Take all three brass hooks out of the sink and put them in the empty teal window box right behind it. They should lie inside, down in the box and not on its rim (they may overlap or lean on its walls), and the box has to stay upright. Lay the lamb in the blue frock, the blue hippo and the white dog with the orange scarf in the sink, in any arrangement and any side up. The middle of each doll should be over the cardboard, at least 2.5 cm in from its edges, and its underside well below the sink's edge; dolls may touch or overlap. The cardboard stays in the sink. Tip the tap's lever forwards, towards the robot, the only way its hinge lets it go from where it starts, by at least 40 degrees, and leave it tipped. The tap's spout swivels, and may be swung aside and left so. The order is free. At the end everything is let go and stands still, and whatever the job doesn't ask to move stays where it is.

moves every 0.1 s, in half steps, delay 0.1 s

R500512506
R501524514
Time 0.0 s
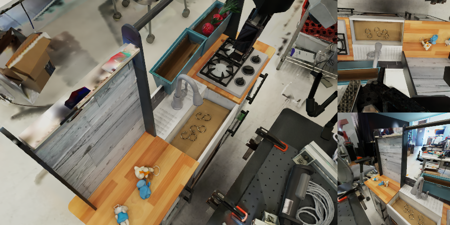C559 R540600353487599503447495415088e631512267

R499556534498502502487
R500586552498504506487
R500622574495504508476
R500648586493504508486
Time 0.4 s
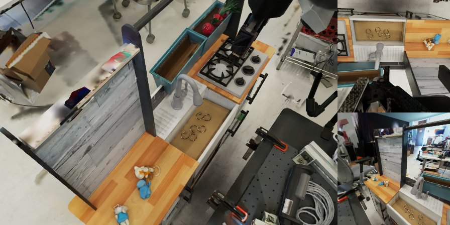C559 R540612359485599502445493417071e625512273

R499664596493504508473
R498670602493504508481
R496670606493504508475
R494668610493504508485
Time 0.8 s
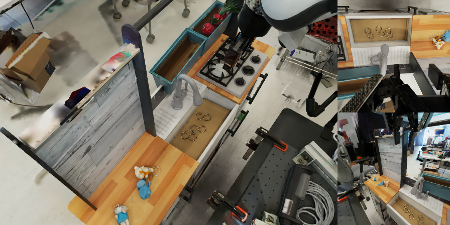C559 R541634370481598499443488419047e614515285

R491662616495504508473
R489662620495502508480
R485664617495502508477
R478666613495502508486
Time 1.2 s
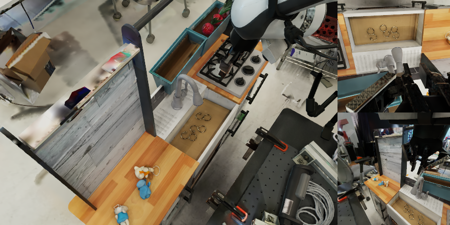C559 R542657383478597496441483421019e599524301

R465666598497502508482
R454664583499502508490
R443652562500500506494
R436638547502500506500
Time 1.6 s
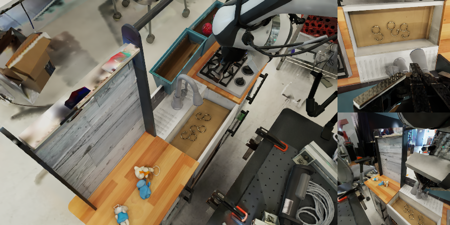C559 R539684393477597493440480423001e588540318

R443604536502500506500
R450574528502500506500
R466538526502498506500
R478514524504500506500
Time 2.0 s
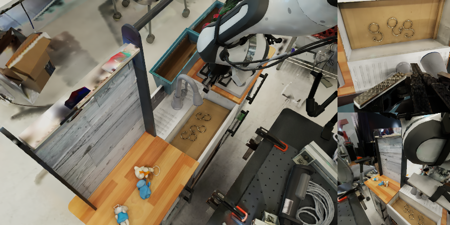C559 R534696395477597493440480423000e583549324

R484498521504500506500
R489494517504500506500
R491494513502500506500
R491496511
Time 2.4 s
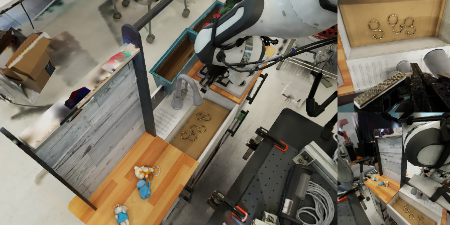C559 R533696396476597493440480423000e583551325

R493498510
R495500508
R498502504
hold
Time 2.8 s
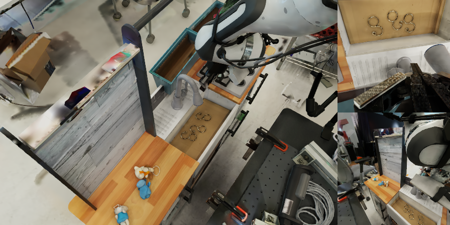C559 R532695397474596494440479423000e583551326

hold
hold
hold
hold
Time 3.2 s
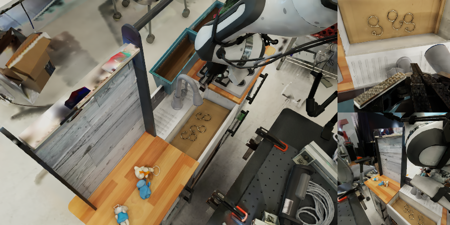C559 R532696397474596494440479423000e583552326

R495498490
R490498477
R474498452
R461498429
R446498414
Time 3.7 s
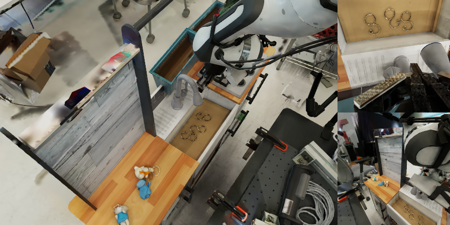C559 R528696394472596494441478422000e582552325

R435494409
R422490420
R415486435
R413486459
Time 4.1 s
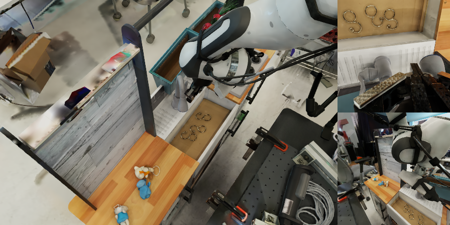C559 R516697383472596494442478421000e577552321

R409488481
R426492500
R443500510500502494500
R471506510498502494500
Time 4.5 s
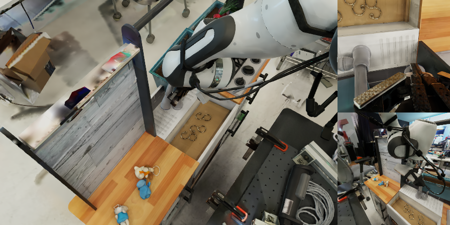C559 R502695381471596495442478422000e573553318

R489508509499502492500
R502506504499502492500
R506504502497500492500
R506502498496500494500
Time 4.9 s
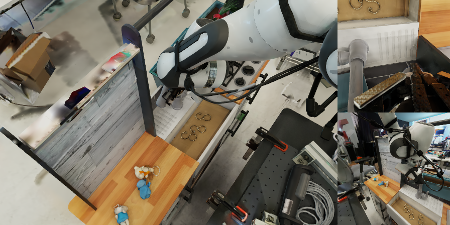C559 R501696382472596495442479422000e571555318

R504500496496500494500
R504500496
R502500496
hold
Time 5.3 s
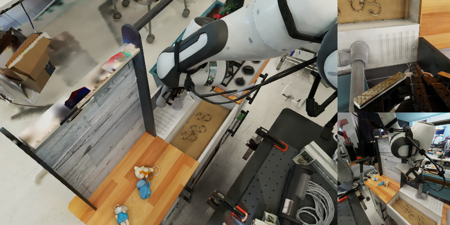C559 R501696382474596494441479422000e571555318

hold
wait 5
R510504495
R521506488
R554524478502496498514
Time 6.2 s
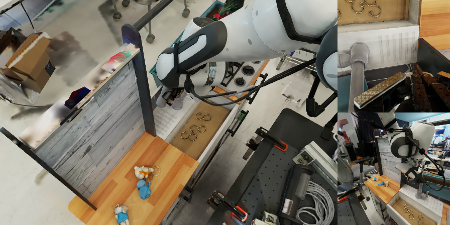C559 R501696382474596494441479422000e571556318

R583538468502490496500
R614566476507474490515
R631588486507460486506
R634608508509444481521
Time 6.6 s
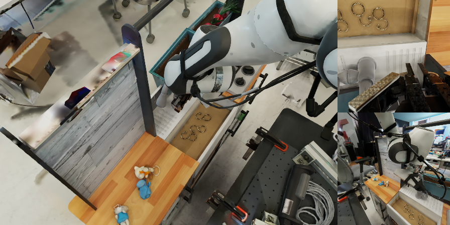C559 R517707379482598492449484415019e572558320

R628622526512436477518
R612618536514436477527
R589610541513440481518
R557584536511452487514
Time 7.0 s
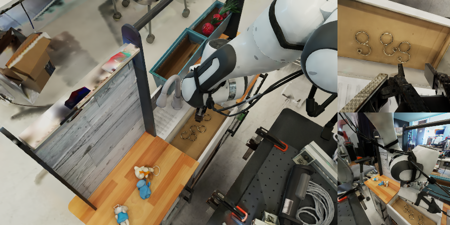C559 R535722382496600492472492404047e572565324

R534560533509464493505
R512532525506478498500
R499514520506486502500
R493502514504492502500
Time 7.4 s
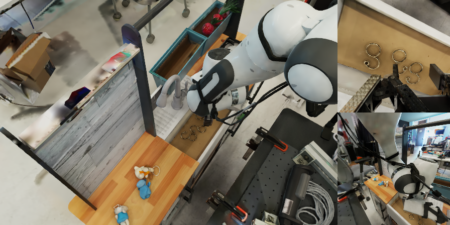C559 R540729384502600494484494401052e570572326

R493498512504494502500
R495498508504494502500
R498500506504494502500
R500500504
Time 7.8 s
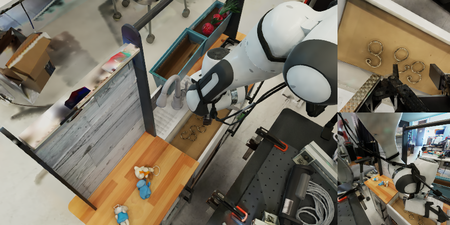C559 R539729386501600495486495401052e570572326

hold
hold
hold
hold
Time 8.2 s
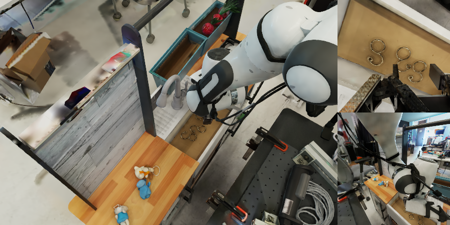C559 R539729386501600496488496401052e570573327

R500498496
R500498496
R500498496
R500498496
R498512496
R498526498498498500500
R496566502498494498500
R493602508496490496500
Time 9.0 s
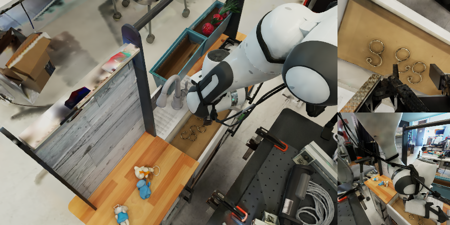C559 R539733384502600495489496401052e569577327

R489628517498488494500
R486644521498486494500
R488624521498490494500
R489596519498494496500
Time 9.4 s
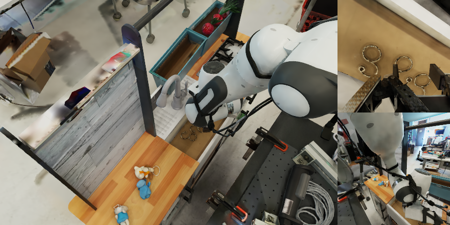C559 R539750384505600495495495400052e568589328

R491558519
R490528521
R493510519
R497510514
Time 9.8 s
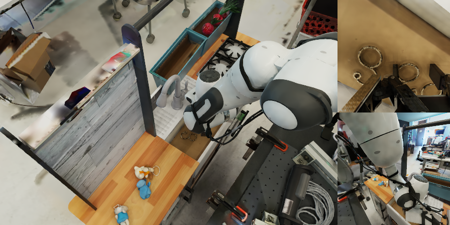C559 R538754386505600496496496400052e568596328

R499506510496500498460
R499502508496500498460
R499502508498500498460
R502502506498500498460
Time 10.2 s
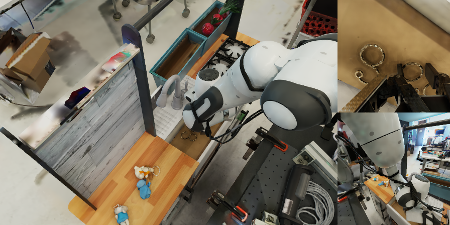C559 R538754386505600495496495400035e569597329

R504504504498500498465
R502504504498502498465
R502504504498502498465
R502504504
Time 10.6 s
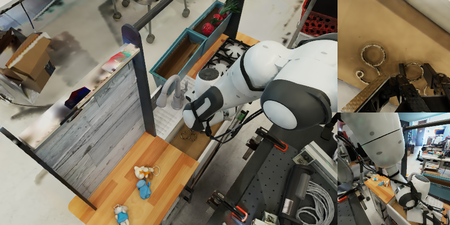C559 R538754386505600495496495400035e569597329

R502504504
R502504502
R502504500
R502504500
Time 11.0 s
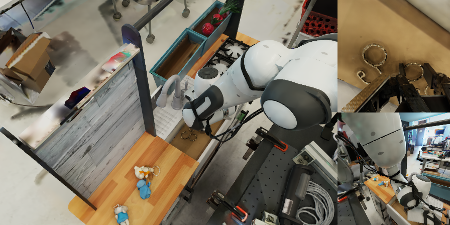C559 R538754387505600494496494400035e569597329

R502504498
R502504498
R504504498
R504504498
R504504498
R504492496
R504478496
R509442493
R511406489
R513352493504512502490
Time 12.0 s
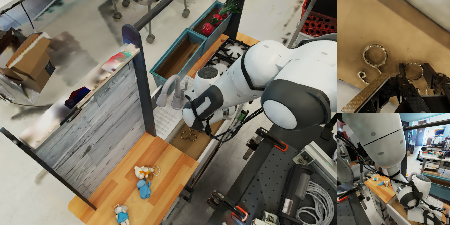C559 R539753387506600494495494400035e569594329

R510308497506522506490
R508278507509540511490
R509266511511552515490
R507270517513556519490
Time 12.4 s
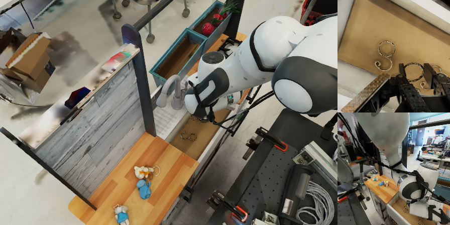C559 R538730393502600498480498402035e571577328

R505278518512554521490
R494290524514546523490
R484298531514536523490
R469310544514524525490
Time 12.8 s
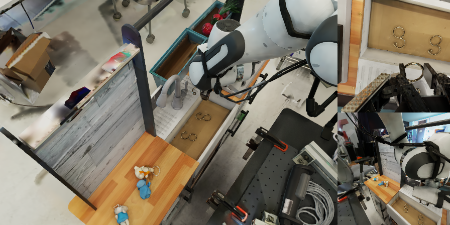C559 R536699404491599507456503410035e576556324

R456320555516514525490
R433352567514508525490
R414378578512504523490
R393426584507502519490
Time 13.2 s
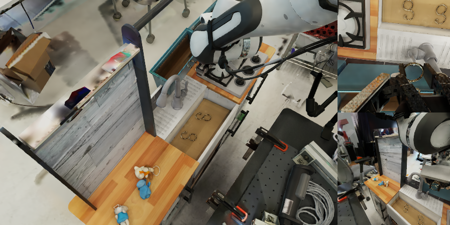C559 R529681414483597516451506413035e579550322

R379462587503502514490
R392508574501500510490
R411540564502500506490
R441560542
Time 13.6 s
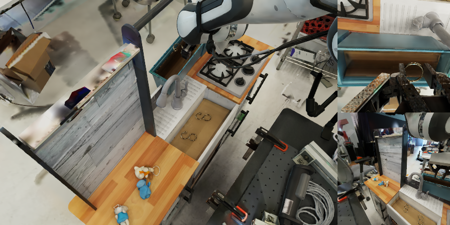C559 R514679425479596517450504413035e577558325

R462562525
R477552514
R483540511502498506490
R483526511503498508490
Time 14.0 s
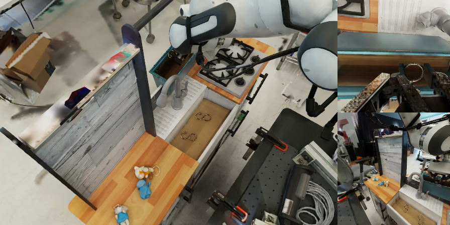C559 R513691426480597516450504413035e574567328

R483518511503498508490
R483504509503498508490
R483492509504498506490
R481482507506498506514
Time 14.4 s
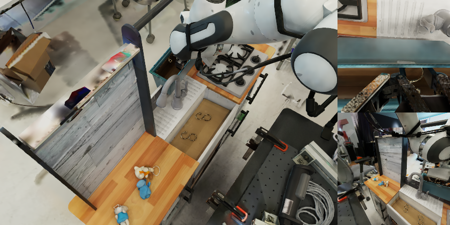C559 R513695427480597516450504414035e574570329

R481478507506498506511
R481476507506498506511
R482478505504498506506
R486482501502498506500
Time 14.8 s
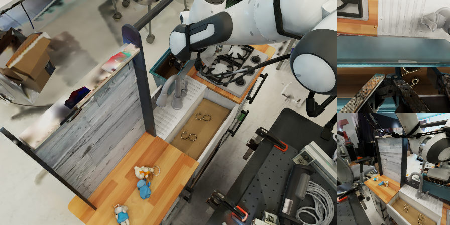C559 R512694428479596518450505414046e574571329

R492486499
R498490498
R502492496
R504494496
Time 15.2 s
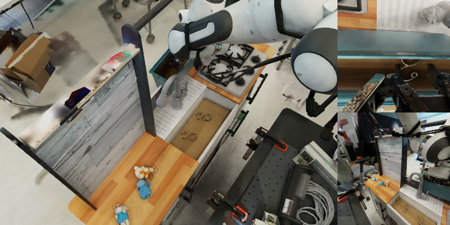C559 R510692428477596518450504414046e574571330

R504496494
R505498492
R505500490
R505502490
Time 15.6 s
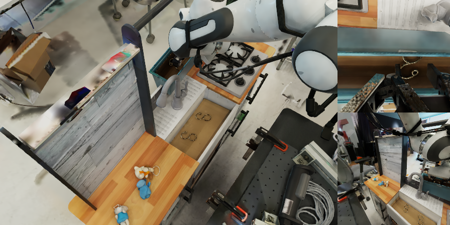C559 R510692428476595518450504413046e575570330

R505502492
R502500494
hold
hold
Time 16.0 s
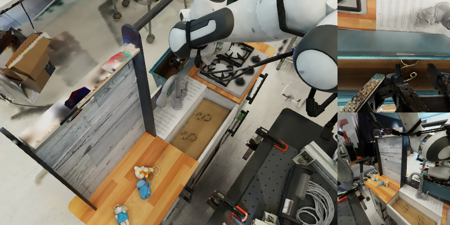C559 R511692427477596517450503413046e575570329

hold
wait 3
R500488500
R500476500
R502442498
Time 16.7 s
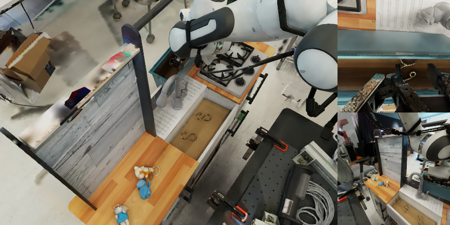C559 R511690428476595518450504413046e575567329

R506412494
R524406472498498496500
R542410449496496494500
R571444409495496488505
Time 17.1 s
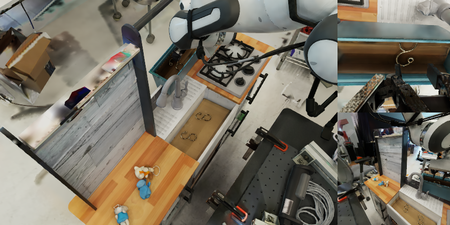C559 R511678425475595517451503413046e577558325

R592476374491494483505
R599522353488494475505
R600554345486496469500
R585588356485498465500
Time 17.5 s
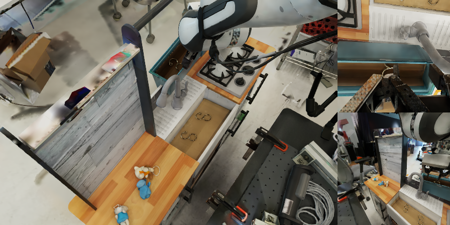C559 R522680407483598510454501411052e578549320

R568612371485500463500
R548632391486502467500
R535646408486504469500
R521662431492504475500
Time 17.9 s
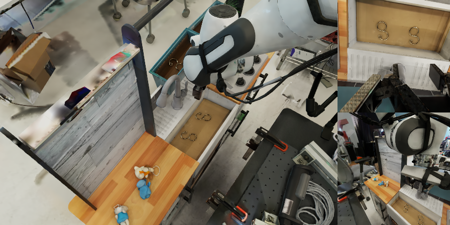C559 R531699383500600498456498410052e573551316

R512674449496504480500
R498668468501504488500
R483658485504504494500
R476624502506504496500
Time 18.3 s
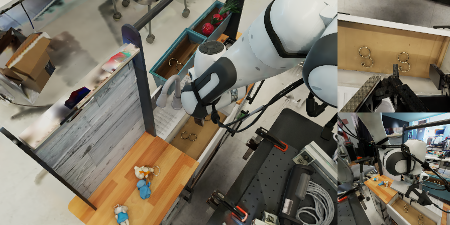C559 R534721373507600495456498410052e566562317

R473594512506504498500
R474558524506504500500
R476534528506504502500
R478520528506506502500
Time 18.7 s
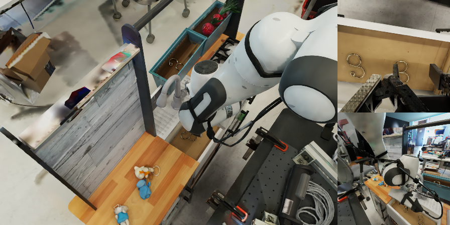C559 R533728372507600495456499410052e564569318

R480514527506506502500
R482514525506506502500
R484516523506506500500
R488516521504504500500
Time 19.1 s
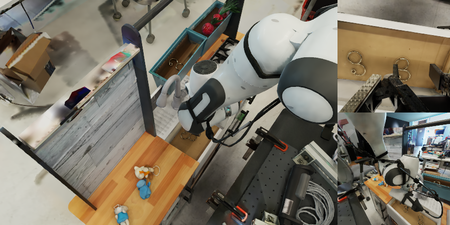C559 R531729373506600496455500411052e563571318

R493516516
R497510510
R501506508
R504500504
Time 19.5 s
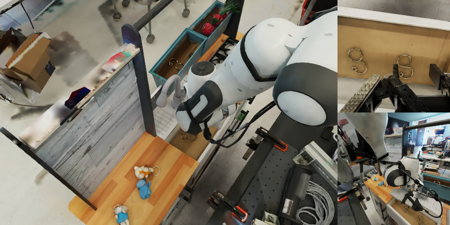C559 R530731375506600497454500411052e563573319

R504496502
R504494500
R502494498
R502494496
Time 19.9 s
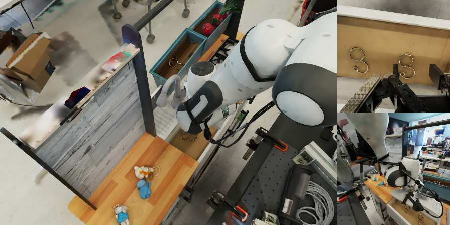C559 R531731375507600497454501411052e563574319

R502494496
R502494496
R502494496
R502494496
R500504498
R498512498
R494540502
R488568505
R481602509
R473628514
R473632514
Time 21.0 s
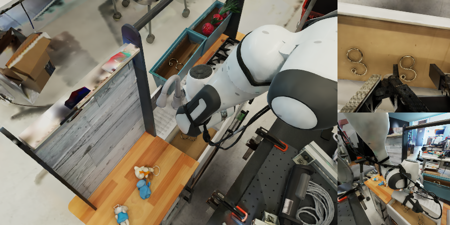C559 R530740376508600498455501411052e562583320

R475626516
R479600514
R483576511
R485550509
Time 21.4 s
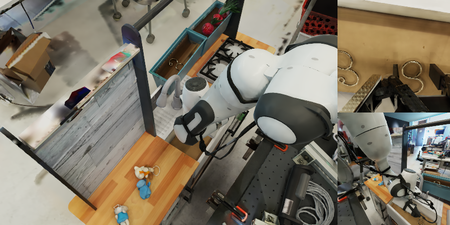C559 R529753377508600498455502411052e561594321

R486530505
R488520503
R490516501
R492512497496502502460
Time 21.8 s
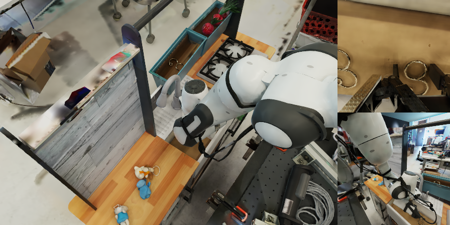C559 R528754378507600499455502411051e562597321

R494510496496502502460
R496510498498502502460
R496510498498500500460
R496510496498500500466
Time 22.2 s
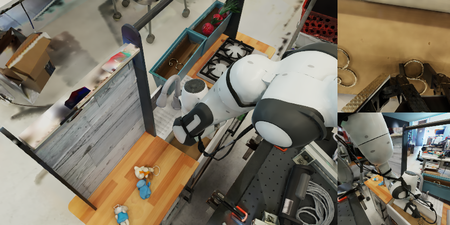C559 R527754378507600498454502411034e562597322

R496510496498500500466
R496510496498500500466
R498510496
R500508496
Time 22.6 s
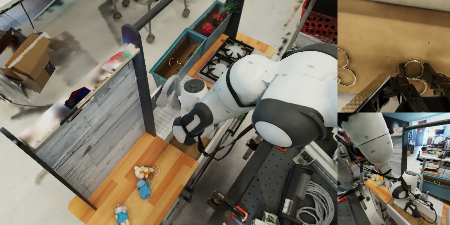C559 R527754378507600498454501411034e562598322

R502508496
R502508496
R502508496
R502508496
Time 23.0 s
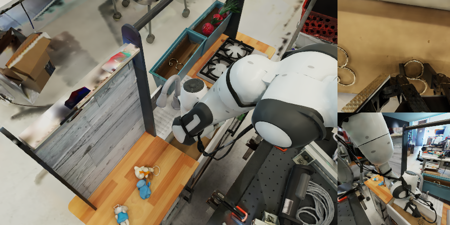C559 R527754378507600497454501411034e562595322

R502508496
R502508496
R502508496
R502508496
R506496494
R509486493
R519452489
R527418484
R539368491502502504490
R546324501504502506490
R549294522505500510490
R551282536505500514490
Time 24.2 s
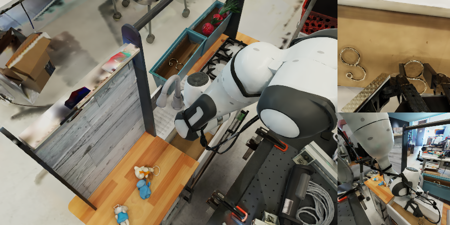C559 R530737382504600500452502412034e565581323

R551284546507500517490
R550292550509500517490
R544302555511498519490
R536312559511498519490
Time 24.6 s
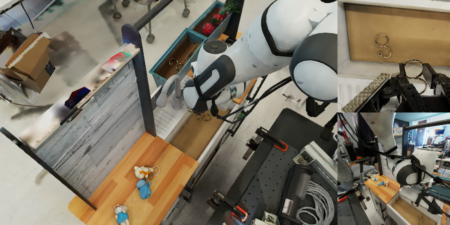C559 R534714393497600503450502413034e573564324

R523322568513496519490
R514330575513496519490
R500342584513496519490
R487352591512496521490
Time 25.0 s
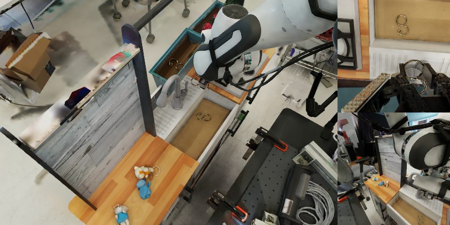C559 R535692408488599511449503414034e582552325

R458378603513494519490
R431402613511494517490
R408442605507494513490
R392478600505496508490
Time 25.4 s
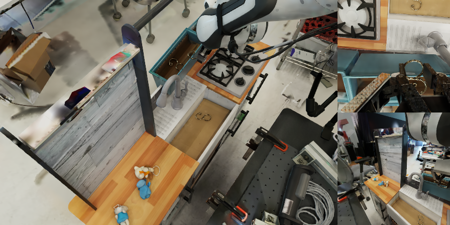C559 R527675425479597516450503414034e585552327

R406520579506496506490
R423550562
R451564540
R470562524
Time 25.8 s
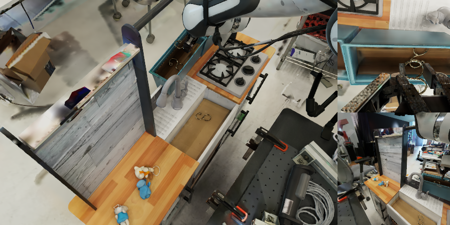C559 R518680433477596517450503413034e582561331

R483550515
R487540511
R489528509
R489522509
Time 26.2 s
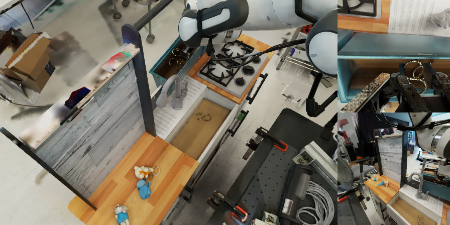C559 R518691433478596516451503413034e581570334

R489510509
R489498509
R489488509506500502514
R489482509504500502512
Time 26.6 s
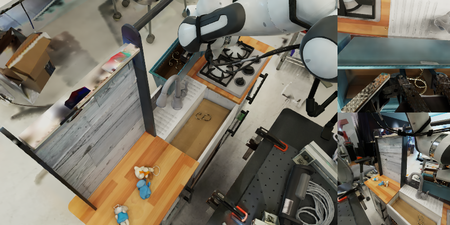C559 R518693433478596516450503413034e580572334

R489482509504500502512
R491482507504500502506
R494486504
R496492500
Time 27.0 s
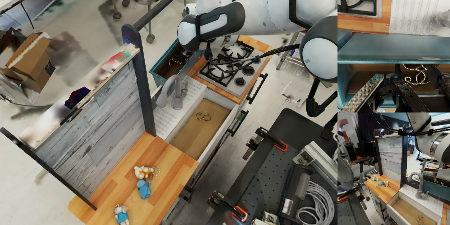C559 R517692435477596517450504413046e580572334

R496494498
R498496496
R500496496
R500496494
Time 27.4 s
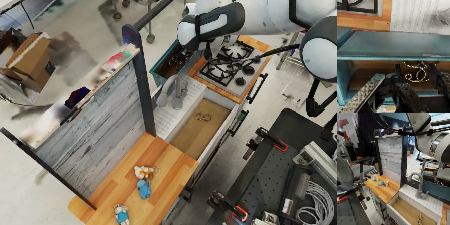C559 R516691435477596518450504413045e580572334

R500496494
R500496494
R502498494
R504498496
R506500496
R506500496
R506500496
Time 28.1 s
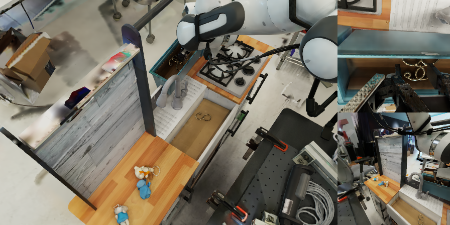C559 R516691435477596517450504413045e580572334

R504500498
hold
hold
hold
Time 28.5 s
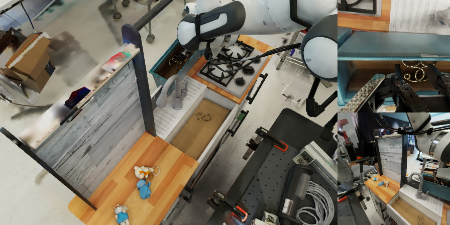C559 R516691434477596517450504413045e580570334

hold
R500488500
R500476500
R502444498
R504416494
R522410478
R537414459496498498500
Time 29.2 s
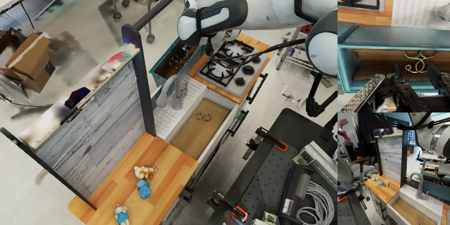C559 R517681435476595520450506414045e582563331

R570446425491496491504
R596474399489494487500
R613520380484496479506
R620552373482498475500
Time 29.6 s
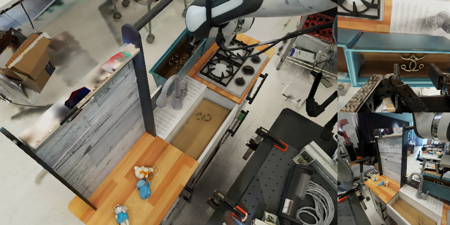C559 R526676426480597515450504413050e584554328

R607588380480502468500
R592614393479504464500
R573636411480506466500
R556652428482508469500
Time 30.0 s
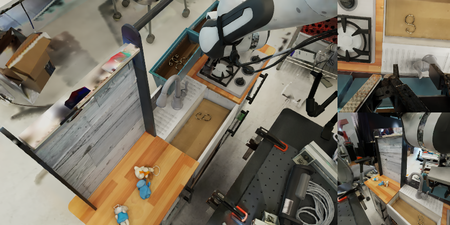C559 R543693406497600503449501414052e582552325

R540668449486506475500
R529678464489504481500
R513668485495502488500
R500656502500500494500
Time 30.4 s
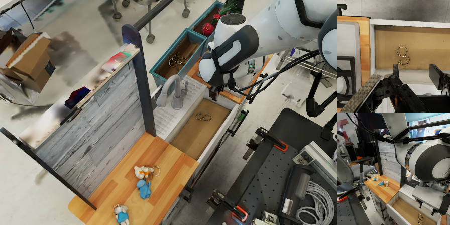C559 R550713397506600497447500415052e577561327

R487622513
R479594516
R474558520
R474534522
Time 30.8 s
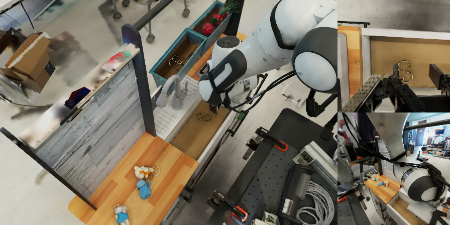C559 R552727395508600497448502415052e575571330

R474520522
R476516520
R479516516
R483518515
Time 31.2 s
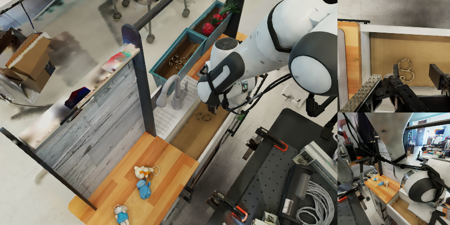C559 R550728397507600498447502415052e575574331

R489514511
R493508510
R498502506
hold
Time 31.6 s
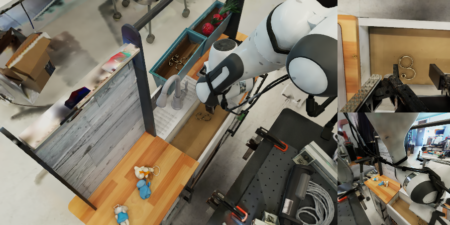C559 R549730399506600498447502415052e575576332

R500494496
R500494494
R500496494
R502496496
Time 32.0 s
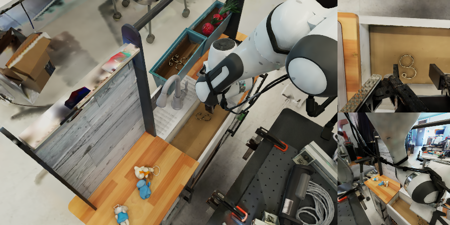C559 R548730398507600497447501415052e575578332

R502494496
R502494496
R502494496
R502494496
R500504498
R498514500
R494540504
R487568509
R481602517
R474628522
R476632526
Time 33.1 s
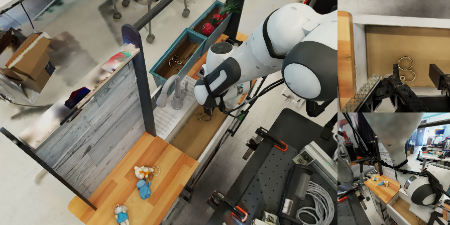C559 R547737398507600497447501415052e574584333

R478626526
R484600525
R488574523
R491548519
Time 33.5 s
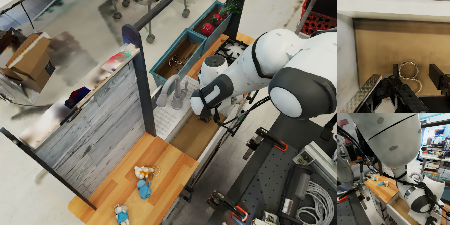C559 R546752399508600497447502415052e574597333

R491528517
R491518513
R493514510
R495512508502502502460
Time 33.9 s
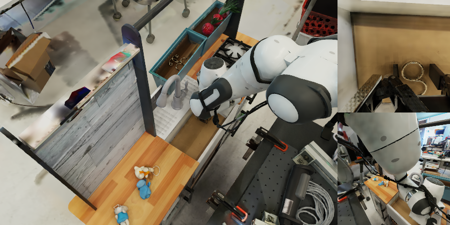C559 R545753401507600497447502415052e575601333

R496510506500502502460
R498510504500500502460
R498508504500500500461
R498508502500500500466
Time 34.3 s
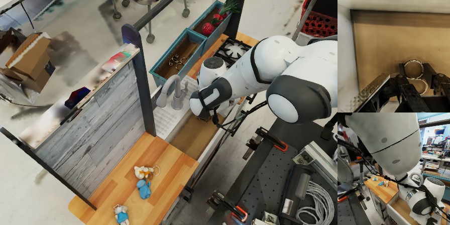C559 R545753401507600497446502416034e575601334

R498508502500500500466
R500508500502500500466
R500508500
R500508500
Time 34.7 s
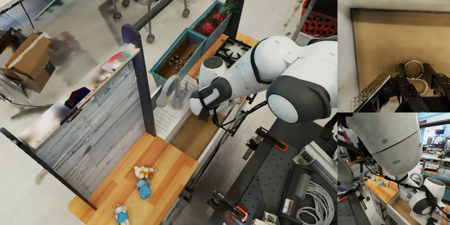C559 R544754402507600498446502416034e575600334

R500508500
R502508500
R502508500
R502506500
R502506500
R502506498
R502506498
R502506500
R504494496
R507482492
R513446483
R520410471
R526358472500498502490
R528310474500496506490
R527278492501492510490
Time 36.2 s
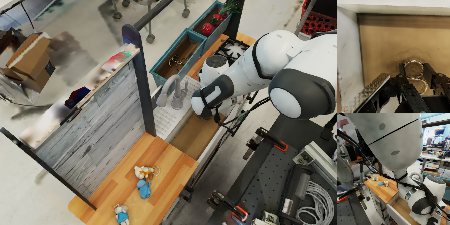C559 R546745402506600501446504416034e576591334

R530264502503490514490
R527266514505490518490
R523276520506490521490
R510288529508490523490
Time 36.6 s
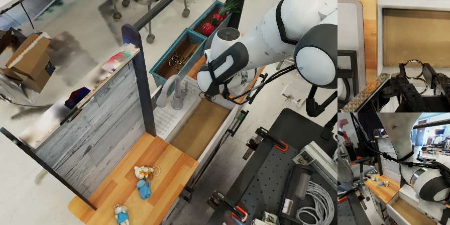C559 R547716410498600505447504415034e581569333

R499300536508490523490
R481312545510490523490
R466322552510492523490
R441350564510492521490
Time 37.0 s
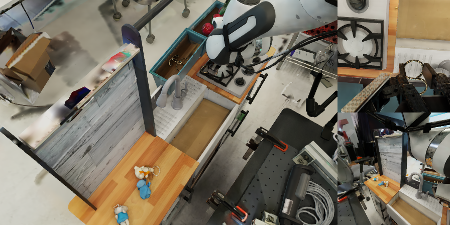C559 R544690422487598513449505414034e589555332

R416374576509494519490
R396418582505494516490
R381454587503494512490
R396502574499496508490
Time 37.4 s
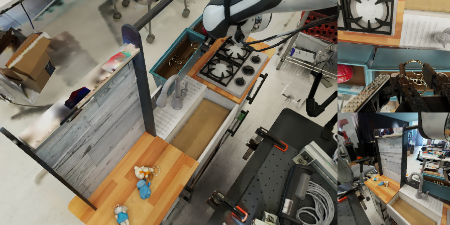C559 R532674434479596518450505413034e590555332

R413536564
R443556540
R466562526500500502490
R481554513
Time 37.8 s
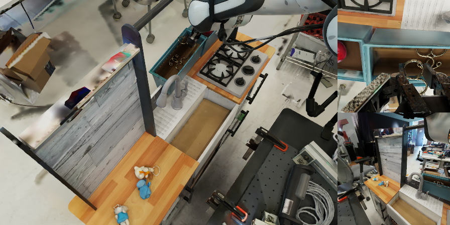C559 R523684441478596517450504413034e586567336

R487544507
R489530507
R490522505
R490508505
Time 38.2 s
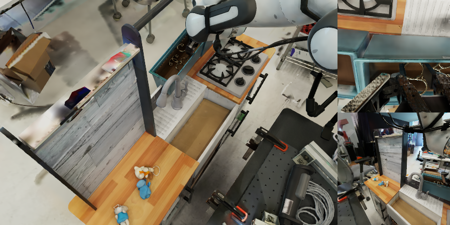C559 R523691441478596517450504413034e585573338

R488494505
R488486505502498504514
R488480503502498504512
R490480501502498504512
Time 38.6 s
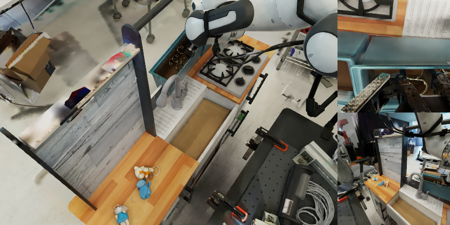C559 R523693441478596517450504413039e585576338

R490480501502498504506
R492484499
R496486498
R498490496
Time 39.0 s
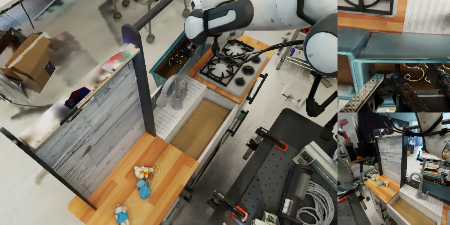C559 R521691442477596518450504414046e585575338

R502492494
R502494494
R505498492
R505500492
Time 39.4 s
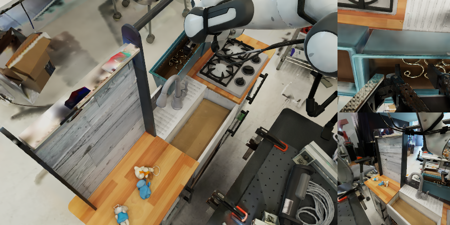C559 R521690443476595518451504413046e585575338

R505502490
R505502492
R504500494
R502498498
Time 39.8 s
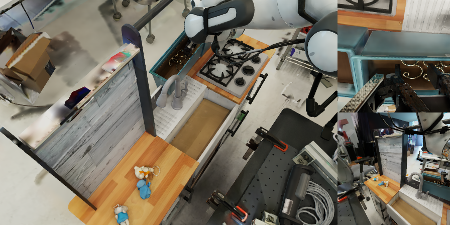C559 R521691442476596518451504413046e585574338

hold
hold
hold
hold
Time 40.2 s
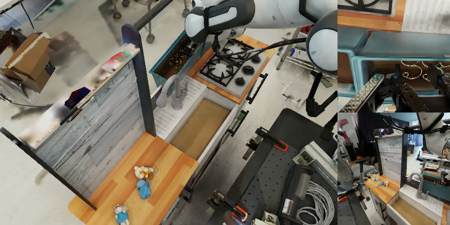C559 R521690442476596518451504413046e585573338

hold
R500490500
R500476500
R504442498
R506412494
R526408474496500496500
R544416451494500494500
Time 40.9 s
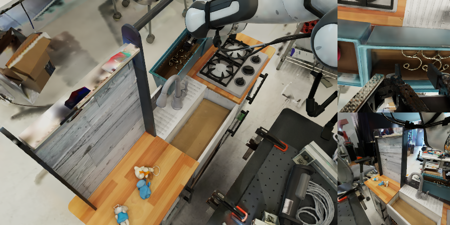C559 R521681442475595519451505413046e586567336

R573444413491504489500
R597472381489506487500
R598496347485512483507
R591508324485520483507
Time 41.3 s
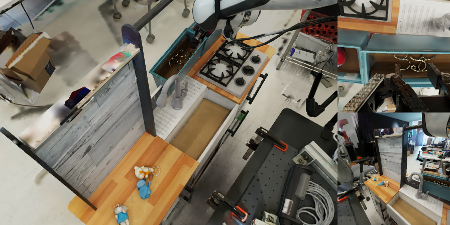C559 R532676427480597513449501414050e589552329

R560518312485532483515
R535524306485540483509
R506528310487546483514
R490532317489548485507
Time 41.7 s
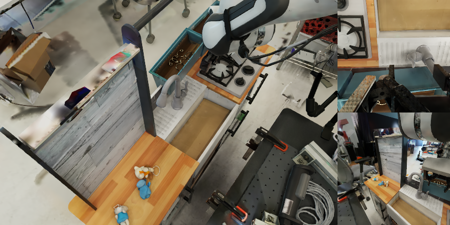C559 R536681398490599505436498423067e586542319

R471534329493550487511
R458536340495550490505
R441538353497552492506
R426538362496552494500
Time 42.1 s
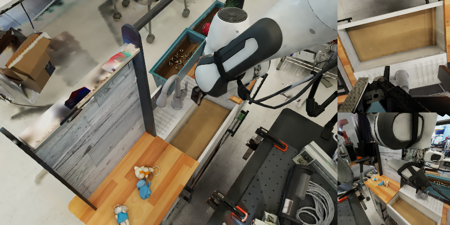C559 R529688370496600501421497439076e579538308

R409540375498550494500
R396544384502550496500
R388552393504550496500
R381560397504550496500
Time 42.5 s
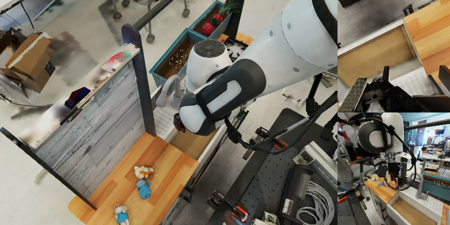C559 R517692350498600498410498456077e571540300

R375564400504548496500
R367566406504546496500
R360568409506540498500
R359572407506536498500
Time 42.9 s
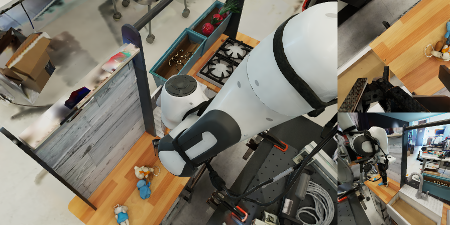C559 R502700330499600498403499475077e562546290

R368568418506526498500
R379566427504520496500
R403554455504512496500
R422542476504510498500
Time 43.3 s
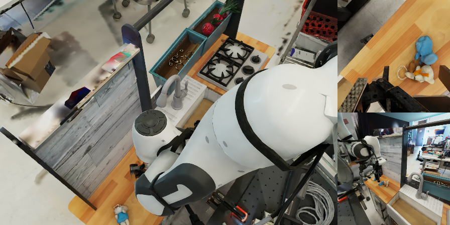C559 R486708313500600498401499484077e554554281

R446530500504508498500
R461520511504506498500
R471514516502506498500
R475510514502506498500
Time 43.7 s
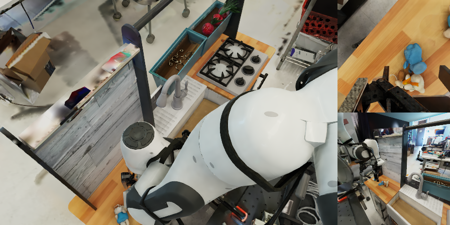C559 R483710313499600499401499484077e552558279

R475508512502506498500
R475510510
R475508510
R477506506
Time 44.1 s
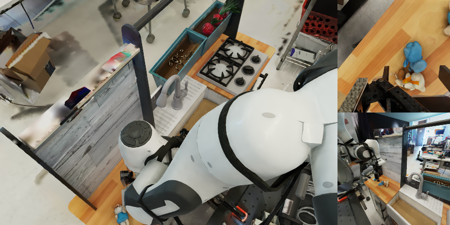C559 R482711314500600499401500487077e551559279

R484504503
R492500499
hold
R502496500
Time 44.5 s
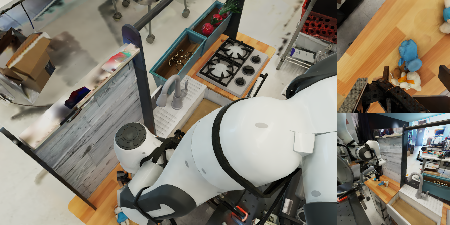C559 R480712314500600500401500487077e550561278

R504496500
R504496500
R504496498
R504496498
R504496498
R504496498
R504496498
R504496498
R502506496
R502516496
R501544492
R499572490
R495598488
R485614491
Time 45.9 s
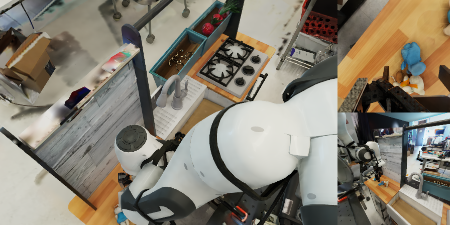C559 R482718312502600499401502487077e548566278

R478602498
R476584504
R473556508
R473534508502500506500
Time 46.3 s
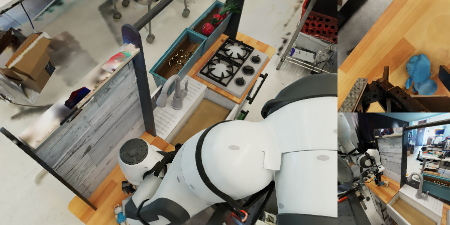C559 R483728311503600500401503486077e546572279

R475520508502500506460
R477514506500500506460
R482514505500500506460
R484514505500500504460
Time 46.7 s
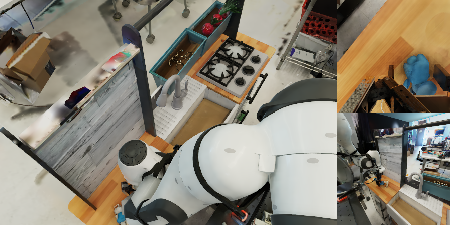C559 R481729312502600500401502487050e545575279

R488514503500500504460
R492512503502500502460
R494508502502500502463
R498504500502498500470
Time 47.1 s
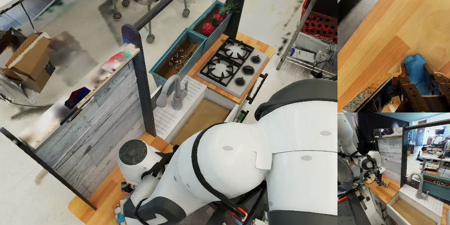C559 R479730312500600500401500487029e545576280

R500500500500500500470
R500500498500500500470
R502502498
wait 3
R502492498
R502484498
R502458498
R502432498
R504410498
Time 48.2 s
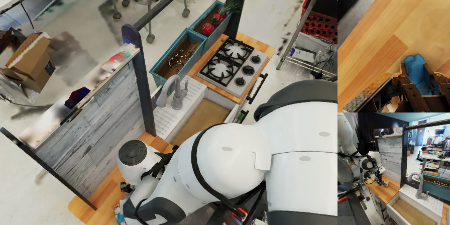C559 R477728313499600500401499487029e546574280

R510392499
R522400498
R530412496500498494490
R535438495501498492490
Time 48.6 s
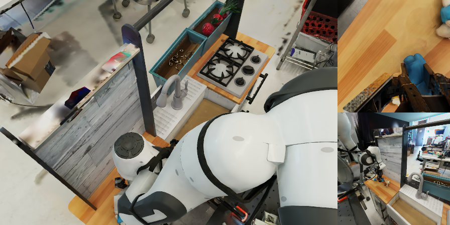C559 R475719313497600500401497487029e547569280

R535458493501498492490
R533470494501498492490
R530476496501500492490
R528476498501500492490
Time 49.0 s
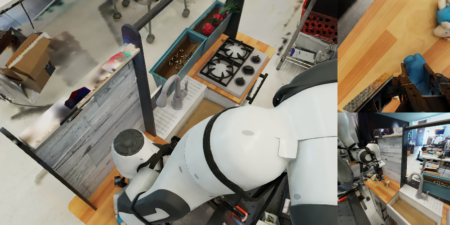C559 R476717312498600500401498487025e548565279

R526474498500500494474
R520474498500500494475
R514478495500500496475
R508486497500500498476
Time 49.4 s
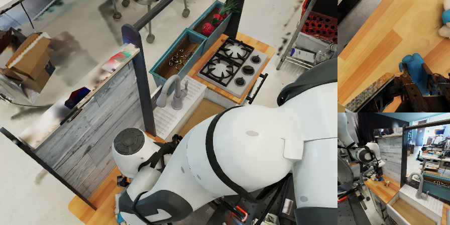C559 R479714312500600500401500486025e549564278

R504496498
R502504500
R500508502
R496508504
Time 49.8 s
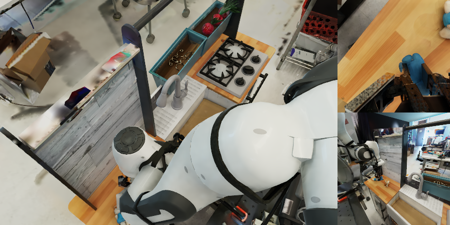C559 R480713312501600500401501486025e550562278

R494506504
R492506503
R492506503
R492506503
R492506503
R492506503
R501506512
R508506523
R534504551500494502490
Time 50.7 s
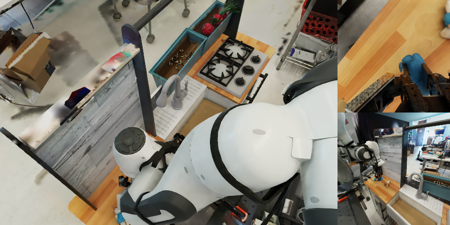C559 R481713313501600500401501487025e550562279

R557502574500490500490
R588500605498482500490
R611496621498478500490
R623492628496476502490
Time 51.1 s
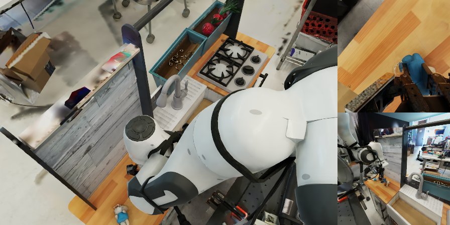C559 R489715327501600502402502482025e551562286

R629486624496476502490
R628482618494476502490
R624480614494474504490
R611492601496476504490
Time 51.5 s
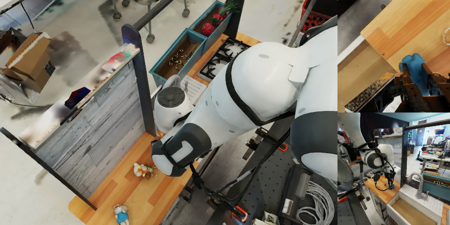C559 R508717350502600502404502473025e557561300

R602504590496476504490
R581546568496480504490
R562586551496484504490
R538632529498488502490
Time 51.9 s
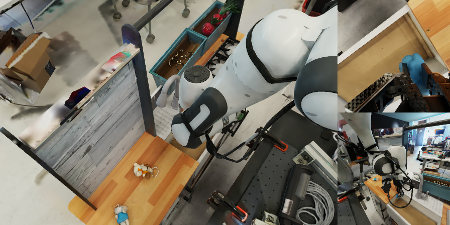C559 R524722364501600500406501465025e562566314

R517668519500490502490
R499668512500492502490
R489656509500492504490
R483618511500494504490
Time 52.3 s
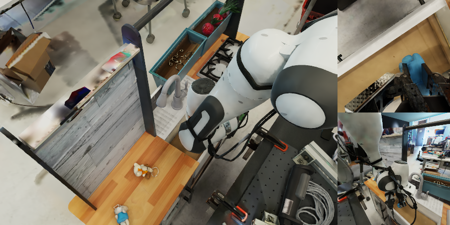C559 R527742365503600500407502464025e562579319

R481582515502494506490
R481544517502496506490
R483518513500496506490
R487504509500496504538
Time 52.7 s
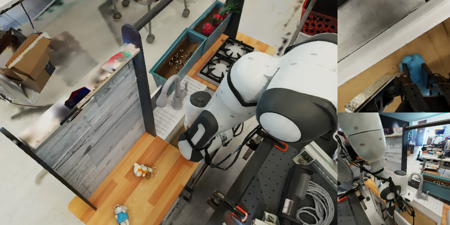C559 R526752366502600501407502463025e561590320

R492502505498496504538
R496502502498496502537
R498504500498496502529
R498502500498496502520
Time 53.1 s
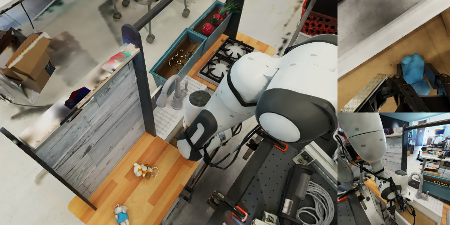C559 R525752367501600501407501462050e561590321

R498502500498498502512
hold
hold
hold
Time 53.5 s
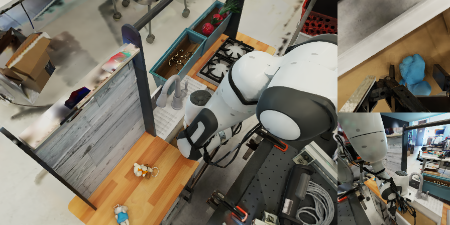C559 R525752367500600500408500461062e562591321

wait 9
R500486500
R500474500
R500438500
R500404498
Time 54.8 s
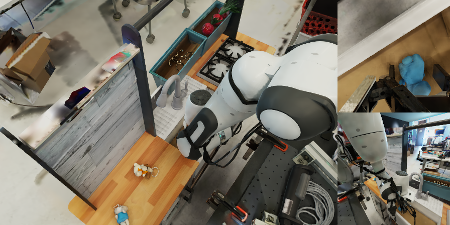C559 R524750367499600500408499462062e562587321

R503358484
R508322469
R504316442498486496500
R498324420498474496500
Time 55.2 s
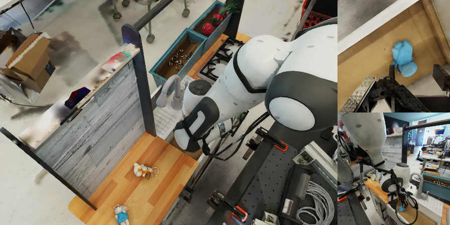C559 R520731366498600500409498459062e563574318

R487358405498452498505
R477390400498434500505
R471422404498422502508
R467444411498416504500
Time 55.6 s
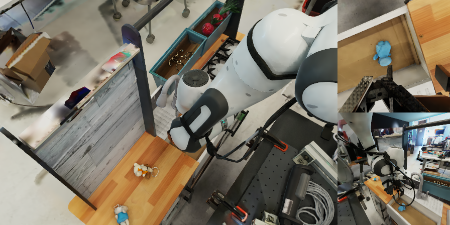C559 R513717355496600499422496437067e564560313

R462460421500414504508
R457466427500412506500
R449470430500412506507
R443470430500412506500
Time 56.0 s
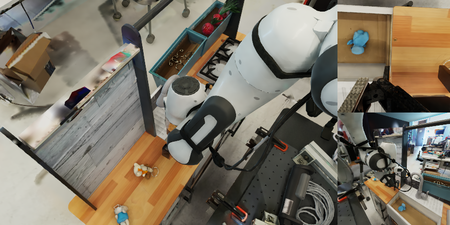C559 R504714343494600496457494410076e564557310

R421472430506416504507
R399474430512420505500
R386480439520442505500
R382490445526460506500
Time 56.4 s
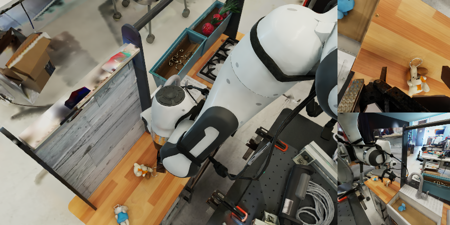C559 R489709331492600497497497400083e561557305

R407502463524478504500
R431510483522490502500
R460512501516498501500
R479510514512500501500
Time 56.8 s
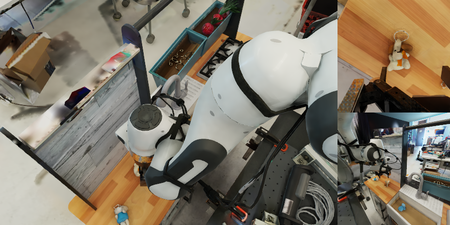C559 R479709325491600504505504400083e557559299

R491506519508502503500
R495504518506502502500
R495502514506502502500
R495502510
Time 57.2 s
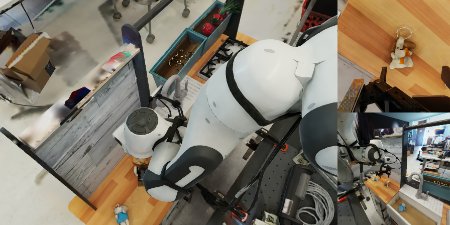C559 R478710327491599506505506400083e555560297

R496502506
R496502502
hold
hold
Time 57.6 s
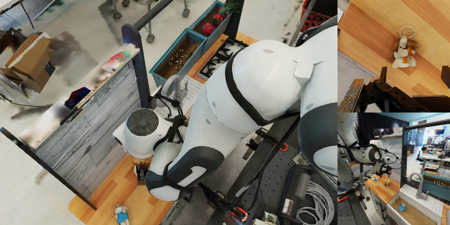C559 R478710328490599507504508400083e555561297

hold
hold
hold
hold
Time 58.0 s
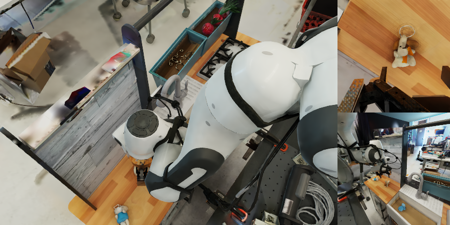C559 R478710328490599508504508400083e555561297

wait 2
R500508502498504500500
R498518504498506500500
R491548509498514500500
R485576513498522502500
R481598517496526502495
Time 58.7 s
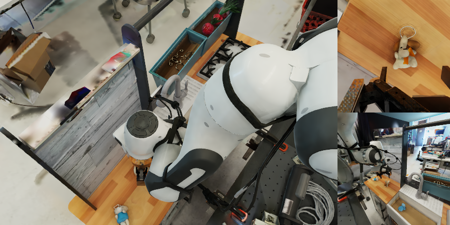C559 R478714329491599508499508400083e554565297

R477610516496528504495
R477596512498520504500
R479574510498514504500
R481544507498508502500
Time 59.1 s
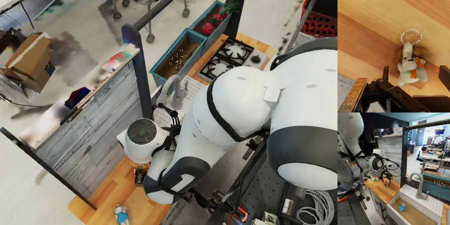C559 R476729330491599508489507401077e550576298

R484520503
R486506503498504502460
R492500501498504500460
R496500500498502500460
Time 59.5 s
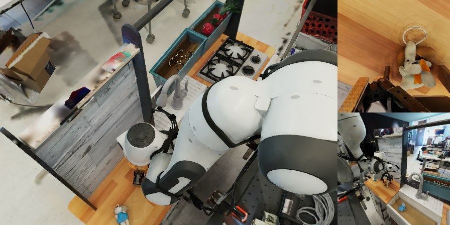C559 R474730331490599508488507401065e550579299

R500502498498502500460
R502502496498502498460
R502504496498500498460
R502502498498500498460
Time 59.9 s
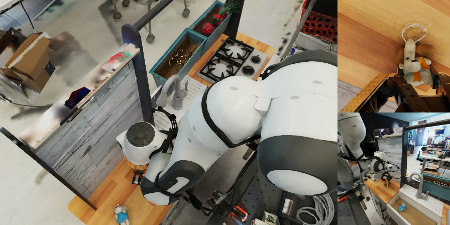C559 R474730331490599508486506401038e549579299

R502502500500498498462
R502500500500498500462
R502500500500498500462
hold
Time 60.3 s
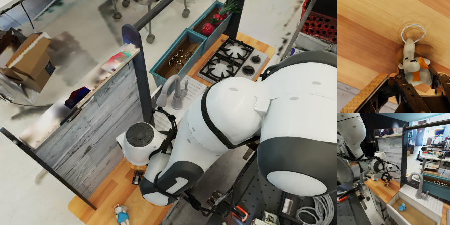C559 R474730331491599507486506401038e549580298

hold
hold
hold
R502484500
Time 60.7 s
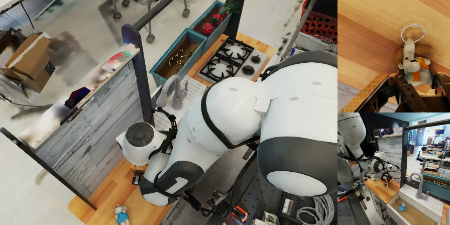C559 R474730331490599507487506401038e550578298

R504470498
R508434497
R513398493
R519392489
R525396486
R529426484
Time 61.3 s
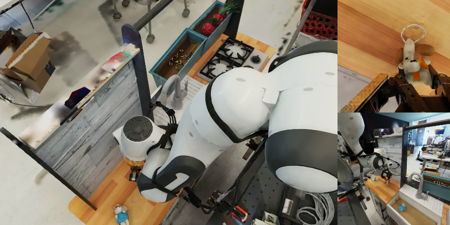C559 R472720332489599508487506401037e551573298

R531454484
R529476486
R525486488
R521488490
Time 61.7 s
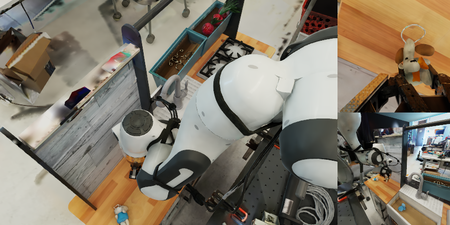C559 R474716331490599508487506401037e552567297

R517484491
R513484493
R508484495
R504490496
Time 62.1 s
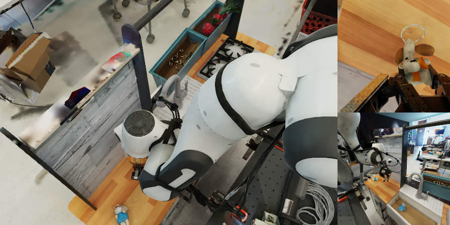C559 R476714330491599507487506401037e553565297

R500496498
hold
R498504502
R496506502
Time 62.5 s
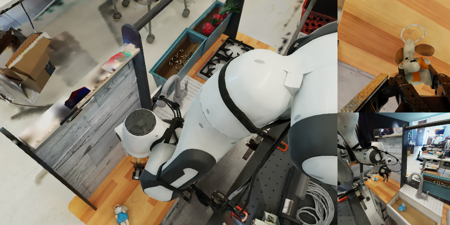C559 R477713330491599507487506401037e554564297

R496504502
R496504502
R496504502
R496504502
R496504502
R496506502
R508504507498502500490
R519502511496506500490
R552496524492514497490
R582490536486522497490
R621480551480532497490
R646466561476540498490
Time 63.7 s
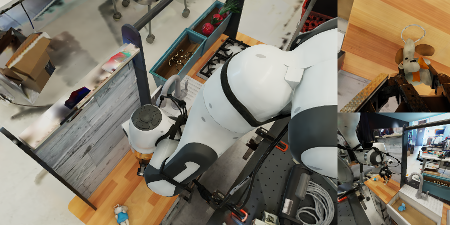C559 R487715336493600503475502403037e558561303

R657460574476544496490
R658456582476548496490
R643460593480550495490
R631468600485552491490
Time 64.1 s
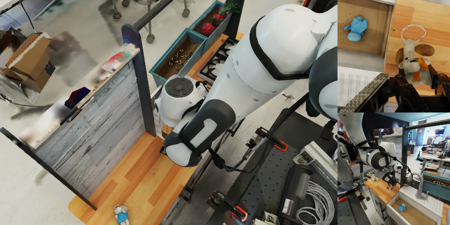C559 R510712353495600497451495413037e567557314

R614478609487554489490
R601488618491556487490
R585516619493554487490
R569542620495552490490
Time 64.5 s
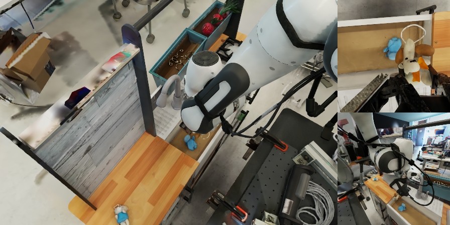C559 R526711369499600495432496427037e573556320

R547590600495540492490
R532634583494532494490
R512670559494520496490
R499690544494512498490
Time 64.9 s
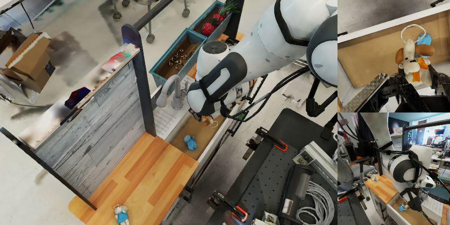C559 R535726382503600494421498439037e573570327

R487676533496508500490
R482656529498506502490
R478614524500506504490
R476580524500506504490
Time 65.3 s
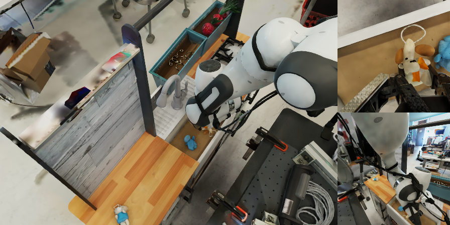C559 R536746384504600493420499440037e571586331

R478544520500506504490
R481522519498506504490
R485508515506502506525
R487504511513498509525
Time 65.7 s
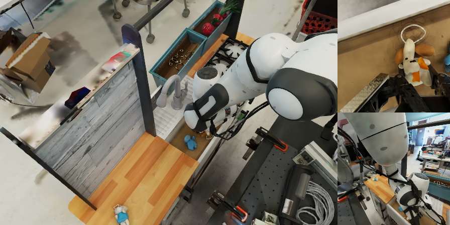C559 R534751386503600496420500440040e571594331

R492504505512498507525
R496504496508498505519
R499504490502498502510
R499500492
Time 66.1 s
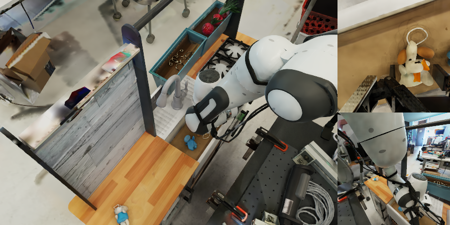C559 R534752387501600500421501439062e571595331

R499500492
R498500494
R498500494
R498498494
hold
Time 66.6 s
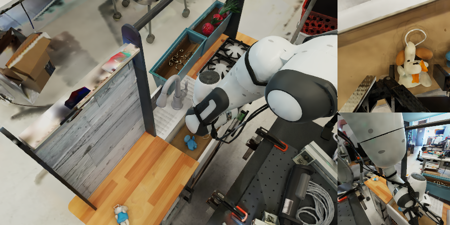C559 R533752387500600500421500439062e571595331

hold
hold
R502496502
R502496502
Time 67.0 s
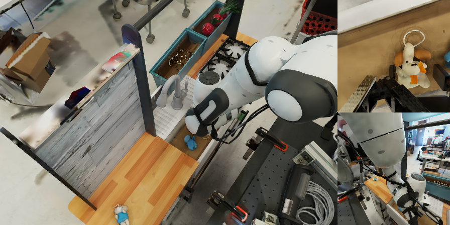C559 R533752386500600500421500439062e571595331

R502496502
hold
hold
hold
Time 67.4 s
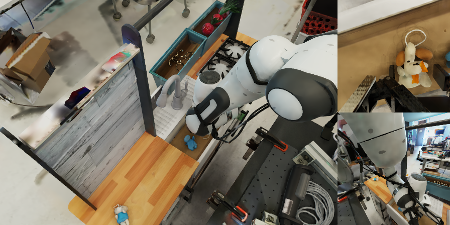C559 R534752387500600500421500439062e571594331

hold
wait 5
R500488500
R500476500
R500438498
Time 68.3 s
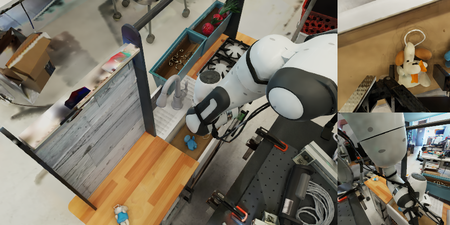C559 R533750387500600500421500439062e571591331

R500406498
R499366486
R500336472
R491336439
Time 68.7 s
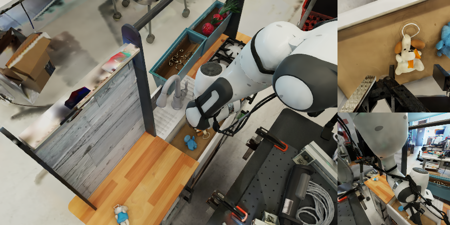C559 R532737388498600501421500439062e571581329

R481344410494502496500
R457380376492506493500
R437412355492510493500
R419446344492514493506
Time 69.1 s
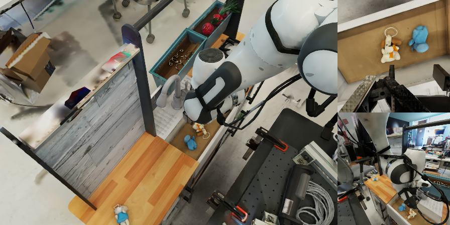C559 R524716371499600498421498438063e569562320

R409468343492516493506
R405482348492516493506
R400486358492518493500
R398486364492518495500
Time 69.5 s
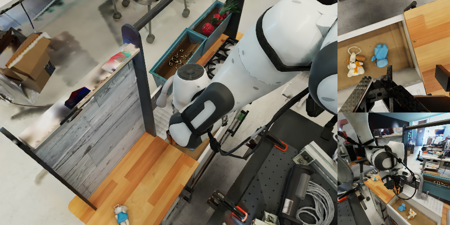C559 R511713350501600494420498441070e564557309

R394486366492518495500
R388486367492518495505
R382486367490518495505
R378488366490518495506
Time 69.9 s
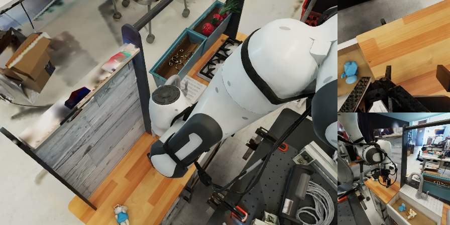C559 R495711325503599489417497445075e558556297

R374492366490520497500
R367500374492518497500
R359508377494516498500
R361518399496514498500
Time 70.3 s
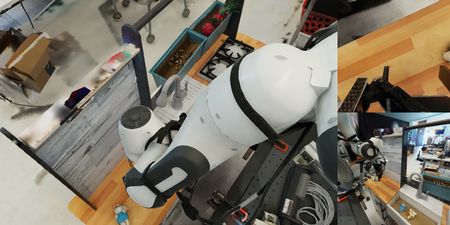C559 R481707307503599486414496449077e554557290

R364526416496512498500
R388530445498510498500
R410532469498510498500
R439530489500508498500
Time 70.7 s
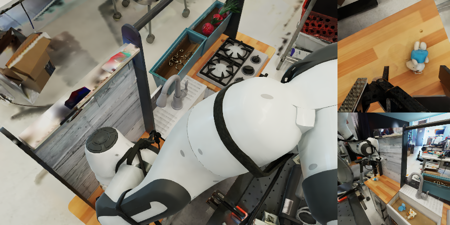C559 R466707295503599484413495450077e550564284

R458528499500508498500
R470522502502508498500
R476518502502508498500
R480516501502506498500
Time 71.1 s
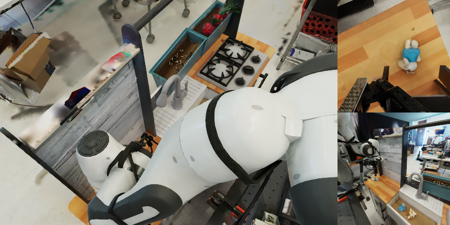C559 R464709295503599484413495451077e548567283

R480514501502506496500
R480514501
R480508501
R482502499
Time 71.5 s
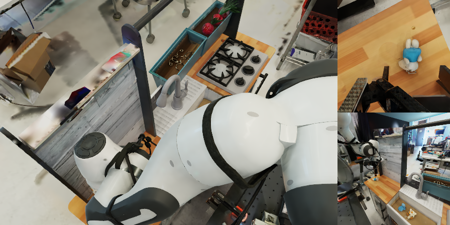C559 R462711295505599485412497453077e548569283

R490498499
R496494502
R500494502
R504496502
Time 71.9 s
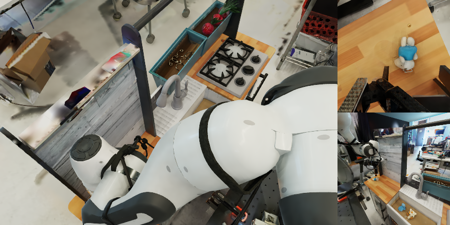C559 R461711295504599485412497453077e547571282

R504498500
R506498498
R504498498
R504498498
R504498498
R504498498
R504498498
R506508496
R506516494
R509546491
R507572486
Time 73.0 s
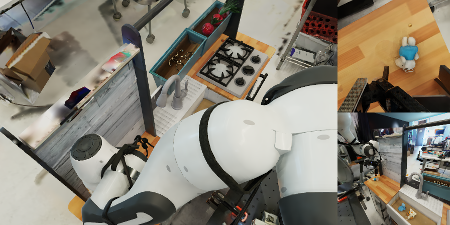C559 R462713294505599485411498454077e546573282

R505596484
R497608486
R487594489500500506500
R479574492499500508500
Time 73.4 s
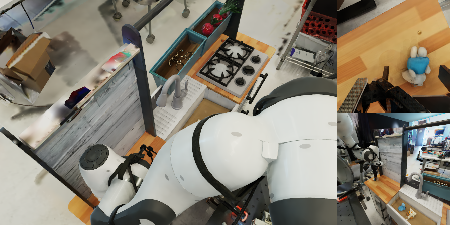C559 R466724292507599484411499454077e545578282

R474544498499500508500
R472522500499498508500
R472510502500498506460
R476506502500498506460
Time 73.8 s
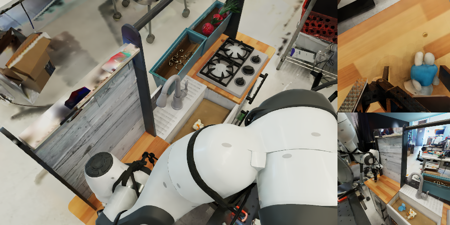C559 R465729291506599484411498454074e544583282

R480506502500498506460
R484510501500498504460
R486510501500498504460
R490508501500500504460
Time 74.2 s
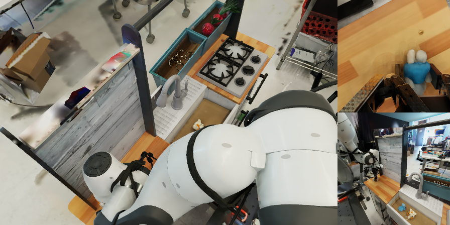C559 R463729291505599484412497453034e544584282

R492506501500500504463
R496504502500500502469
R498500502500500500469
R500500500500500500469
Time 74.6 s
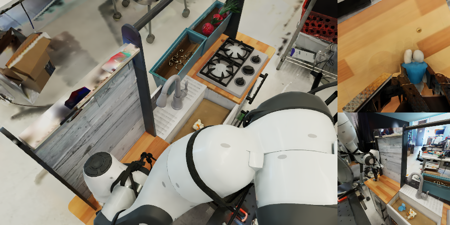C559 R462730292504599484412496453031e544585282

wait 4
R502486502
R502472504
R501436510
R501400514
R505390514
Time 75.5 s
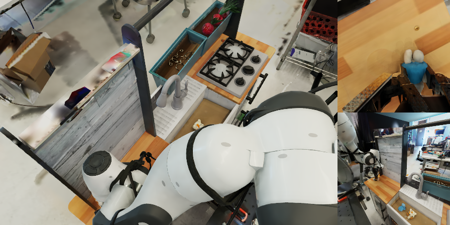C559 R460727293502599484412494453031e545583283

R517394513
R527422508500500494490
R534450505501500492490
R536472501501500492490
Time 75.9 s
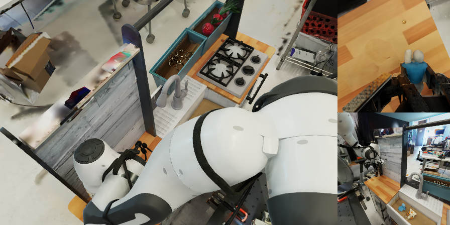C559 R458716294501599484412493454031e546576283

R534482501501498492490
R530484502500498494490
R526482502
R522480502
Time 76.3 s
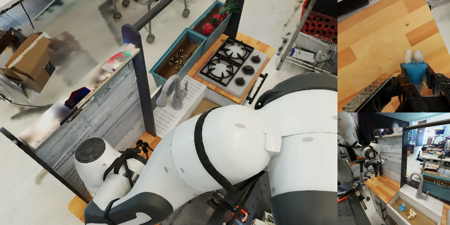C559 R460715294502599484412494454031e546574283

R516482501
R510486501
R506494500
hold
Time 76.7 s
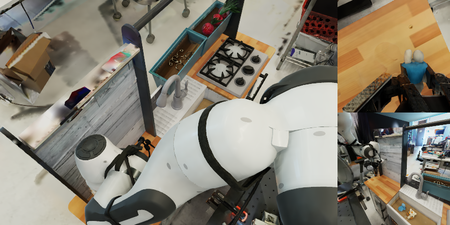C559 R462713294504599483412495453031e547571283

R500506500
R496508500
R494506502
R494506502
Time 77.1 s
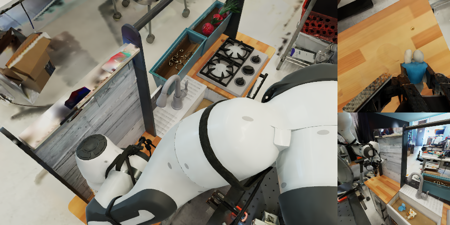C559 R463713294504599483412496453031e547571283

R494506502
R494506504
R494506504
R494506502
R492506501
R492504501
R492504501
R492502501
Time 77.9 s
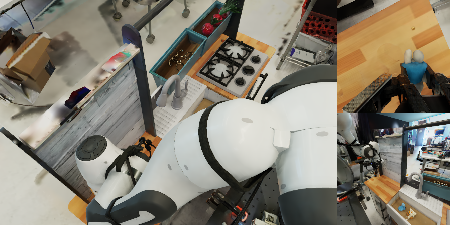C559 R463713294504599484412496453031e547571283

R494502500
R496500500
hold
hold
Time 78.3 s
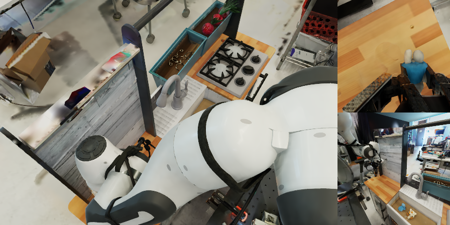C559 R462713294504599484412496453031e547572283

R509500509502500500490
R519500517502496500490
R547500544502488500490
R575498566502482502490
R609496596502472502490
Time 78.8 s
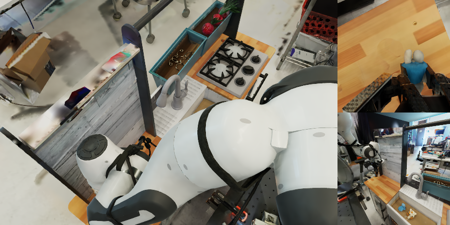C559 R464715299503599486414496449031e548571285

R638488615502466504490
R653478624502462504490
R661470620500462504490
R662468612500460504490
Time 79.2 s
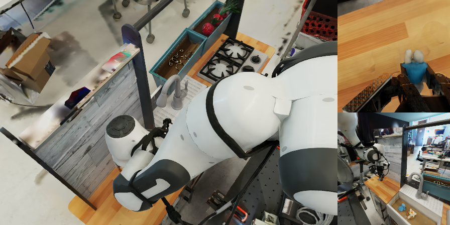C559 R483717322503600491425497434031e552566295

R659466604500460506490
R655468604500458506490
R651470604500458504490
R644472607498458504490
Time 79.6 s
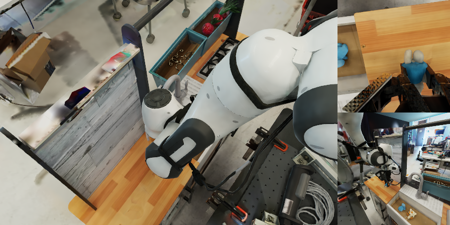C559 R502717340503600493437497422031e559561306

R638476611498458504490
R630478616498458502490
R623480620498458502490
R619482621498458500490
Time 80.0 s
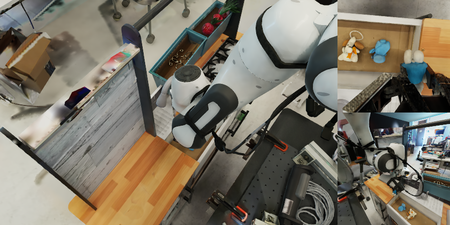C559 R521716361505600495454498411031e568559317

R615484621498458500490
R611494625496458500490
R607504628496458498490
R590540617496462498490
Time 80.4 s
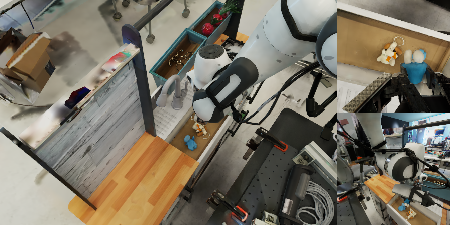C559 R539715381506600497472499404031e577561327

R574576604496468498490
R547624574496476500490
R524660550496484500490
R504664528496490502490
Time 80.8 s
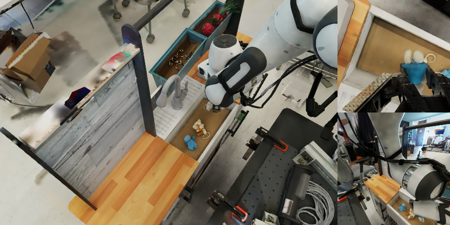C559 R550730395509600497485499401031e582574335

R492654521498494502490
R487616519
R487580519
R487540519
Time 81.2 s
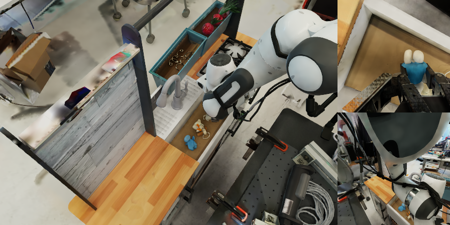C559 R550748396509600497486498401031e581589338

R489514515
R491500511500498504533
R493496508498498504533
R496496504498498504533
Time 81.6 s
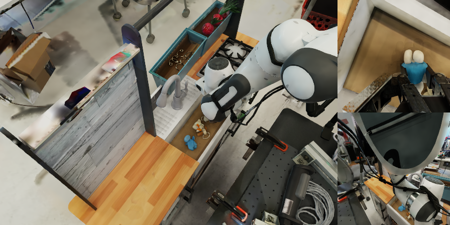C559 R549749397509600498486499401038e581593338

R498498500498498502524
R500498498498498502516
R500498498498498502507
R500498498
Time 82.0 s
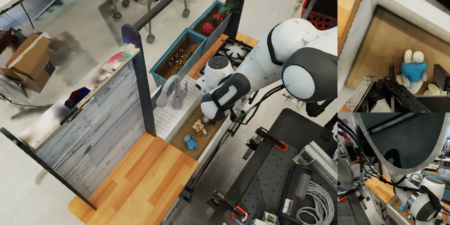C559 R549749398508600498487499401063e582593339

R502498498
hold
hold
hold
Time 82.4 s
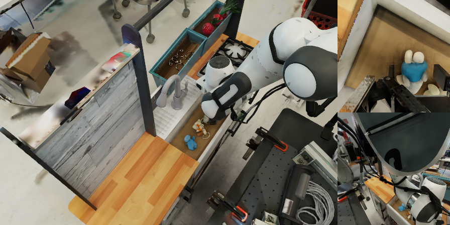C559 R549749397507600497488498401063e582592339

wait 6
R502486498
R500474498
R500440498
R502406496498502500500
R496362496495508508493
R492330495493512518493
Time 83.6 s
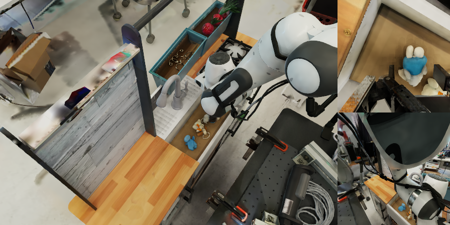C559 R548742400506600498488499401061e584586339

R480312499489522535481
R476304502486528547487
R459316513490528557481
R444332524493526564490
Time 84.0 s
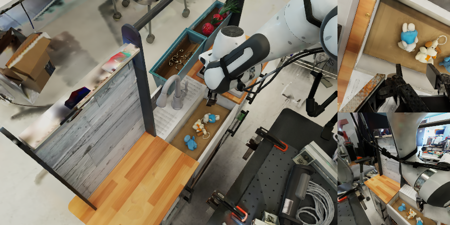C559 R541715404486599494477491403042e595569341

R425372535502520560490
R411410543510514557500
R413466538511510543500
R418510530510508533500
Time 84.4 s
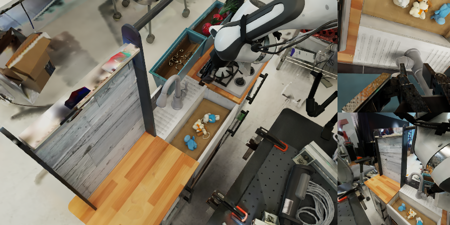C559 R530696410458591497474485405032e609563343

R430550521506508521500
R440570520505508512500
R452572520503506508500
R460564523504506506500
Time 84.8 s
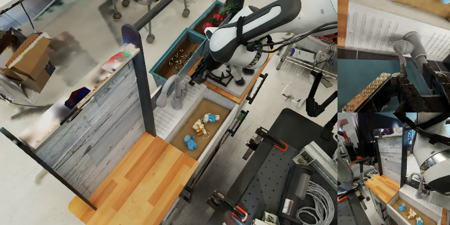C559 R521703410451587498474484405032e610570346

R472544524504506504500
R482528525504506502500
R490518521504504502500
R493514519504504500500
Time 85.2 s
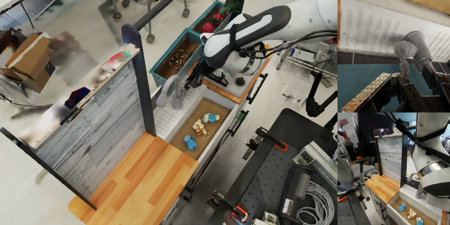C559 R519706411450587499474484405032e608575347

R495512516504504500500
R495514514
R497514512
R499512508
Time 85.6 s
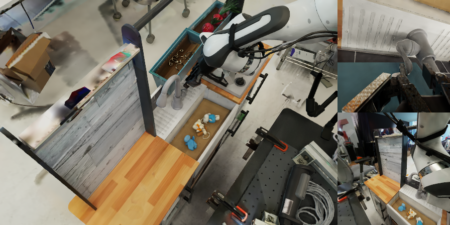C559 R518706412450587500473485405032e608576347

R500508506
hold
hold
R502496500
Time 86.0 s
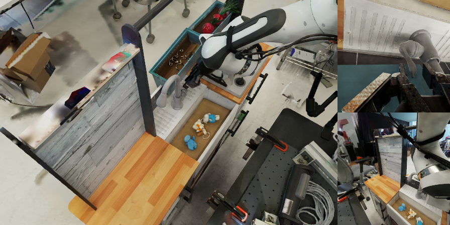C559 R518708413450587501472485405032e607577347

R502496498
R502498498
R502498496
R502498496
R502498496
R502498496
R502498496
R504498494502494498500
R505498490504490498500
R509500483510476495500
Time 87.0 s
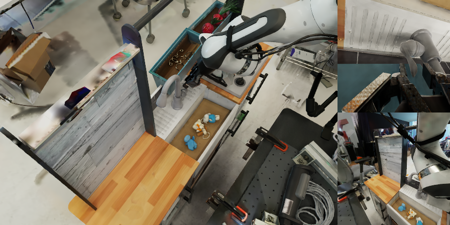C559 R518708413450587501474486404032e606577347

R514502475515464491500
R520504469521452490500
R525504466523446488500
R529504464523444486500
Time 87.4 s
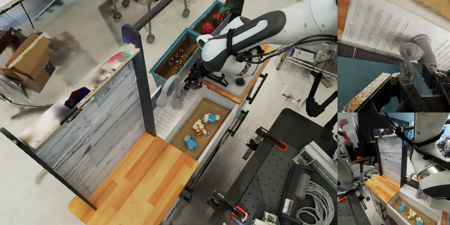C559 R519709411453588500496498400032e607576347

R533504464523442484500
R535504464523442484500
R535508461523440484500
R531510460521442484500
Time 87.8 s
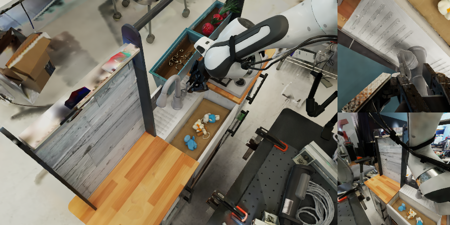C559 R522710409458591500520510403033e607575347

R529512460521444486500
R523510464515454487500
R518506467511464489500
R512502475507478492500
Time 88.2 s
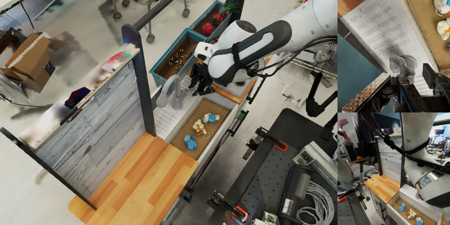C559 R525713407462593500542517411033e607575347

R510498479502486494500
R507496481502492494500
R507494482500494494500
R507494482500496496500
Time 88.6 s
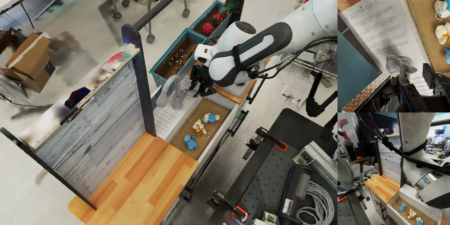C559 R525713406464593500547518414033e607574347

R505494486
R505496490
R504498496
hold
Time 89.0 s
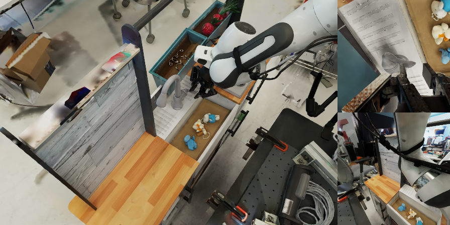C559 R526712404465594499549518415033e607573346

hold
hold
hold
hold
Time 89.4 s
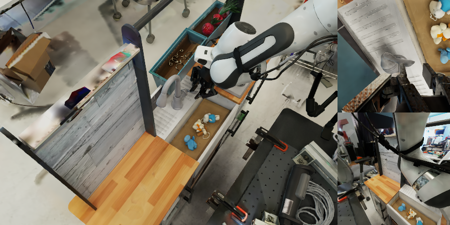C559 R526712404465594499548517414033e607572346

hold
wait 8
R500490502
R504480500
R514452499
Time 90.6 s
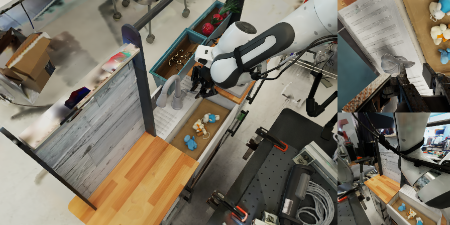C559 R526711405465594500547518414033e608571346

R524426496
R536404479494512494510
R545390459489526489510
R545392435483544483523
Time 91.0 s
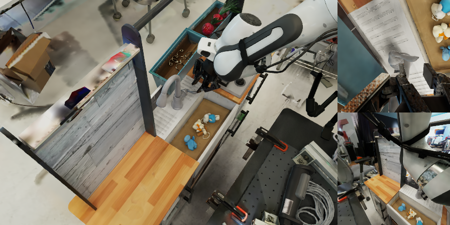C559 R529702407465594501543517411043e609564343

R542400417480556478515
R543408407478566474530
R541414405478570472521
R536422414482564475524
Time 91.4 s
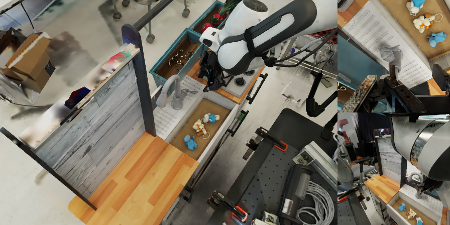C559 R533689397474597500516504401069e606549335

R536428424484558477515
R532444442487544483511
R527460456491534487500
R522478470494522494500
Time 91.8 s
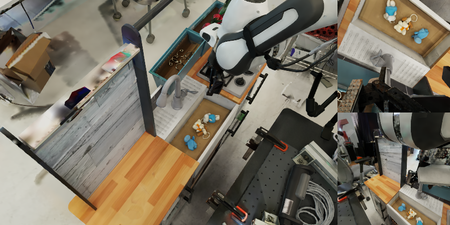C559 R536680389484599499491497400088e601539325

R516490479496512496500
R511496483496506498500
R507498486
R503496486
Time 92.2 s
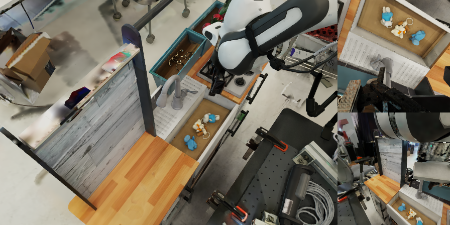C559 R537680389485599499488497401088e601537323

R501496486
R501494488
R501494490
R502496494
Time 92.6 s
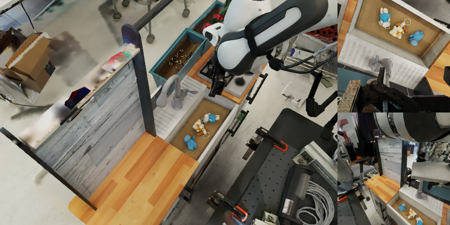C559 R537680387486599498487496401088e601536323

hold
hold
hold
hold
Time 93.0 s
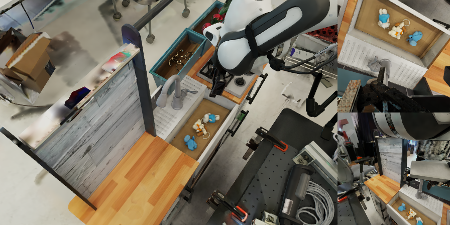C559 R538679387486599498486496401088e601536322

hold
hold
hold
hold
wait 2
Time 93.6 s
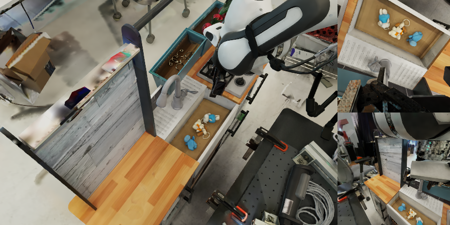C559 R538679387486599498487496401088e601536322

hold
hold
hold
hold
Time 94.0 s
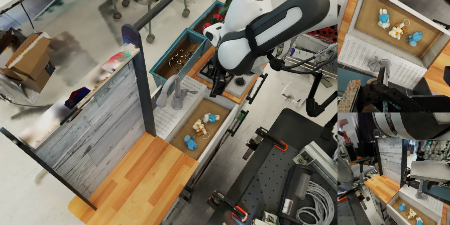C559 R538679387486599498487496401088e601536322

hold
hold
hold
hold
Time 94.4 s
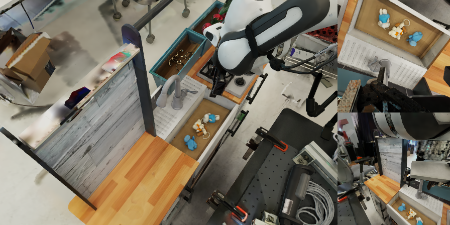C559 R538679387486599498487496401088e601536322

hold
hold
hold
hold
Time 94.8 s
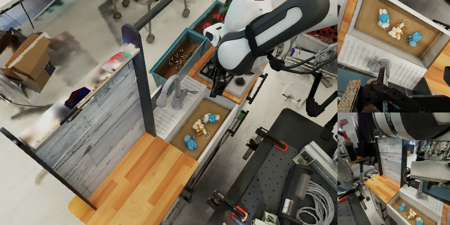C559 R538679387486599498487496401088e601536322

done
